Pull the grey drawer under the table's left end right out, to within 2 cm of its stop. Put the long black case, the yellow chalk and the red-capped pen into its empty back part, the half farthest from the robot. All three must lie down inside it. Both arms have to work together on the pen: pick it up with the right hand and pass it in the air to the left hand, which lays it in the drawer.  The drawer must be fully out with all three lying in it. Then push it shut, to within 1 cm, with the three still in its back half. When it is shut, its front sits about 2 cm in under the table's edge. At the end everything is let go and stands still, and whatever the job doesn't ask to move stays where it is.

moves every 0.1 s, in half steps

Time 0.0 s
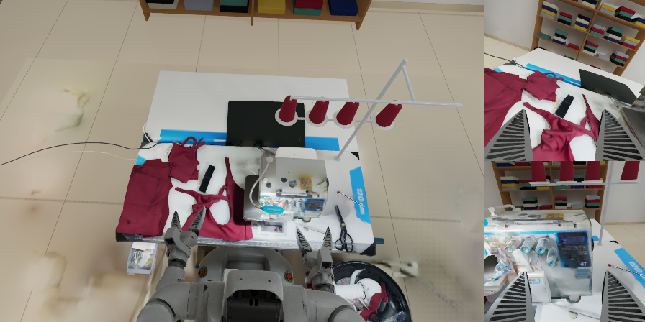C563 R577780317504536593600501496119e533711169 L449784333507537592595470505119e456727172

L491508486498502502460
L481516475494502504460
L466530452488504507460e453448478
L455540434484506507460e437428475
L448554416481508511460
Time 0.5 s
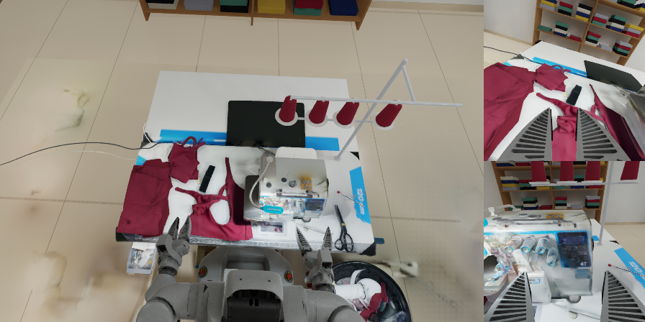C563 R577780317504536593600501496119e533711169 L441790323508545589597475504033e448717168

L439560405479508513484
L433562399479508513500e449406488
L433562399479508513500e440410495
L433564397477510513500
L433560397477510513500
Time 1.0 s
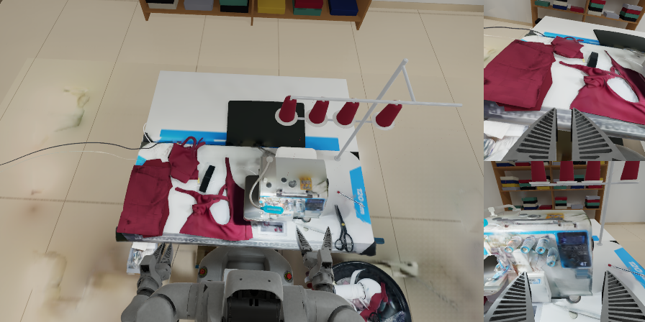C563 R577780317504536593600501496119e533711169 L423805298508562578599488500024e439698166

L433560399479510513500
L431560401479508513500
L438552413481506511500e470468507
L448544424483506511500e472474507
L463530446488506507500
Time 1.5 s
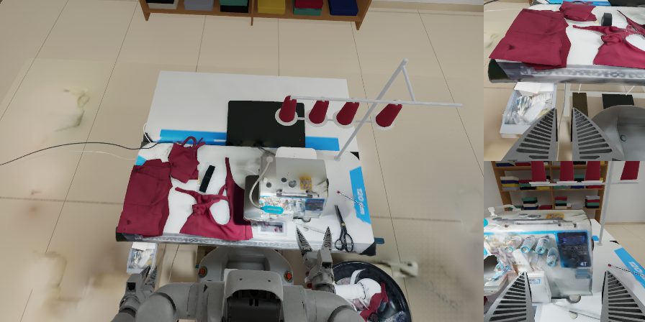C563 R577780317504536593600501496119e533711169 L407817276505574567600497495024e434690167

L474520463492504504500
L487510483
L496504494
L498500496
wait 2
L494514506
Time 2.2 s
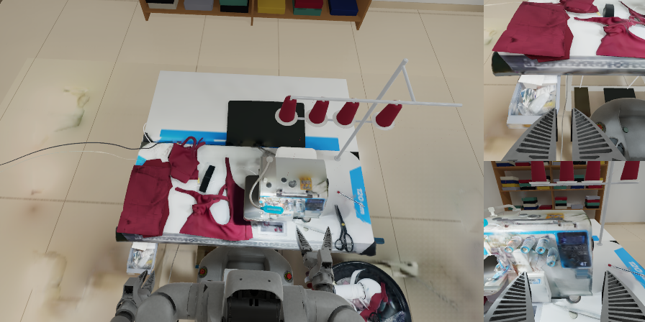C563 R577780317504536593600501496119e533711169 L405819273505576565600499494024e432691168

L491528516
L484546535
L480562547
L484560545
L490552539
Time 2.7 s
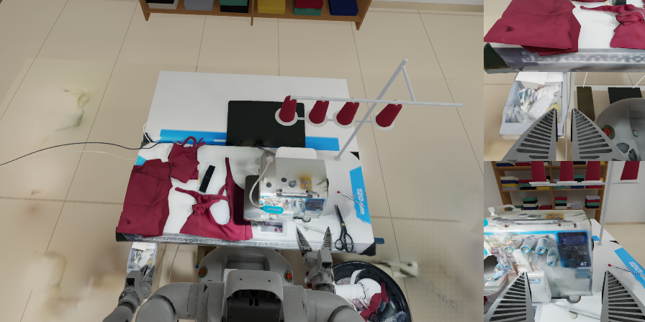C563 R577780317504536593600501496119e533711169 L401832280505576564600499494024e425704170

L495542528
L499536520
L500520510
L500506506
hold
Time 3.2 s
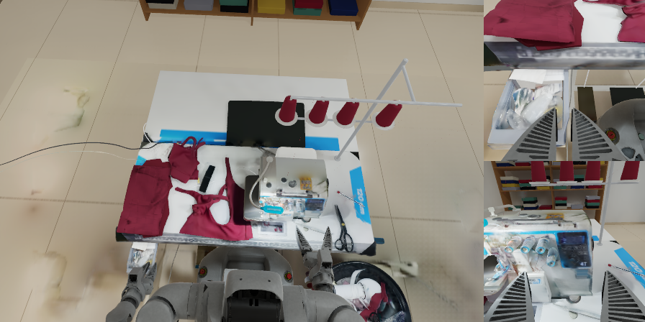C563 R577780317504536593600501496119e533711169 L401837283505576565600499493024e422710172

hold
L500502500500500500476
L500502500500500500476
L500500502500500500495
hold
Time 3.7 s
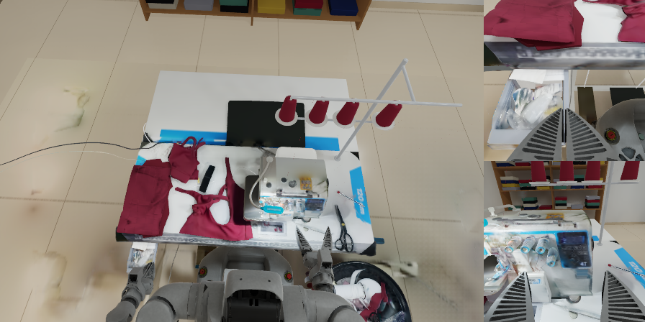C563 R577780317504536593600501496119e533711169 L401838284505576565600499493003e423710172

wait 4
L499500480
L498500460
L497500428
L495500404
L495500390
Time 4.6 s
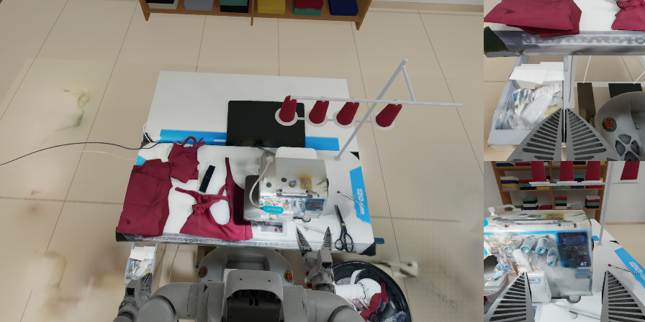C563 R577780317504536593600501496119e533711169 L400838269505576565600499493003e427705170

L495500386
L495500390
L495500394
L496500418
L497500440
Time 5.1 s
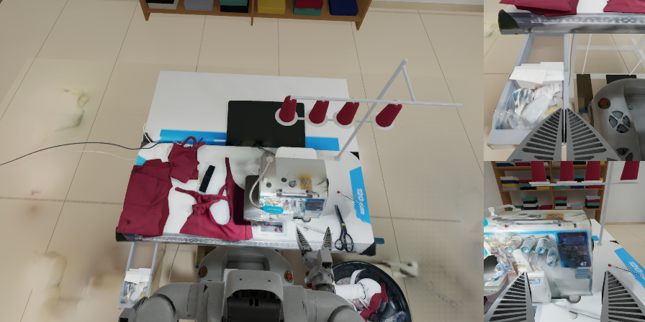C563 R577780317504536593600501496119e533711169 L399838247505576565600499493003e434699167

L498500468
L499500486
L502500494
L502500494
L502500496
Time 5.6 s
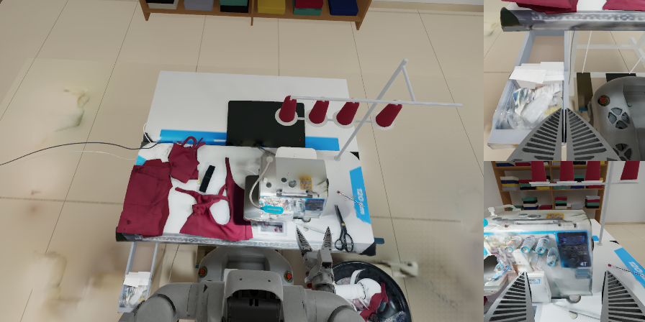C563 R577780317504536593600501496119e533711169 L399838244505576565600499494003e434699167

hold
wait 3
L500500500500500500522
L500500500500500500522
L500500500500500500516
hold
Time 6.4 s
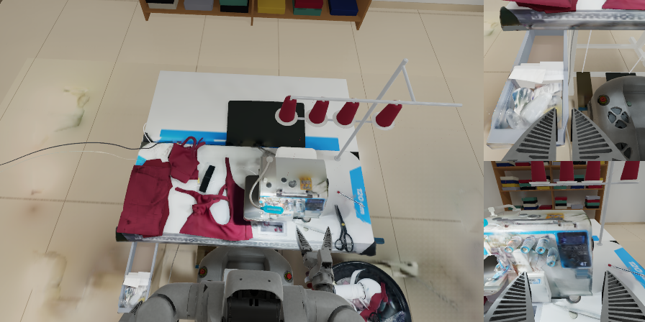C563 R577780317504536593600501496119e533711169 L399838244505576565600499493023e434699167

hold
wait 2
L498482502502500500500
L498464504506500500500
L501434520512500499500
L505414530516498499500
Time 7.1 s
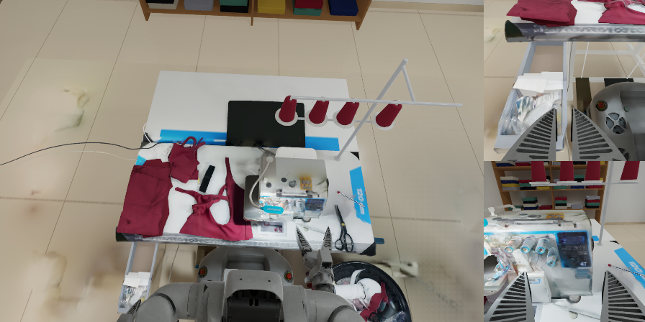C563 R577780317504536593600501496119e533711169 L400829246505573569600499494024e436695167

L517424567516498501500
L527442601514496501500e500476502
L534458621514494499500e490492502
L538466624514496499500
L538470628514496499500
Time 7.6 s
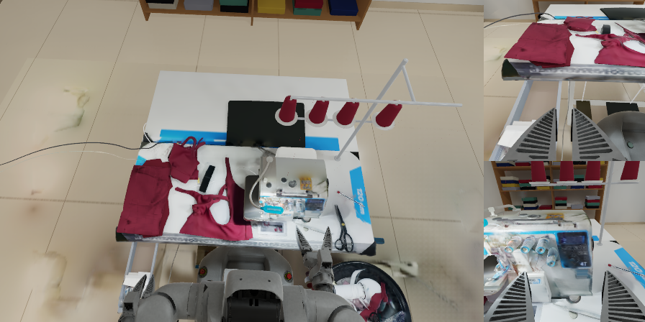C563 R577780317504536593600501496119e533711169 L407816272502563577600500498024e437693166

L538470632514496499500
L540472632512496499500
L543472634512496499500
L545474634510496500500
L547478634508496500500
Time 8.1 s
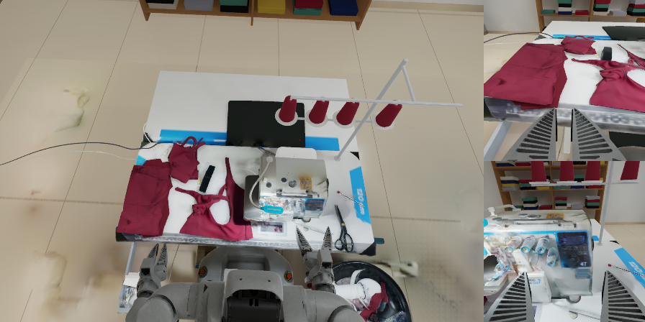C563 R577780317504536593600501496119e533711169 L417811304498557582600499503024e434708169

L551482634506496500500
L553482636506496500500
L557484635504498500500
L556486633502498500500
L558488633498496500500
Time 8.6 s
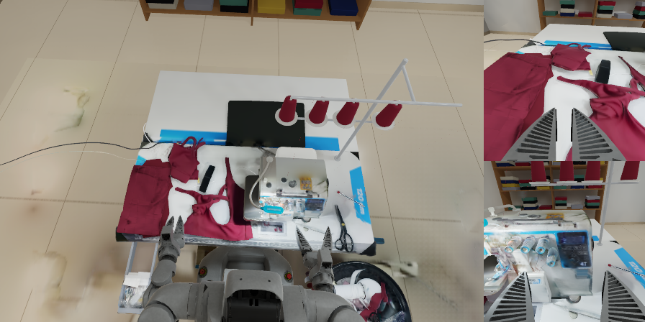C563 R577780317504536593600501496119e533711169 L430812334495558582600499508024e429740184

L559490635496496500500
L563490635496498500500
L562494633496498500500
L554496618496496500500
L545494602496496498500
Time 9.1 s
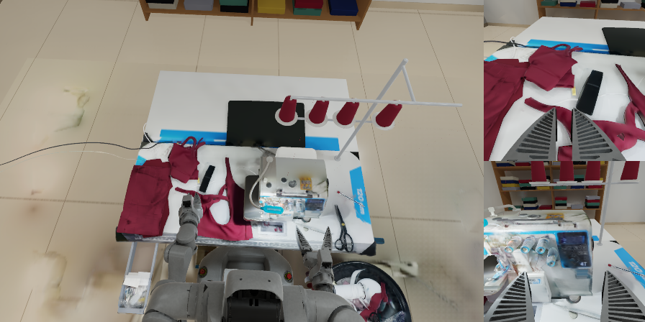C563 R577780317504536593600501496119e533711169 L446814363492563577599499510024e435770219

L530494575
L521492553500498500500
L507496526
L502496510
hold
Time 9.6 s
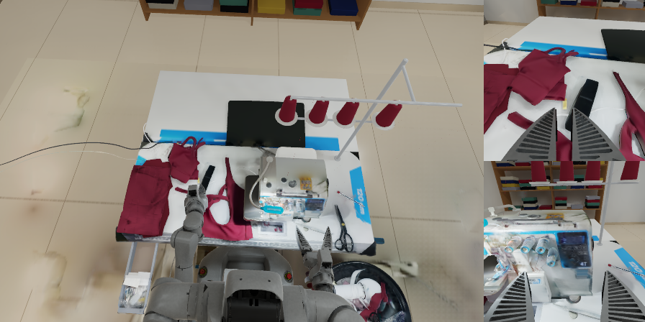C563 R577780317504536593600501496119e533711169 L449813371492564577599499511024e438775232

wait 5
L498502506500506500500
L497506512500512500500
L495510522500524500500
L495512528500532500500
L490512533500534502500
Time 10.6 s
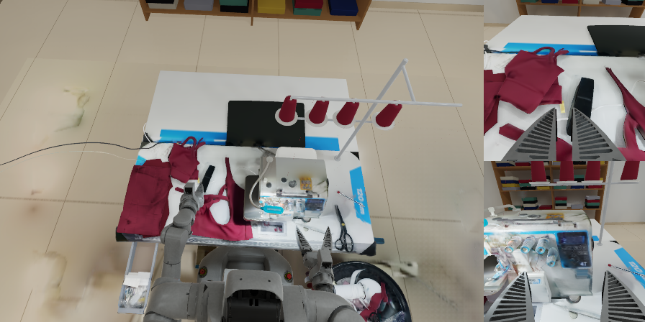C563 R577780317504536593600501496119e533711169 L449816375504564577600498496024e427772234

L490514535500534502500
L490518535502528502500e407452529
L491522530502520502500e429458527
L493524522500512502500
L501522518
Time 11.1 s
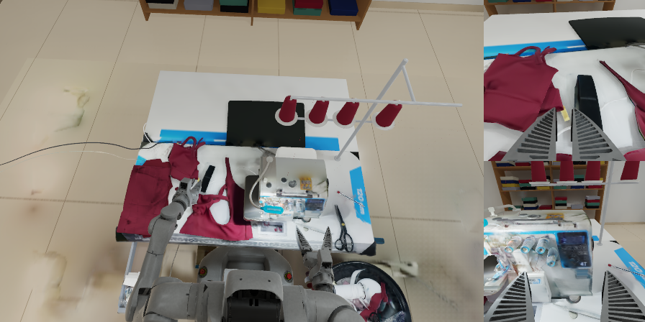C563 R577780317504536593600501496119e533711169 L448822382520565574597499475024e409763241

L507510514
L510502510
L504500510
L498502510
L494502504
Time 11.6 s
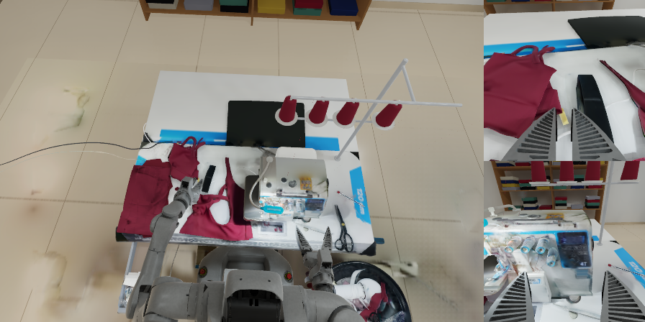C563 R577780317504536593600501496119e533711169 L448824384520564574597499475024e409763243

L494506496
L496504496
L496504496
L496504496
L498504496
L498504498
L496504498
L496504498
L496504496
L496504494
L496504492
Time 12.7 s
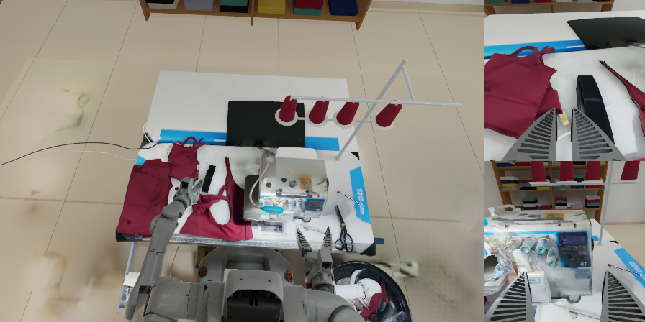C563 R577780317504536593600501496119e533711169 L448824384521564574597498474024e409763242

L496504492
L498504494
L498504494
L498504494
L498504496
L498504496
L498504496
L498504496
L498504496500500502475
L498504496500500502475
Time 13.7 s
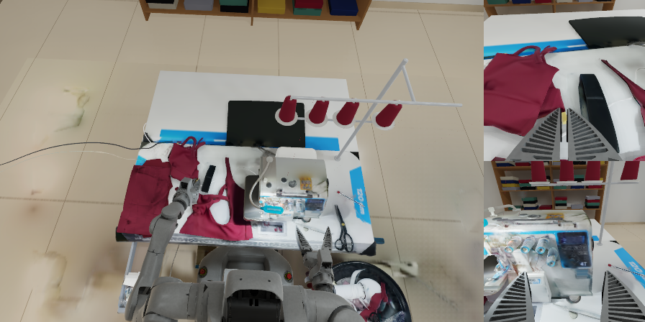C563 R577780317504536593600501496119e533711169 L447824384520564575597500475008e408763242

L504502496500502500492
L504502498500500500492
L504502498500500500492
L504502498
L504502498
L504490496
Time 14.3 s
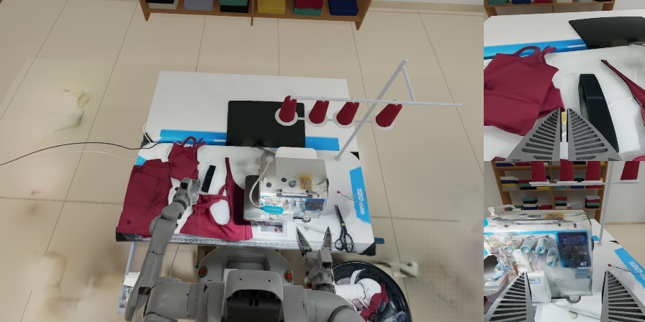C563 R577780317504536593600501496119e533711169 L447824384520564575597500475008e408763241

L504478496
L500464496
L500456496
L500458496
L500464496
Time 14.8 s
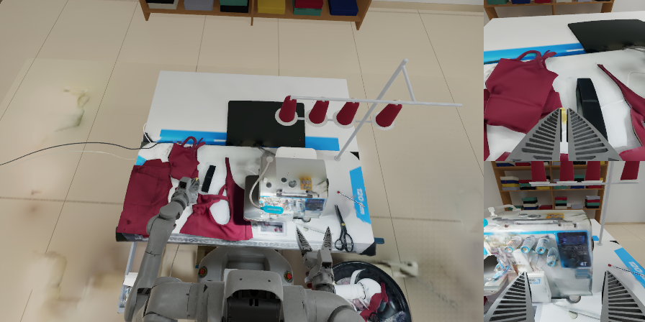C563 R577780317504536593600501496119e533711169 L447817381520564574597500474008e408762241

L502476500
L502488502
L502492504
L502492504
L500492504
L500492504
L500494504
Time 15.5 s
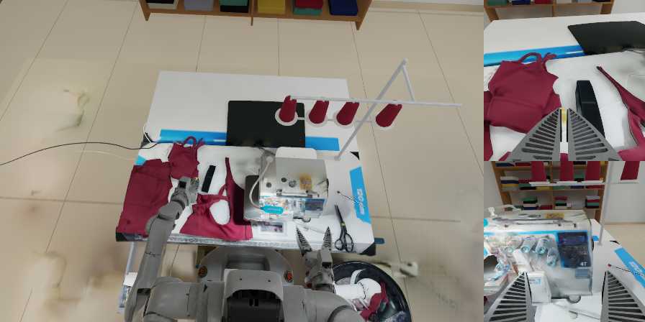C563 R577780317504536593600501496119e533711169 L447815381520564574597500474008e408762240

L502496502
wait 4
L489500486498500498492
L477500473498498496492
L466506454496496494492
L463510442494496494492
L463512436494496494492
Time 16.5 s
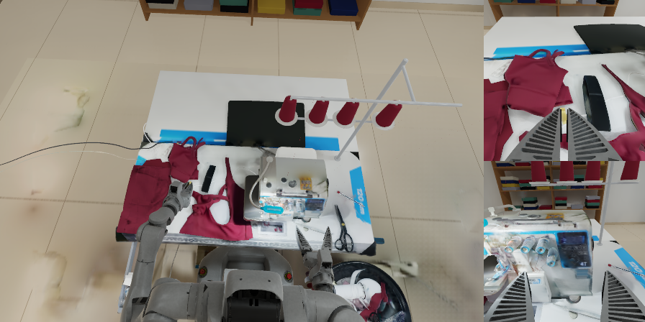C563 R577780317504536593600501496119e533711169 L440814375520564574597496477008e407760232

L463512436494498494492e483468435
L461512436494498492492e483462437
L457512436494496494492
L461512436494496494492
L463510436496496494492
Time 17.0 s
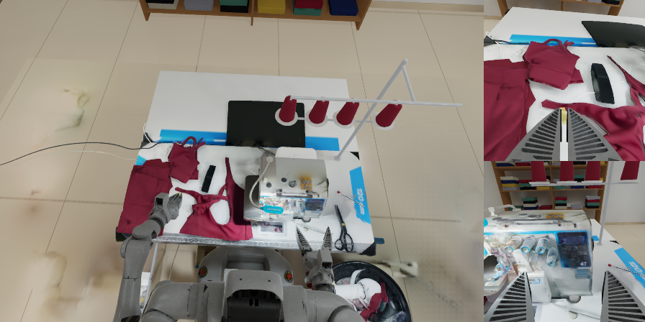C563 R577780317504536593600501496119e533711169 L428814359521566573598489482008e405752216

L461510436496496494492
L463512436494496492492
L461510438494496492492
L459510438494496494492
L459512434494496494492
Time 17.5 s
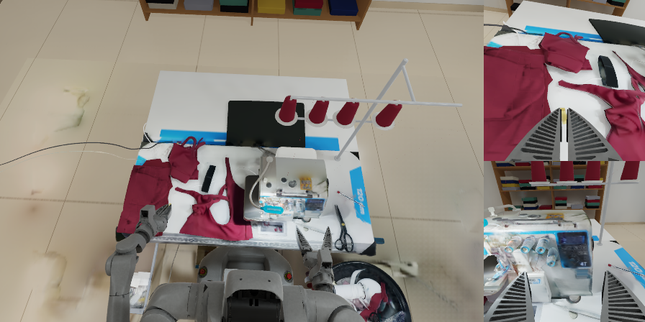C563 R577780317504536593600501496119e533711169 L417814344522566571598483485008e406744203

L461512434494496492492
L461512434494496492492
L461512434494494494492
L461512432494494494492
L463510432494496492492
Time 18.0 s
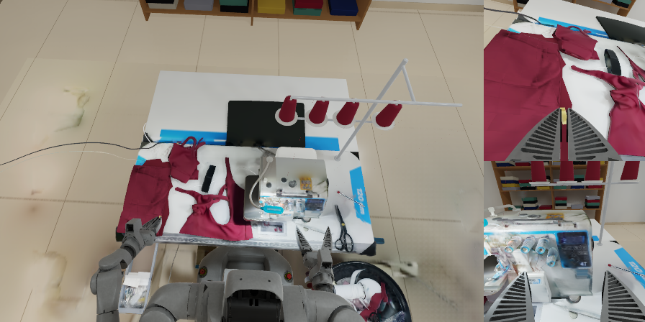C563 R577780317504536593600501496119e533711169 L407815329523568570597477490008e409735192

L463510432494496492492
L465510432494496494492
L469510429494494494492
L468508427496494494492
L470508425496496494492
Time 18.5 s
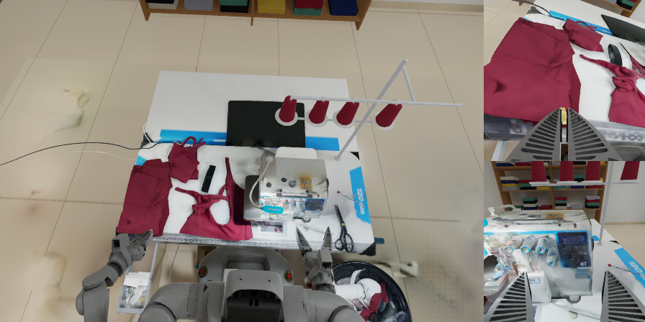C563 R577780317504536593600501496119e533711169 L400815313525568569596472494008e412726184

L470508425494496494492
L472514425494496494492
L474518425494496494492
L479534439496496496492
L486548453
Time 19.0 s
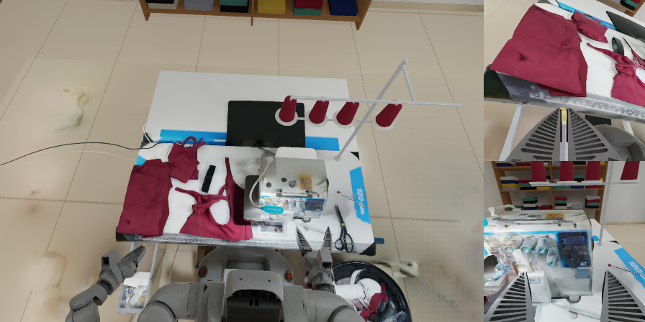C563 R577780317504536593600501496119e533711169 L394819298526569567594467497008e416721179

L497556474
L502558490498498500492
L504556500
L502556504
L500554504
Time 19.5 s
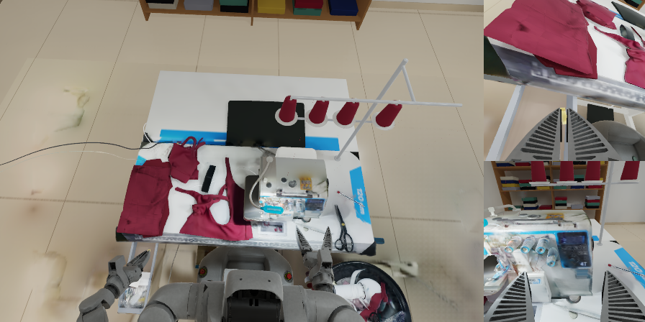C563 R577780317504536593600501496119e533711169 L396833296526570567594467499008e416726180

L496550504
L496544504
L496538504
L496522502
L498508500
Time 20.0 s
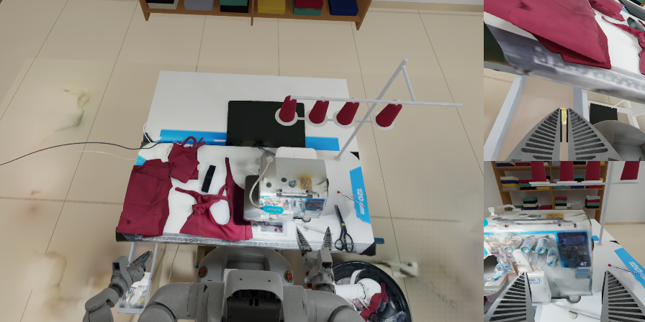C563 R577780317504536593600501496119e533711169 L395842297525569567594467499008e416731184

L500504498
L500504496
L500504496
L500504496
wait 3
R510502502498498500460 L500500500500500500514
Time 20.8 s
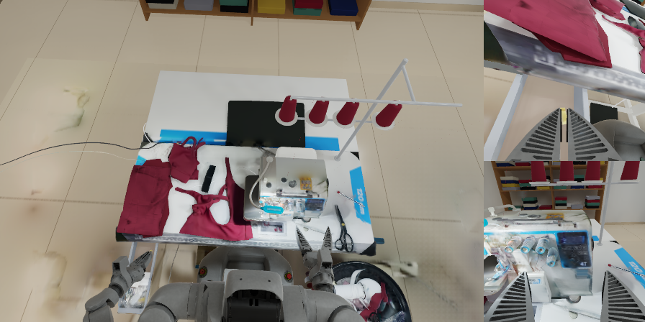C563 R578780317504537593600501496109e535712169 L395842297525570567594467499009e416731184

R520506503496494498460 L500500500500500500507
R534508508494488498460e577548480 L500500500500500500505
R545510512492486498460e607560477
R553514517490480498462 L500486498
R565516519488476499486 L500472496
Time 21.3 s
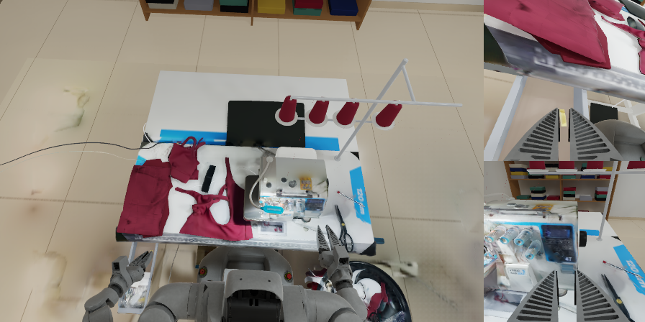C563 R591783318494545589600499508027e556725168 L395841297525570567595467498015e416730183

R585524522486472497500 L502444494
R601528523482468497500 L504426490
R610530533482466495500e700552574 L533422484500498494500
R610532541484464495500 L563424483499498488500
R600532547486466495500 L589440484501498484500
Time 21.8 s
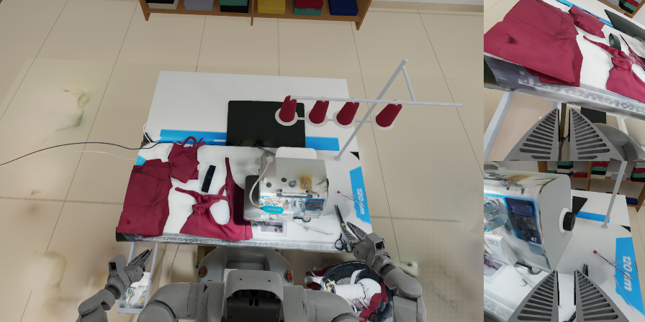C563 R617793323471559576593500535026e598740184 L404822295529567568593462498015e421721176

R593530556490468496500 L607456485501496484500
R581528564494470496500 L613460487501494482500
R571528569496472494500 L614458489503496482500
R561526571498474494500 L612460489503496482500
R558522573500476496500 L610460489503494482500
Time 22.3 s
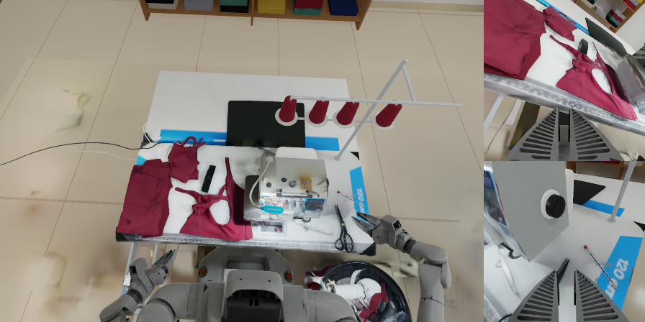C563 R634804336455564562582502558026e622741213 L433812293537560571585448499015e435714169

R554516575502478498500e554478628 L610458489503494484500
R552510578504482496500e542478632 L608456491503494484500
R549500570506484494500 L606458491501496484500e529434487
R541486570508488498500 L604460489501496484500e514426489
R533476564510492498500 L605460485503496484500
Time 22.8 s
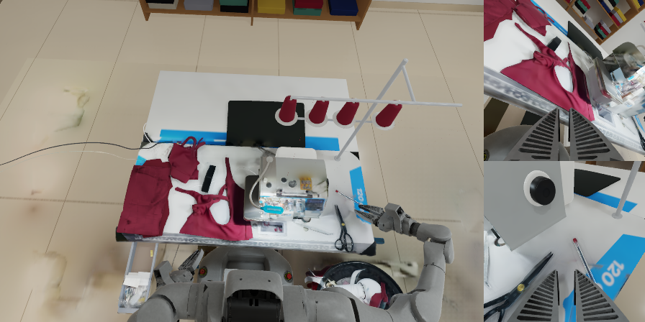C563 R642812348446566553572503569026e628741242 L464801292544550574575434500015e446702165

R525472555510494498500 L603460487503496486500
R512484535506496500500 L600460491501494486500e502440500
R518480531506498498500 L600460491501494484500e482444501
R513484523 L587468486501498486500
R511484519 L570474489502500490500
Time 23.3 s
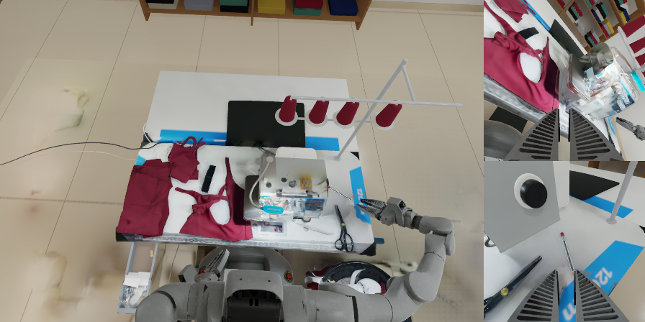C563 R645812354445565552570501571026e629739254 L490791290548542577565424501015e448691165

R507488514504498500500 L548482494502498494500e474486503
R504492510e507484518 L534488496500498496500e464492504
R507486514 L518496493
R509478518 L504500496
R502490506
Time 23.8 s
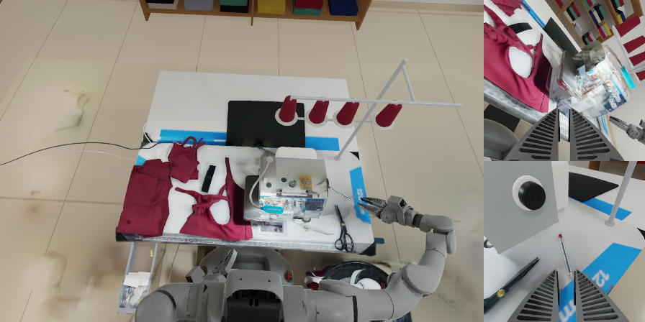C563 R646811355445565553569501572026e629738256 L496788290548540578563422501015e445689166

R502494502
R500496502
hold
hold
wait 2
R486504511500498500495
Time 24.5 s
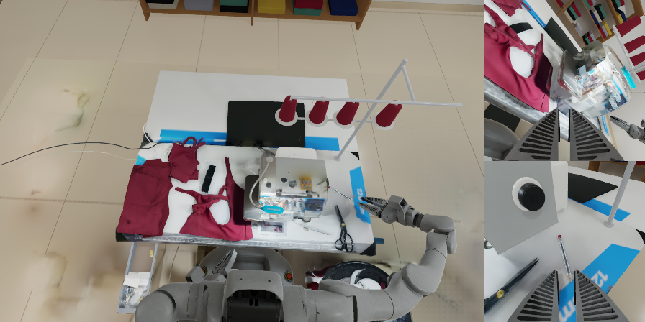C563 R646811356445564553569500572026e629738256 L496789289548540578563423501015e445689166

R475506519500496500495
R450514540500494500500
R429520558498492500500
R413522570498490500500
R408520579500490502500
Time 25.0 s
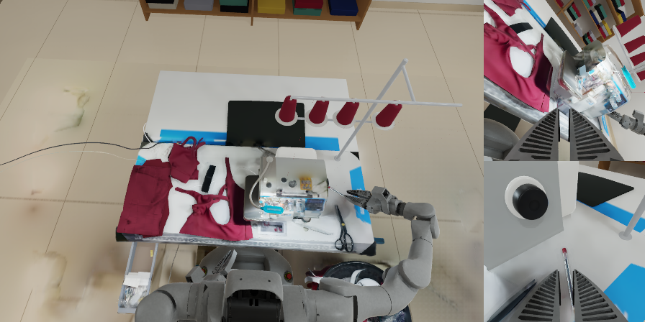C563 R629816367441565548564501577021e627740261 L496789289548540578563423501015e445689166

R423518568502492502500
R443516555
R468526534
R481534517500498500500
R496528506
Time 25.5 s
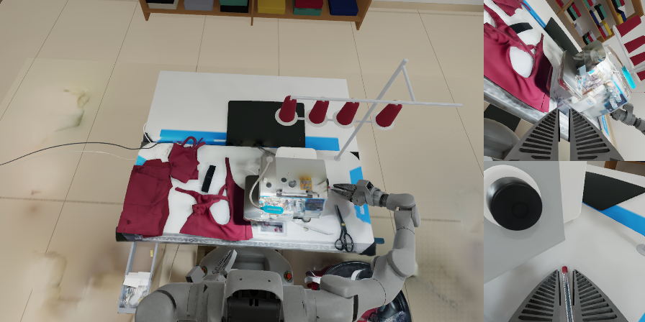C563 R619822377439564547561500579021e621745270 L496789289548540578563423501015e445689166

R502514500e493500516
R510510494e498496508
R520500499
R512502497
hold
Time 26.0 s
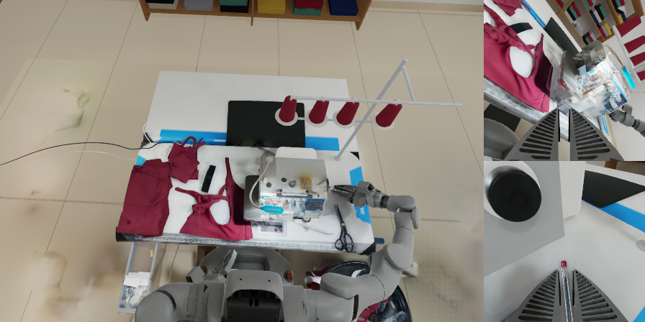C563 R621824376439564547561500579021e619745273 L496789289548540578563423501015e445689166

hold
hold
R502504496
R504504496
R504504496
R504502498
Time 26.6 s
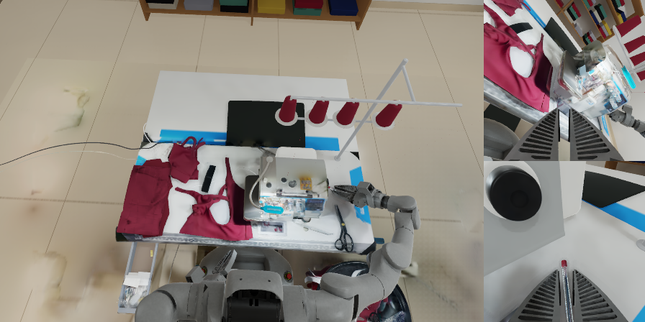C563 R621824375439564547561500579021e619745274 L496789289548540578563423501015e445689166

R502502498
R502504498
R502504498
Re506498496
hold
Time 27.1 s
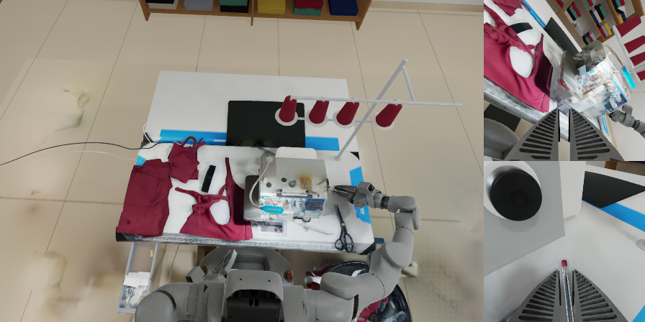C563 R621824375439563547561500579021e619745274 L496789289548540578563423501015e445689166

hold
hold
hold
R502502498498500498479
R502504498498500498479
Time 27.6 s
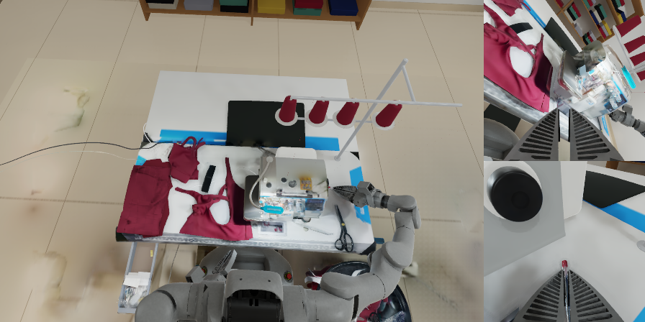C563 R621823375439564547560500580005e620744274 L496789289548540578563423501015e445689166

R502504500498502500495
R502504498498502500495
R502502498500502500495
R500502498
R500504498e496502504
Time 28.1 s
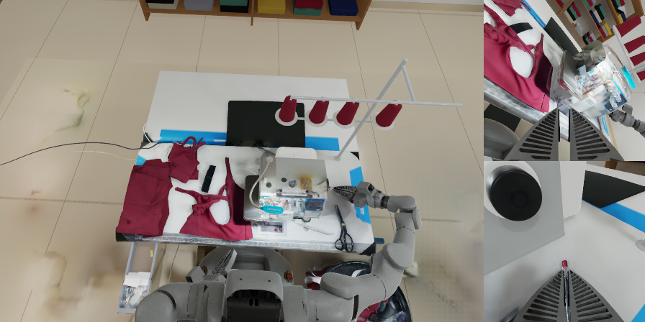C563 R621824375439564547561499579005e620744272 L496789289548540578563423501015e445689166

R500490498e510492492
R496480494
R512454495
R521444489
R523450489
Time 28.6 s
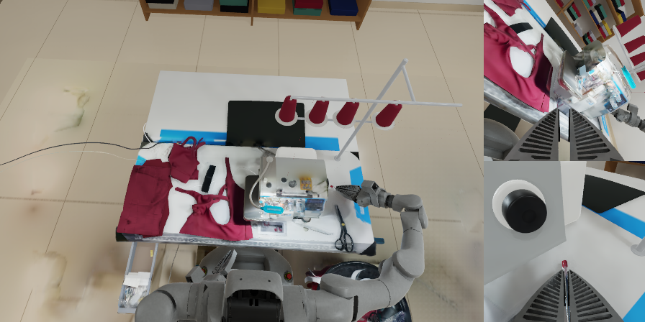C563 R622817374439564547561500579005e626740266 L496789289548540578563423501015e445689166

R520462491
R512478495
R504488500
R500492502
R498492504
R498492504
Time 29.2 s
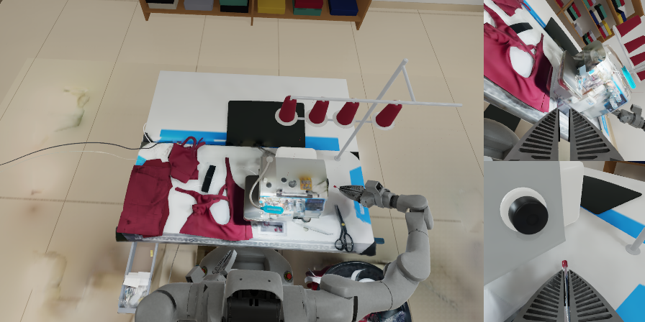C563 R624813372439564547561500579005e628737264 L496789289548540578563423501015e445689166

R500492506
R500496502
hold
hold
hold
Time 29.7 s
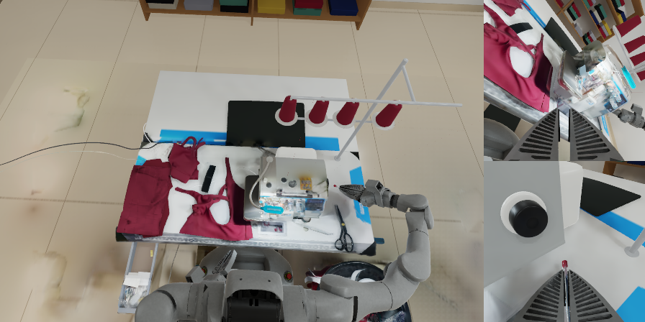C563 R624812372439564547561500579005e628737263 L496789289548540578563423501015e445689166

hold
R497496484498500502495 L500500500500500500519
R494492466496500504495 L500500500500500500519
R493484436494504508495 L500500500500500500509
R490480412493506512495 Le478504503
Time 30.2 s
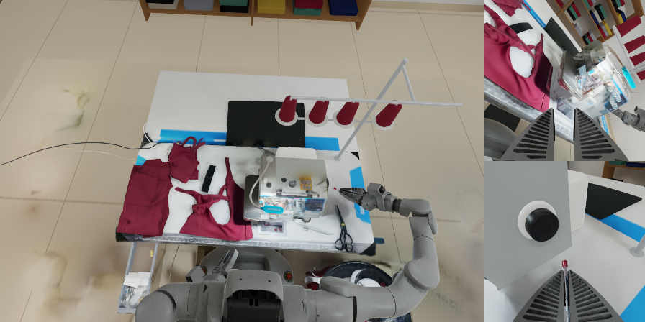C563 R622808365436561547563505578005e632732255 L496789290548540578563423501033e444689166

R494494408490504508495 Le476504503
R494498426494502506495
R495496446496502504495
R491520434490502504495
R488532424486502507495
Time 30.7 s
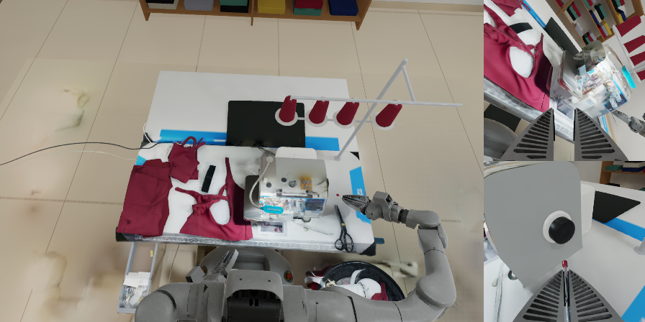C563 R621801354435558549564508576005e635724242 L496789289548540578563423501033e442689166

R488532424486502509495
R489522432488502507495
R489516436490500506495
R486522419486502509495 Le488504501
R486504421490504510495e487524433 Le486504501
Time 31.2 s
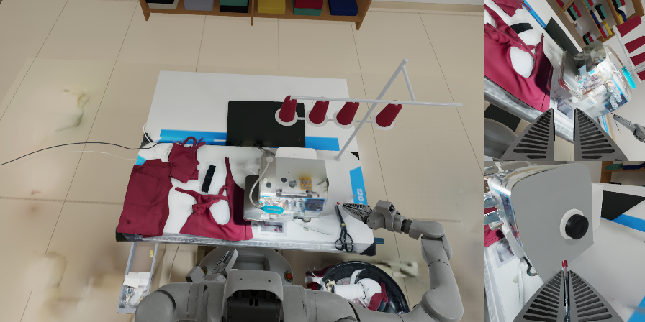C563 R619800342432556547564515575005e634722231 L496789289548540578563423501033e441689166

R478510383485506515495e479528405
R472488381487510521495
R454488374485510525495
R440488377485510525495
R421486394485510527495
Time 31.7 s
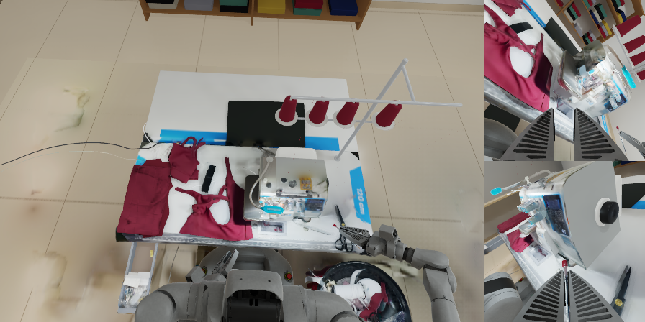C563 R608795315426548547565534568005e628724207 L496789289548540578563423501033e440689166

R406484410483510529495e472460415
R393484441485510527495e477458433
R384492458485510525495
R379494480487510525495
R378494496487510525495
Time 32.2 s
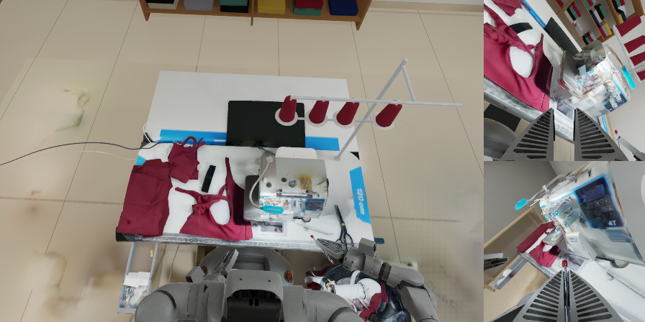C563 R579792305420536548560556557005e622718192 L496789289548540578563423501033e440689166

R376494508489508523495
R377496514489508523495
R377492518489508523495 Le488504503
R377490522491508522495 Le488504503
R377490522493508522495
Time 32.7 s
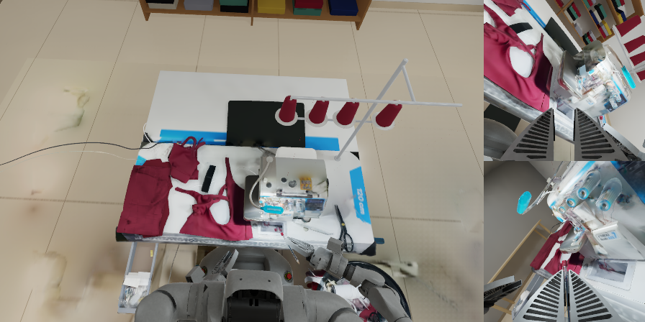C563 R547793307418526551551573545005e620722191 L496789289548540578563423501033e439689166

R379486526493508520495
R381482532495508520495
R381482532495508522495e477566511
R386482536495508522495e464578510
R386480538495510520495
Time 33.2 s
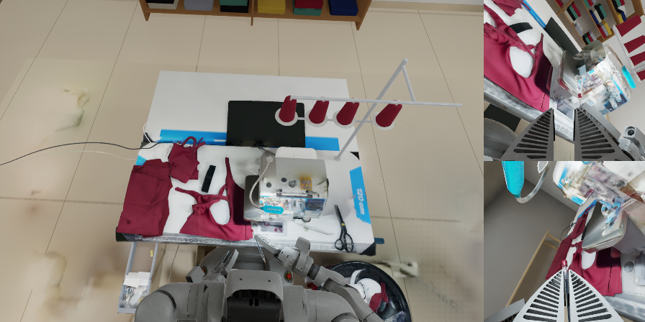C563 R515793310418515555539586534005e614735193 L496789289548540578563423501033e438689166

R398482535497508518495
R410482534499508516495
R439486531499508512495
R461488524500506508495
R481494513
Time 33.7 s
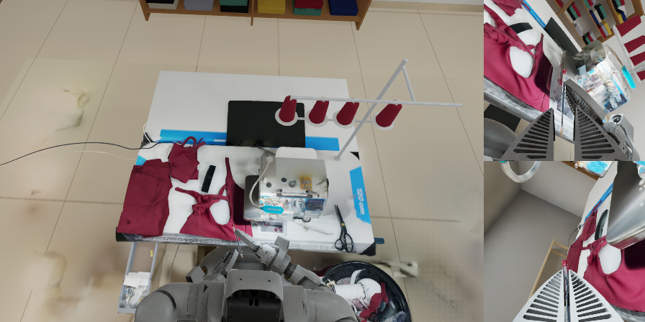C563 R497790314419508559530591529005e604748193 L496789289548540578563423501033e438689166

R496498510
R500502506
hold
hold
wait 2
L507506512
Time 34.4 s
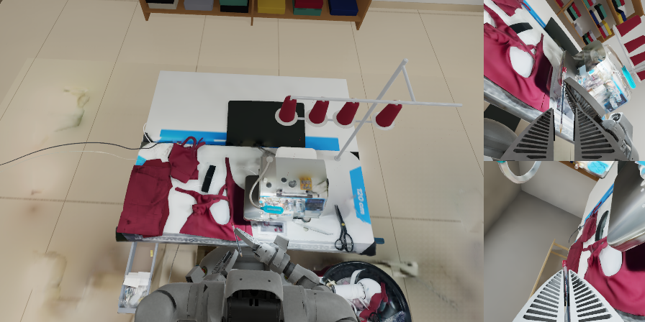C563 R496790315420508559530591529005e604749194 L496789290548540578563423501033e438690166

L513512523
L522516533
L526520539
L522516535
L517514529
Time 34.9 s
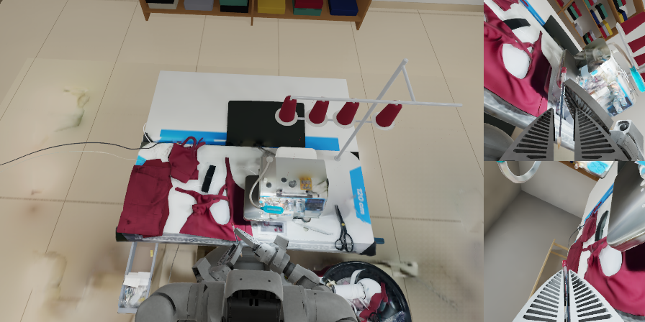C563 R496790315420508559530591529005e604749194 L501793298548540578563422501033e440703166

L511508515
L504504504
hold
hold
hold
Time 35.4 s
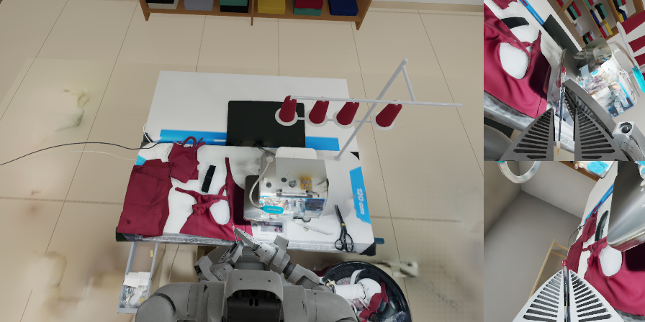C563 R496790315420508559530591529005e604749194 L502793299548540578563422501033e440706166

L500502500500502500467
L500500500500500500467
L500498500500500500488
hold
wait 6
R500500500500500500524
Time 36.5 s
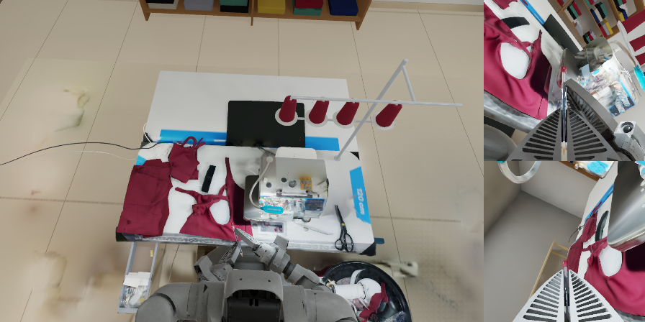C563 R496790315420508559530591529008e604749194 L502794299548540578563423501005e440706166

R500500500500500500523
R500500500500500500516
hold
hold
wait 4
R515498489 L491494486
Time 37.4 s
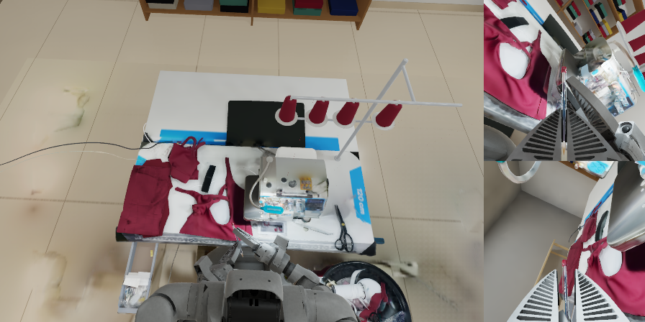C563 R497790315420508559530591529027e604747193 L502793299548540578563423501005e440704167

R529498479 L483486473
R556494461 L452482458498502506496
R578492450 L427482447495502512496
R600500449 L400500461489506523496
R618508456 L379518476485508531496
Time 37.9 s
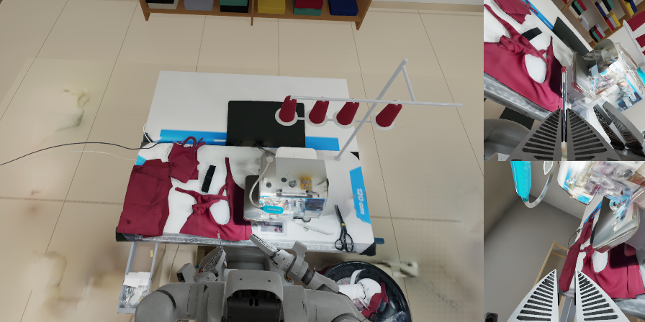C563 R517788308420507559531590531027e612734189 L482792289545550574573431502005e435685168

R626510464 L377522482484510535496
R627512470e515454489 L375524484482510535496
R611512473e508472492 L375522486484510535496
R599510477 L377524486484510535496
R569506485 L375524488484510535496
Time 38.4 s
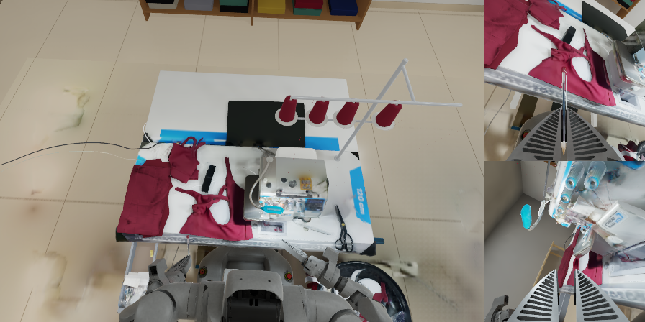C563 R546790303420508559531590530027e616725188 L447798285530574561591460504005e428675172

R546504490 L377524490486512535496
R522498495 L375526488484512535496e459506516
R506498498 L371526488484510535496e457510518
R500496498 L369526490486510535496
R500496498 L369526490484510535496
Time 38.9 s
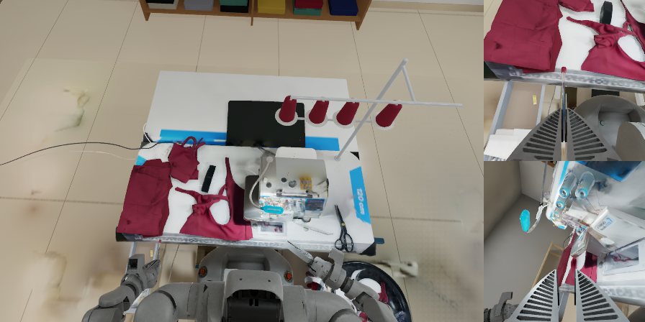C563 R550791302420508559531590530027e617724188 L416804282511587548599488499005e417674177

R500496498 L369534490484510537496
R500496498 L376540494484510537496
L388564501482510535496
L400586509480510535496
L433590515483508527496
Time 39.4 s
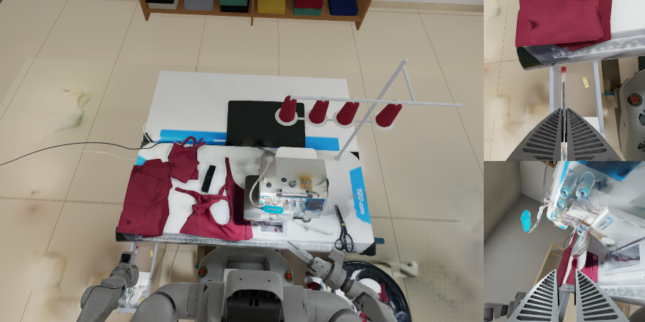C563 R550790302420508559530591529027e617724188 L383821278482593531597522490005e398685191

L455584522489508519496
L475574529496504510496
L490564535e478566535
L495540556506502502496
L494522576510500502496
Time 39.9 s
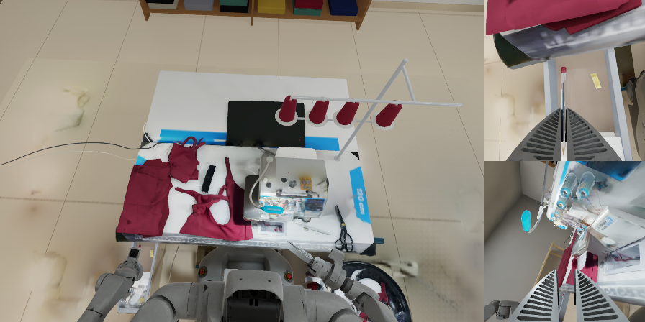C563 R550790302420508559530591529027e617724188 L379838285477593528595527487005e389701201

L495518556520500501496
L498520532528500501496
L498520504526498499496
L496518498522498499496
L494508496512498499496
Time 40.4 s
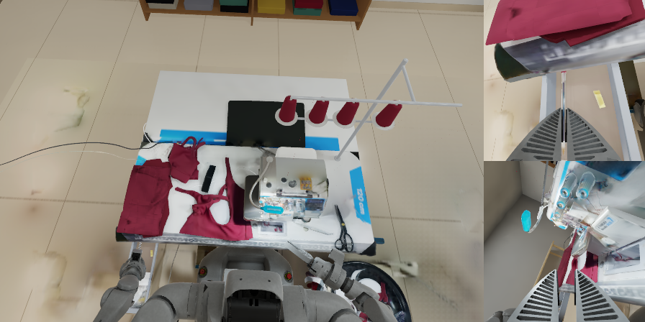C563 R550790302420508559530591529027e617724188 L380843291477586546595529492005e392704197

L494500498
L496498500
L496500502
L496500502
hold
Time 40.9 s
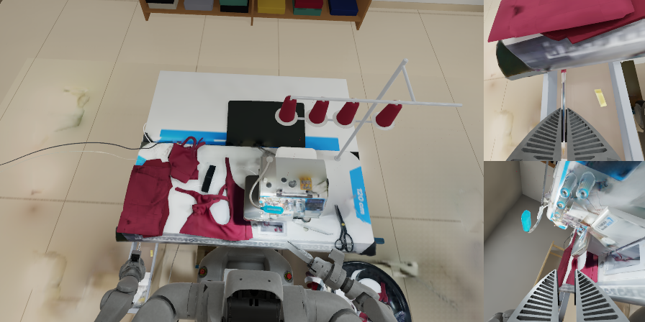C563 R550790302420508559530591529027e617724188 L379843291477586546595529493005e392704197

hold
hold
L500500500500500500514
L500500500502500500510
L500500500502500500507
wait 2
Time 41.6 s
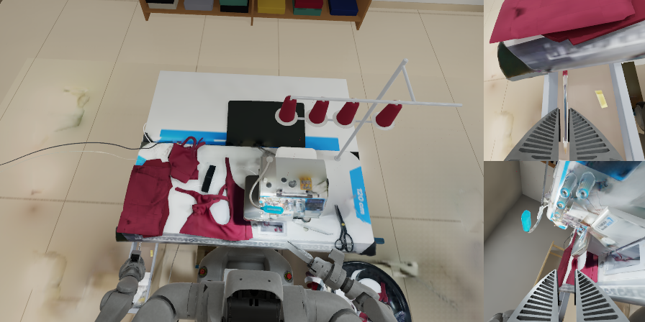C563 R550790302420508559530591529027e617724188 L379843291477585547595530493014e392704196

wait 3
L500482500504502498500
L502464498508502494500
L504432496514502489500
L506408492519504485500
L522398497525506483500
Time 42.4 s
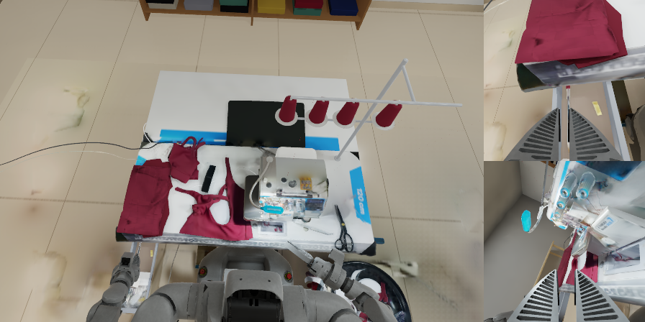C563 R550790302420508559530591529027e617724188 L381827292487580558598521493014e398693189

L538394508529508481500
L570416537529508481500
L593444558527510483500e527518475
L610460575525512485500e513544483
L610464587525510485500
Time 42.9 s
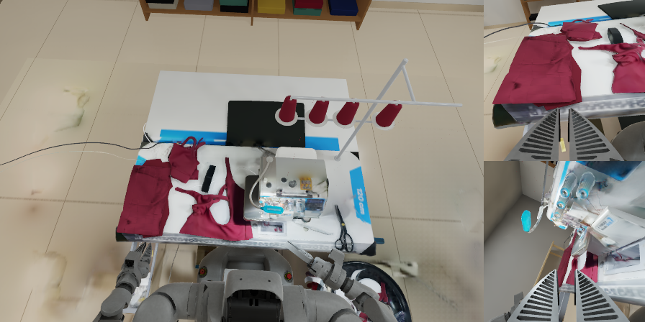C563 R550790302420508559530591529027e617724188 L400813301503567574599508488014e406690181

L609468595521510487500
L603472601517510489500
L601480605512510491500
L597484609508510494500
L596488616504510496500
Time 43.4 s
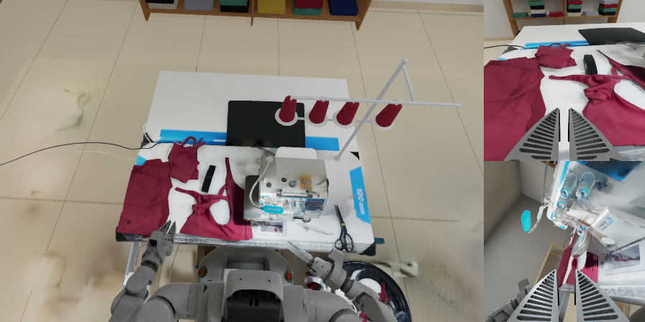C563 R550790302420508559530591529027e617724188 L427809328515557581598500481014e398709191

L592490620502510498500e462606584
L588490624498510500500e465612606
L580488630496508502500
L574486627498508504500
L562484623498506504500
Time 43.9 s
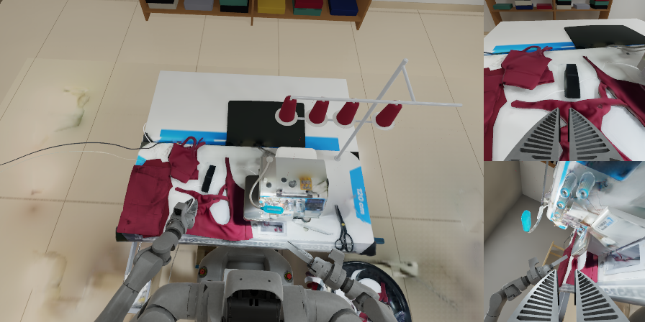C563 R550790302420508559530591529027e617724188 L449812354521562576597497475014e390734219

L547484608498506504500
L535478596500504506500
L521482567
L514482549502502502500
L507492524
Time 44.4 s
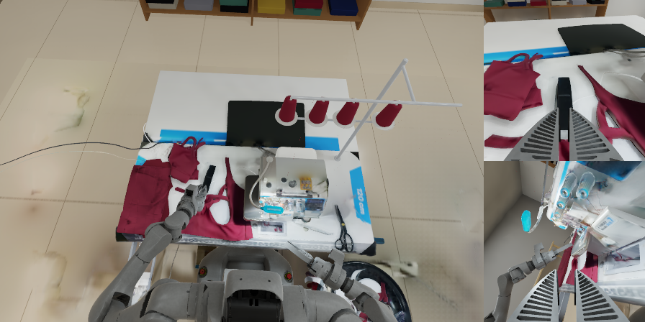C563 R550790302420508559530591529027e617724188 L457810370522564574596499473014e391743240

L499492512
hold
Le504508500
Le504508500
hold
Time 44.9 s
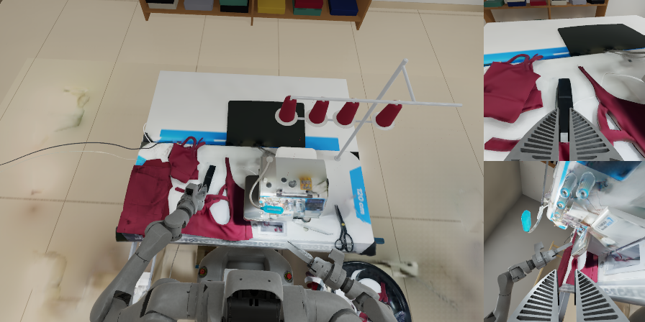C563 R550790302420508559530591529027e617724188 L457810371522564574596499473014e391744241

hold
hold
hold
hold
hold
L505504514500498500540
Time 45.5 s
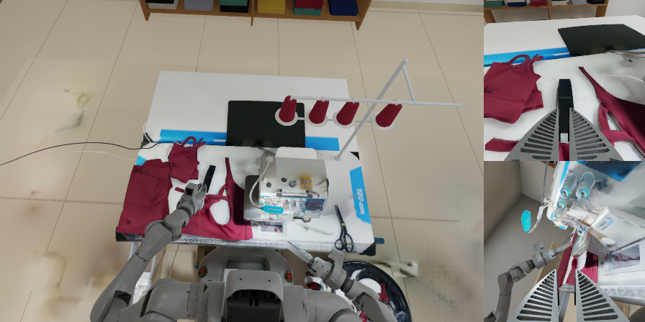C563 R550790302420508559530591529027e617724188 L457810371522564574596499473023e392744242

L507506526500498500540
L510510548500496500529
L513514563500496500511
L509516562502496500505
L502520550
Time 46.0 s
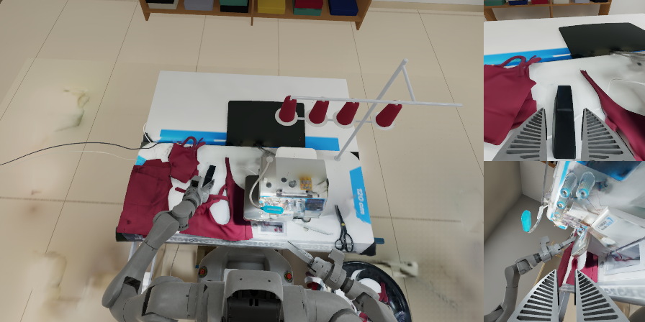C563 R550790302420508559530591529027e617724188 L460815382520564574597499475061e396750252

L504530536
L503534528
L503532522
L503526518
L501514512
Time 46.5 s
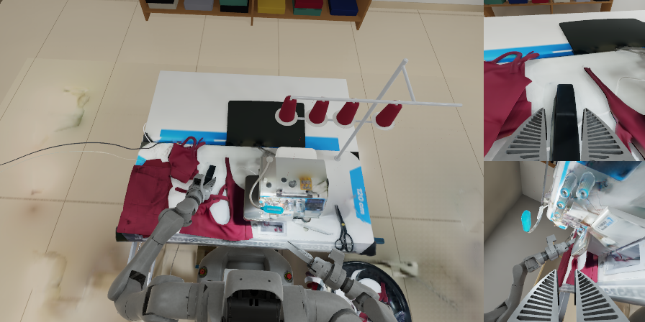C563 R550790302420508559530591529027e617724188 L461822388520564574597499475061e398752257

L500504504
hold
hold
hold
L500502500500500500469
L500502500500500500469
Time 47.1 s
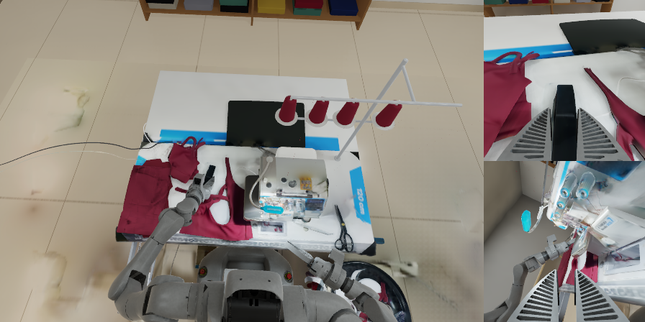C563 R550790302420508559530591529027e617724188 L461822388520564575597499475040e398752257

L500502500500500500488
L500502500500500500494
L500502500500500500494
L500502498498500500494
L500502498498500500504
hold
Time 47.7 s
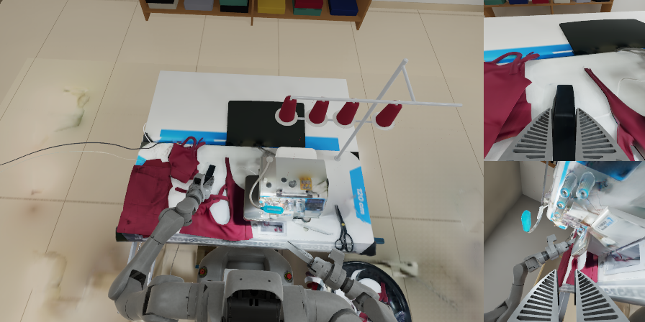C563 R550790302420508559530591529027e617724188 L461822388520564575597499475038e398752257

hold
hold
L500486498
L500472498
L497458488
L495448478
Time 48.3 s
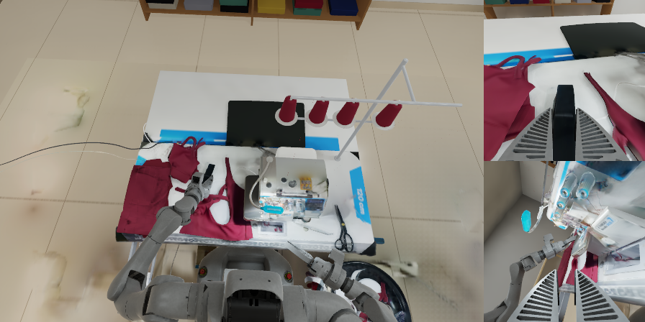C563 R550790302420508559530591529027e617724188 L461816387520564574597499476037e397751257

L497462472
L499476474
L499488486
L502496494
hold
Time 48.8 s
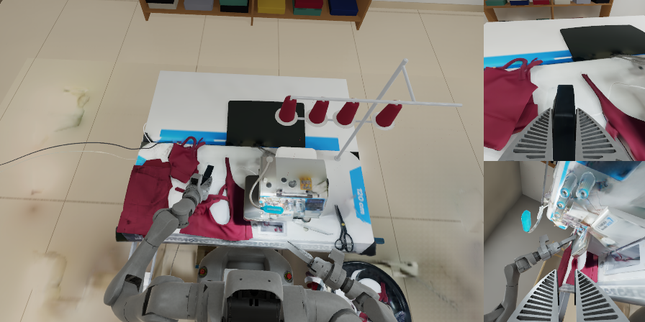C563 R550790302420508559530591529027e617724188 L460812383520564574597499475037e396750253

hold
hold
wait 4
L489496488502498500500
L481494475
L466496450502498500500
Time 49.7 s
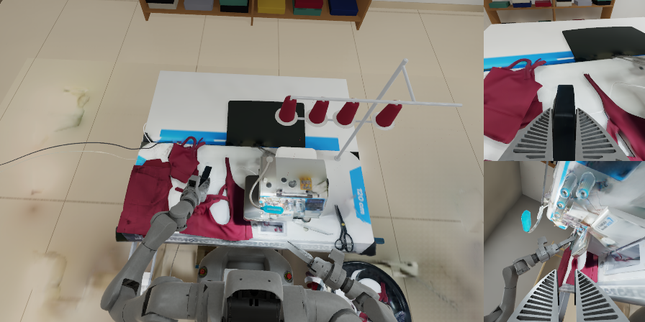C563 R550790302420508559530591529027e617724188 L457810380519563575597499477037e394748247

L453496432504496500500
L444502409502496500500
L439502393502496498500
L434506383500496498500
L434512377496496498500
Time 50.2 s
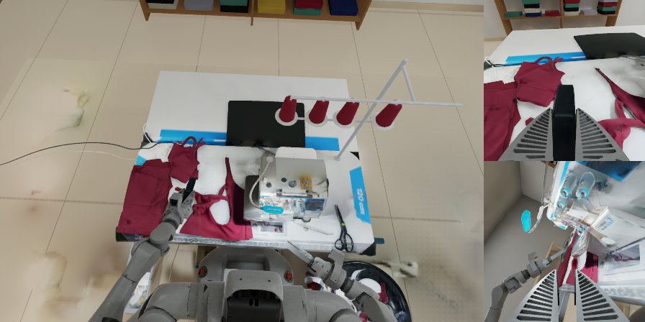C563 R550790302420508559530591529027e617724188 L439805359515559580598501481037e391733218

L430514375494494498500
L428512377492494498500e538422370
L426512379490494498500e544418384
L424510382490492498500
L422512382488492501500
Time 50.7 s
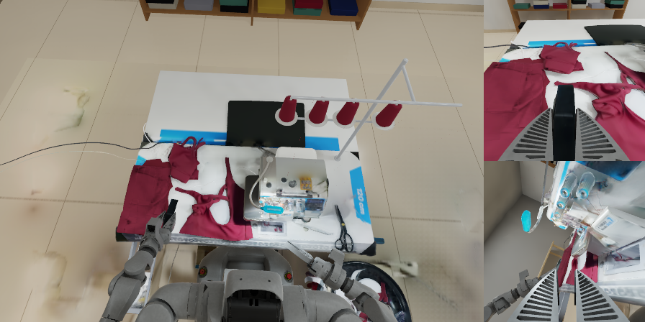C563 R550790302420508559530591529027e617724188 L420805331512563577599499485037e399712190

L420512382484492501500
L422512384482492501500
L424514386480492501500
L420516384480494501500
L420514384480494501500
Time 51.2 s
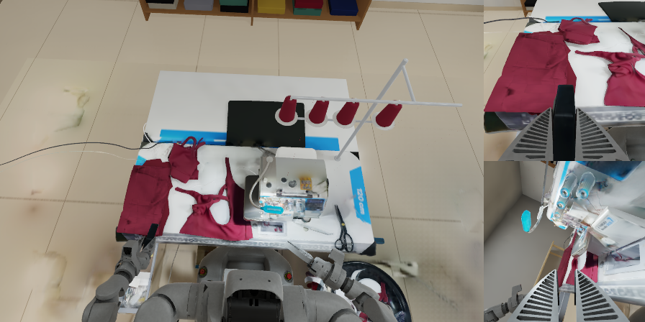C563 R550790302420508559530591529027e617724188 L401807303508574567599498490037e408692180

L425526394480492503500
L431538403482492503500e518474491
L451558432484496501500e496508500
L468574459486498501500
L489584485490500500500
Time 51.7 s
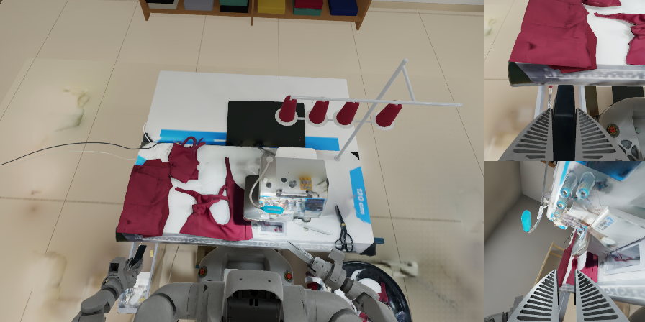C563 R550790302420508559530591529027e617724188 L389821285505583556600498494037e408690179

L494586500492500502500
L495572520
L496556534502500500500
L498534548510500500500
L497518562514500501500
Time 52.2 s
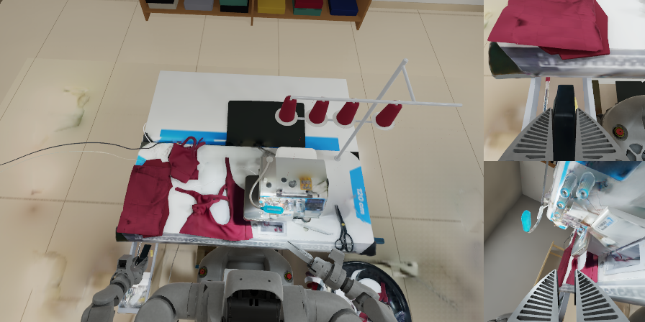C563 R550790302420508559530591529027e617724188 L389836291505583556600498495036e403703184

L496514550520500501500
L498516532526500499500
L497518512526500499500
L494516504526500501500
L494514502524498499500
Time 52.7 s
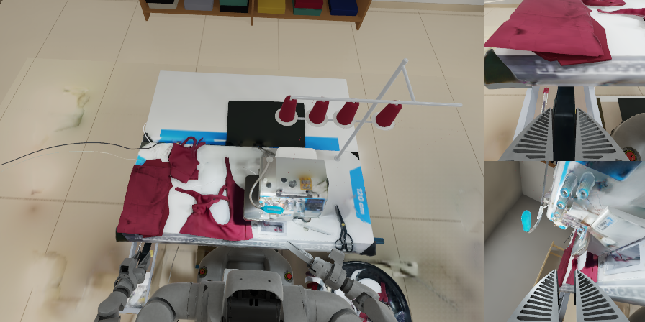C563 R550790302420508559530591529027e617724188 L389840296505569572600499493036e407714183

L494512502522498499500
L496506502512500499500
hold
hold
hold
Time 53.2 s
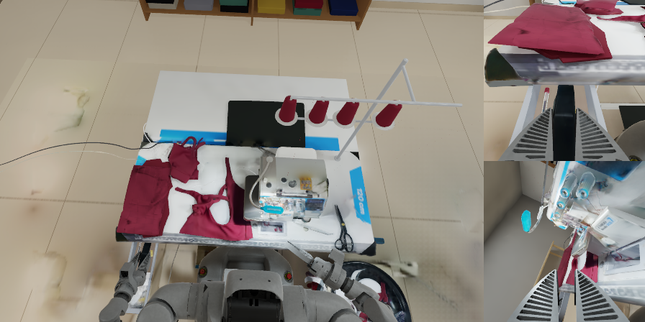C563 R550790302420508559530591529027e617724188 L389842296506564576600499494036e410719182

L500500502500500500514
L500500502500500500510
L500500500500500500505
hold
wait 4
L500482496
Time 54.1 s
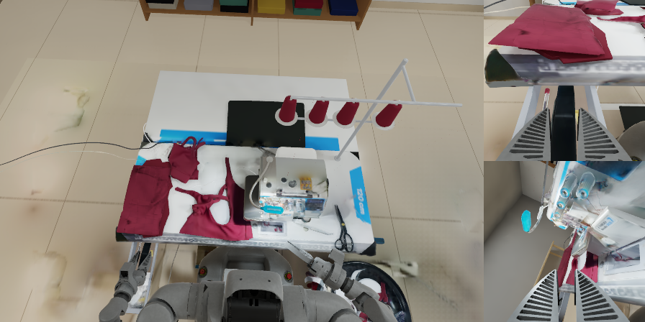C563 R550790302420508559530591529027e617724188 L389841297506564577600499494046e410718182

L500464492
L501440476
L502420462
L502436418496500500500
L500460382494500500500
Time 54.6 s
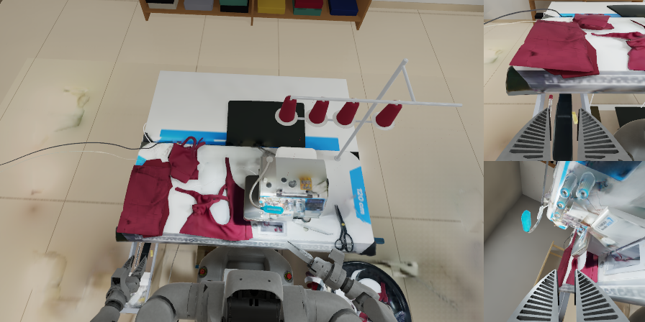C563 R550790302420508559530591529027e617724188 L389825286506564577600499493046e415704176

L491482364492498500500
L487498356492498500500
L487504352492498500500
L489504354492498500500
L489504356492498502500
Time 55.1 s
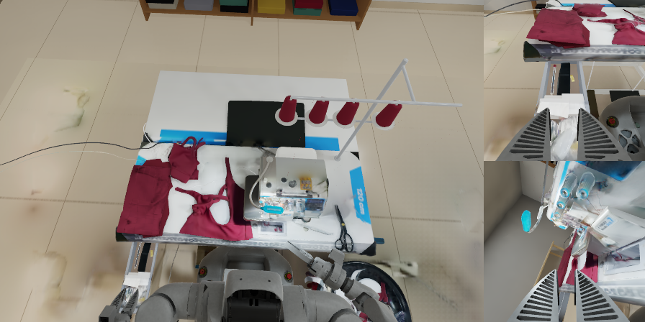C563 R550790302420508559530591529027e617724188 L386824252506568573600499494046e424695170

L489504356494498502500e535500486
L492518368494500500500
L490532384494500500500
L493558434
L497580474
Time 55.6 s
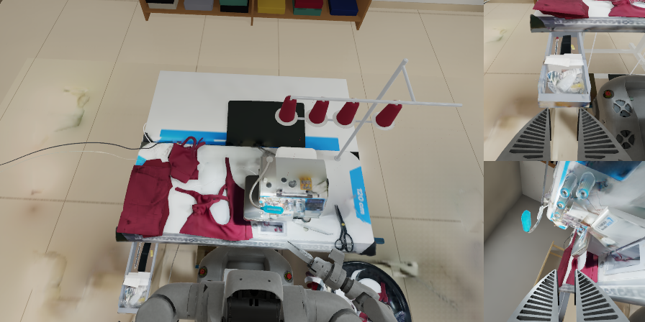C563 R550790302420508559530591529027e617724188 L384833224505572569600499494046e428701169

L500568504
L501548512
L500524510
L500508506
hold
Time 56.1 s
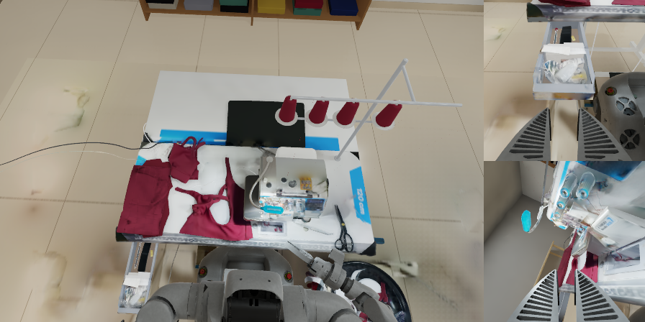C563 R550790302420508559530591529027e617724188 L385841225505571570600499494046e426710171

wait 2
L501500514
L501502528502500500500
L504502538
L504502542504500500500
L505500562510500500500
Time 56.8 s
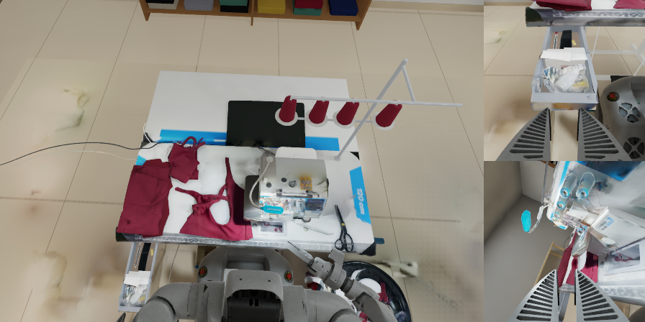C563 R550790302420508559530591529027e617724188 L385841233505569572600499494046e425711171

L506500582512500499500
L507500600516500499500
L507500606518500499500
L505500610518500499500
L505500610516500499500
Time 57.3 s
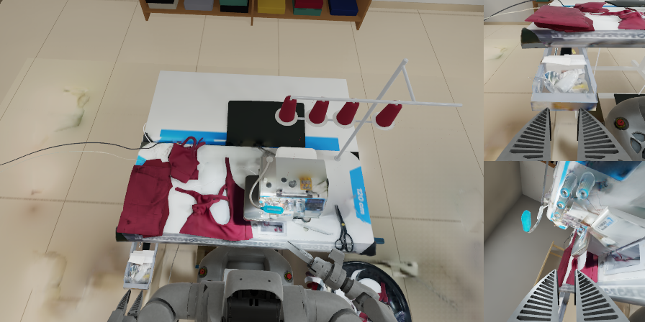C563 R550790302420508559530591529027e617724188 L386842258505559580600500494046e424720174

L505500610518500499500
L505500610522500497500
L505502610524500499500
L503500610526500499500
L503498612528500499500
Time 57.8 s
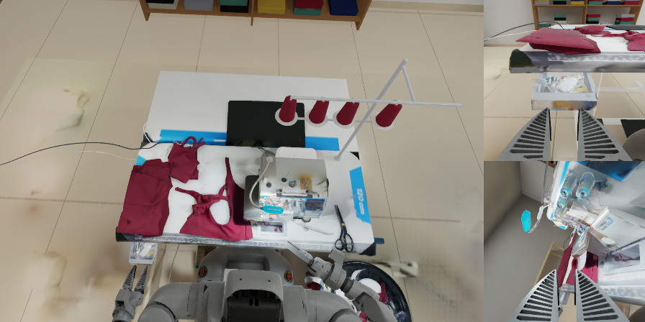C563 R550790302420508559530591529027e617724188 L387842282505545589600500494046e423735182

L503498612530500499500
L503498600526500499500
L502496588522500499500
L501496564516500499500
L500496546510500500500
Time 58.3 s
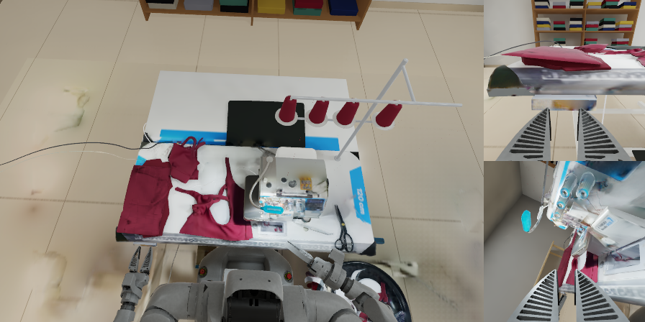C563 R550790302420508559530591529027e617724188 L388843304506526596600500494046e422753197

L500496538506500500500
L500496534
L500498532504500500500
L501500530
L501500518
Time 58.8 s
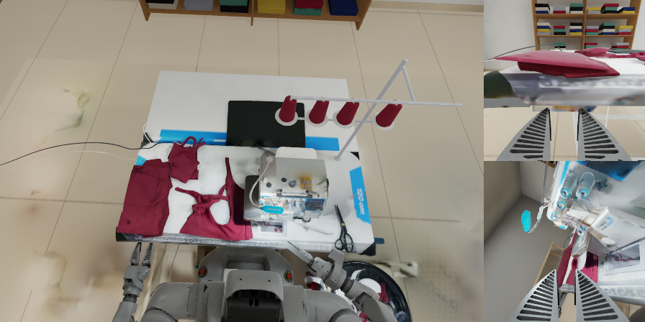C563 R550790302420508559530591529027e617724188 L388842312506523597600500494046e421756201

L500500506
hold
hold
L499500486
L499500470
L495494440498498500500
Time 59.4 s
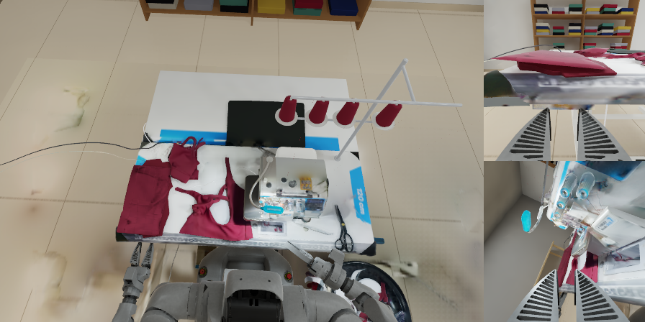C563 R550790302420508559530591529027e617724188 L388842309507523597600500493046e421754200

L494488416492498500500
L498478420484500501500
L499470432476500501500
L503470442474500501500
L505472446474500501500
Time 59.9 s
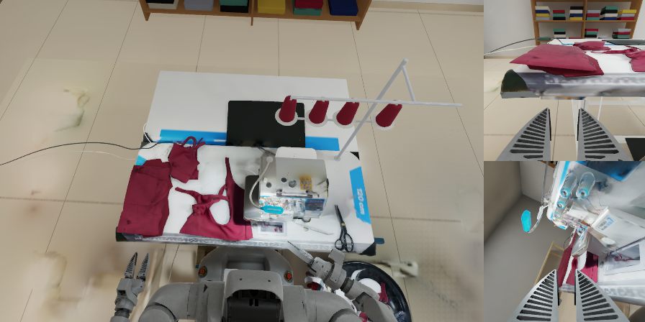C563 R550790302420508559530591529027e617724188 L388835294506537593600500494046e422738184

L504480458480500501500
L504486468486500501500
L501494482492500498500
L500498490
L498500496
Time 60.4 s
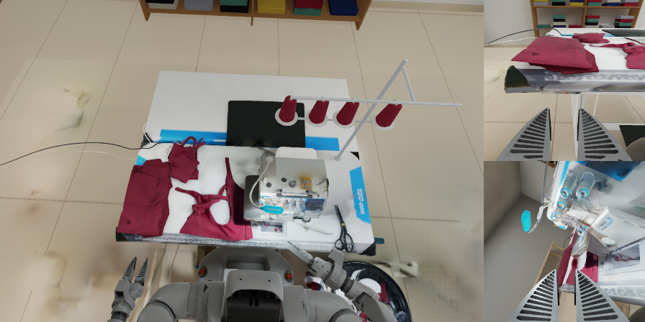C563 R550790302420508559530591529027e617724188 L389833289506545589600499494046e422727178

hold
hold
hold
hold
hold
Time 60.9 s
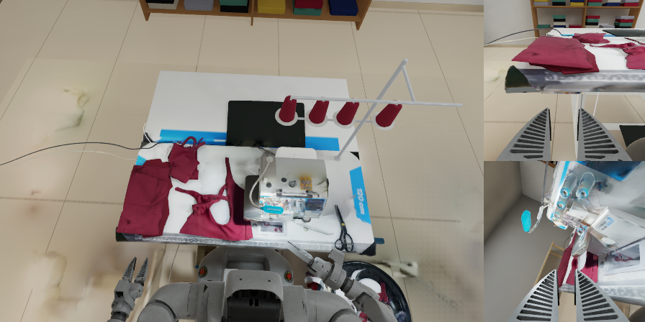C563 R550790302420508559530591529027e617724188 L389833289506545589600499494046e422727178

hold
hold
hold
hold
hold
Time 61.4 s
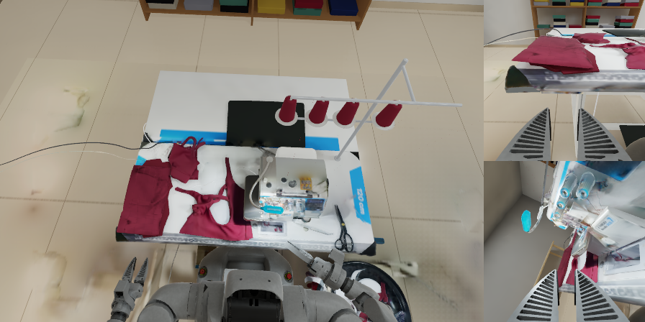C563 R550790302420508559530591529027e617724188 L389833289506545589600499494046e422727178

hold
hold
hold
hold
hold
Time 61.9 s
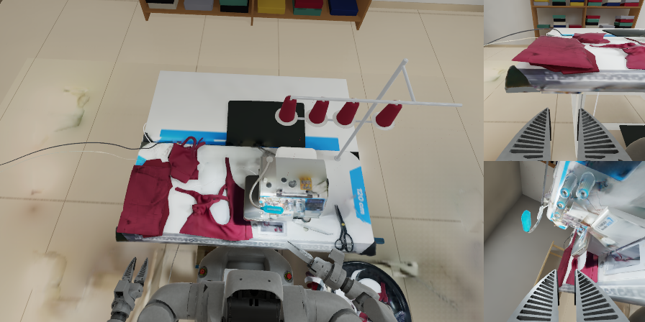C563 R550790302420508559530591529027e617724188 L389833289506545589600499494046e422727178

done
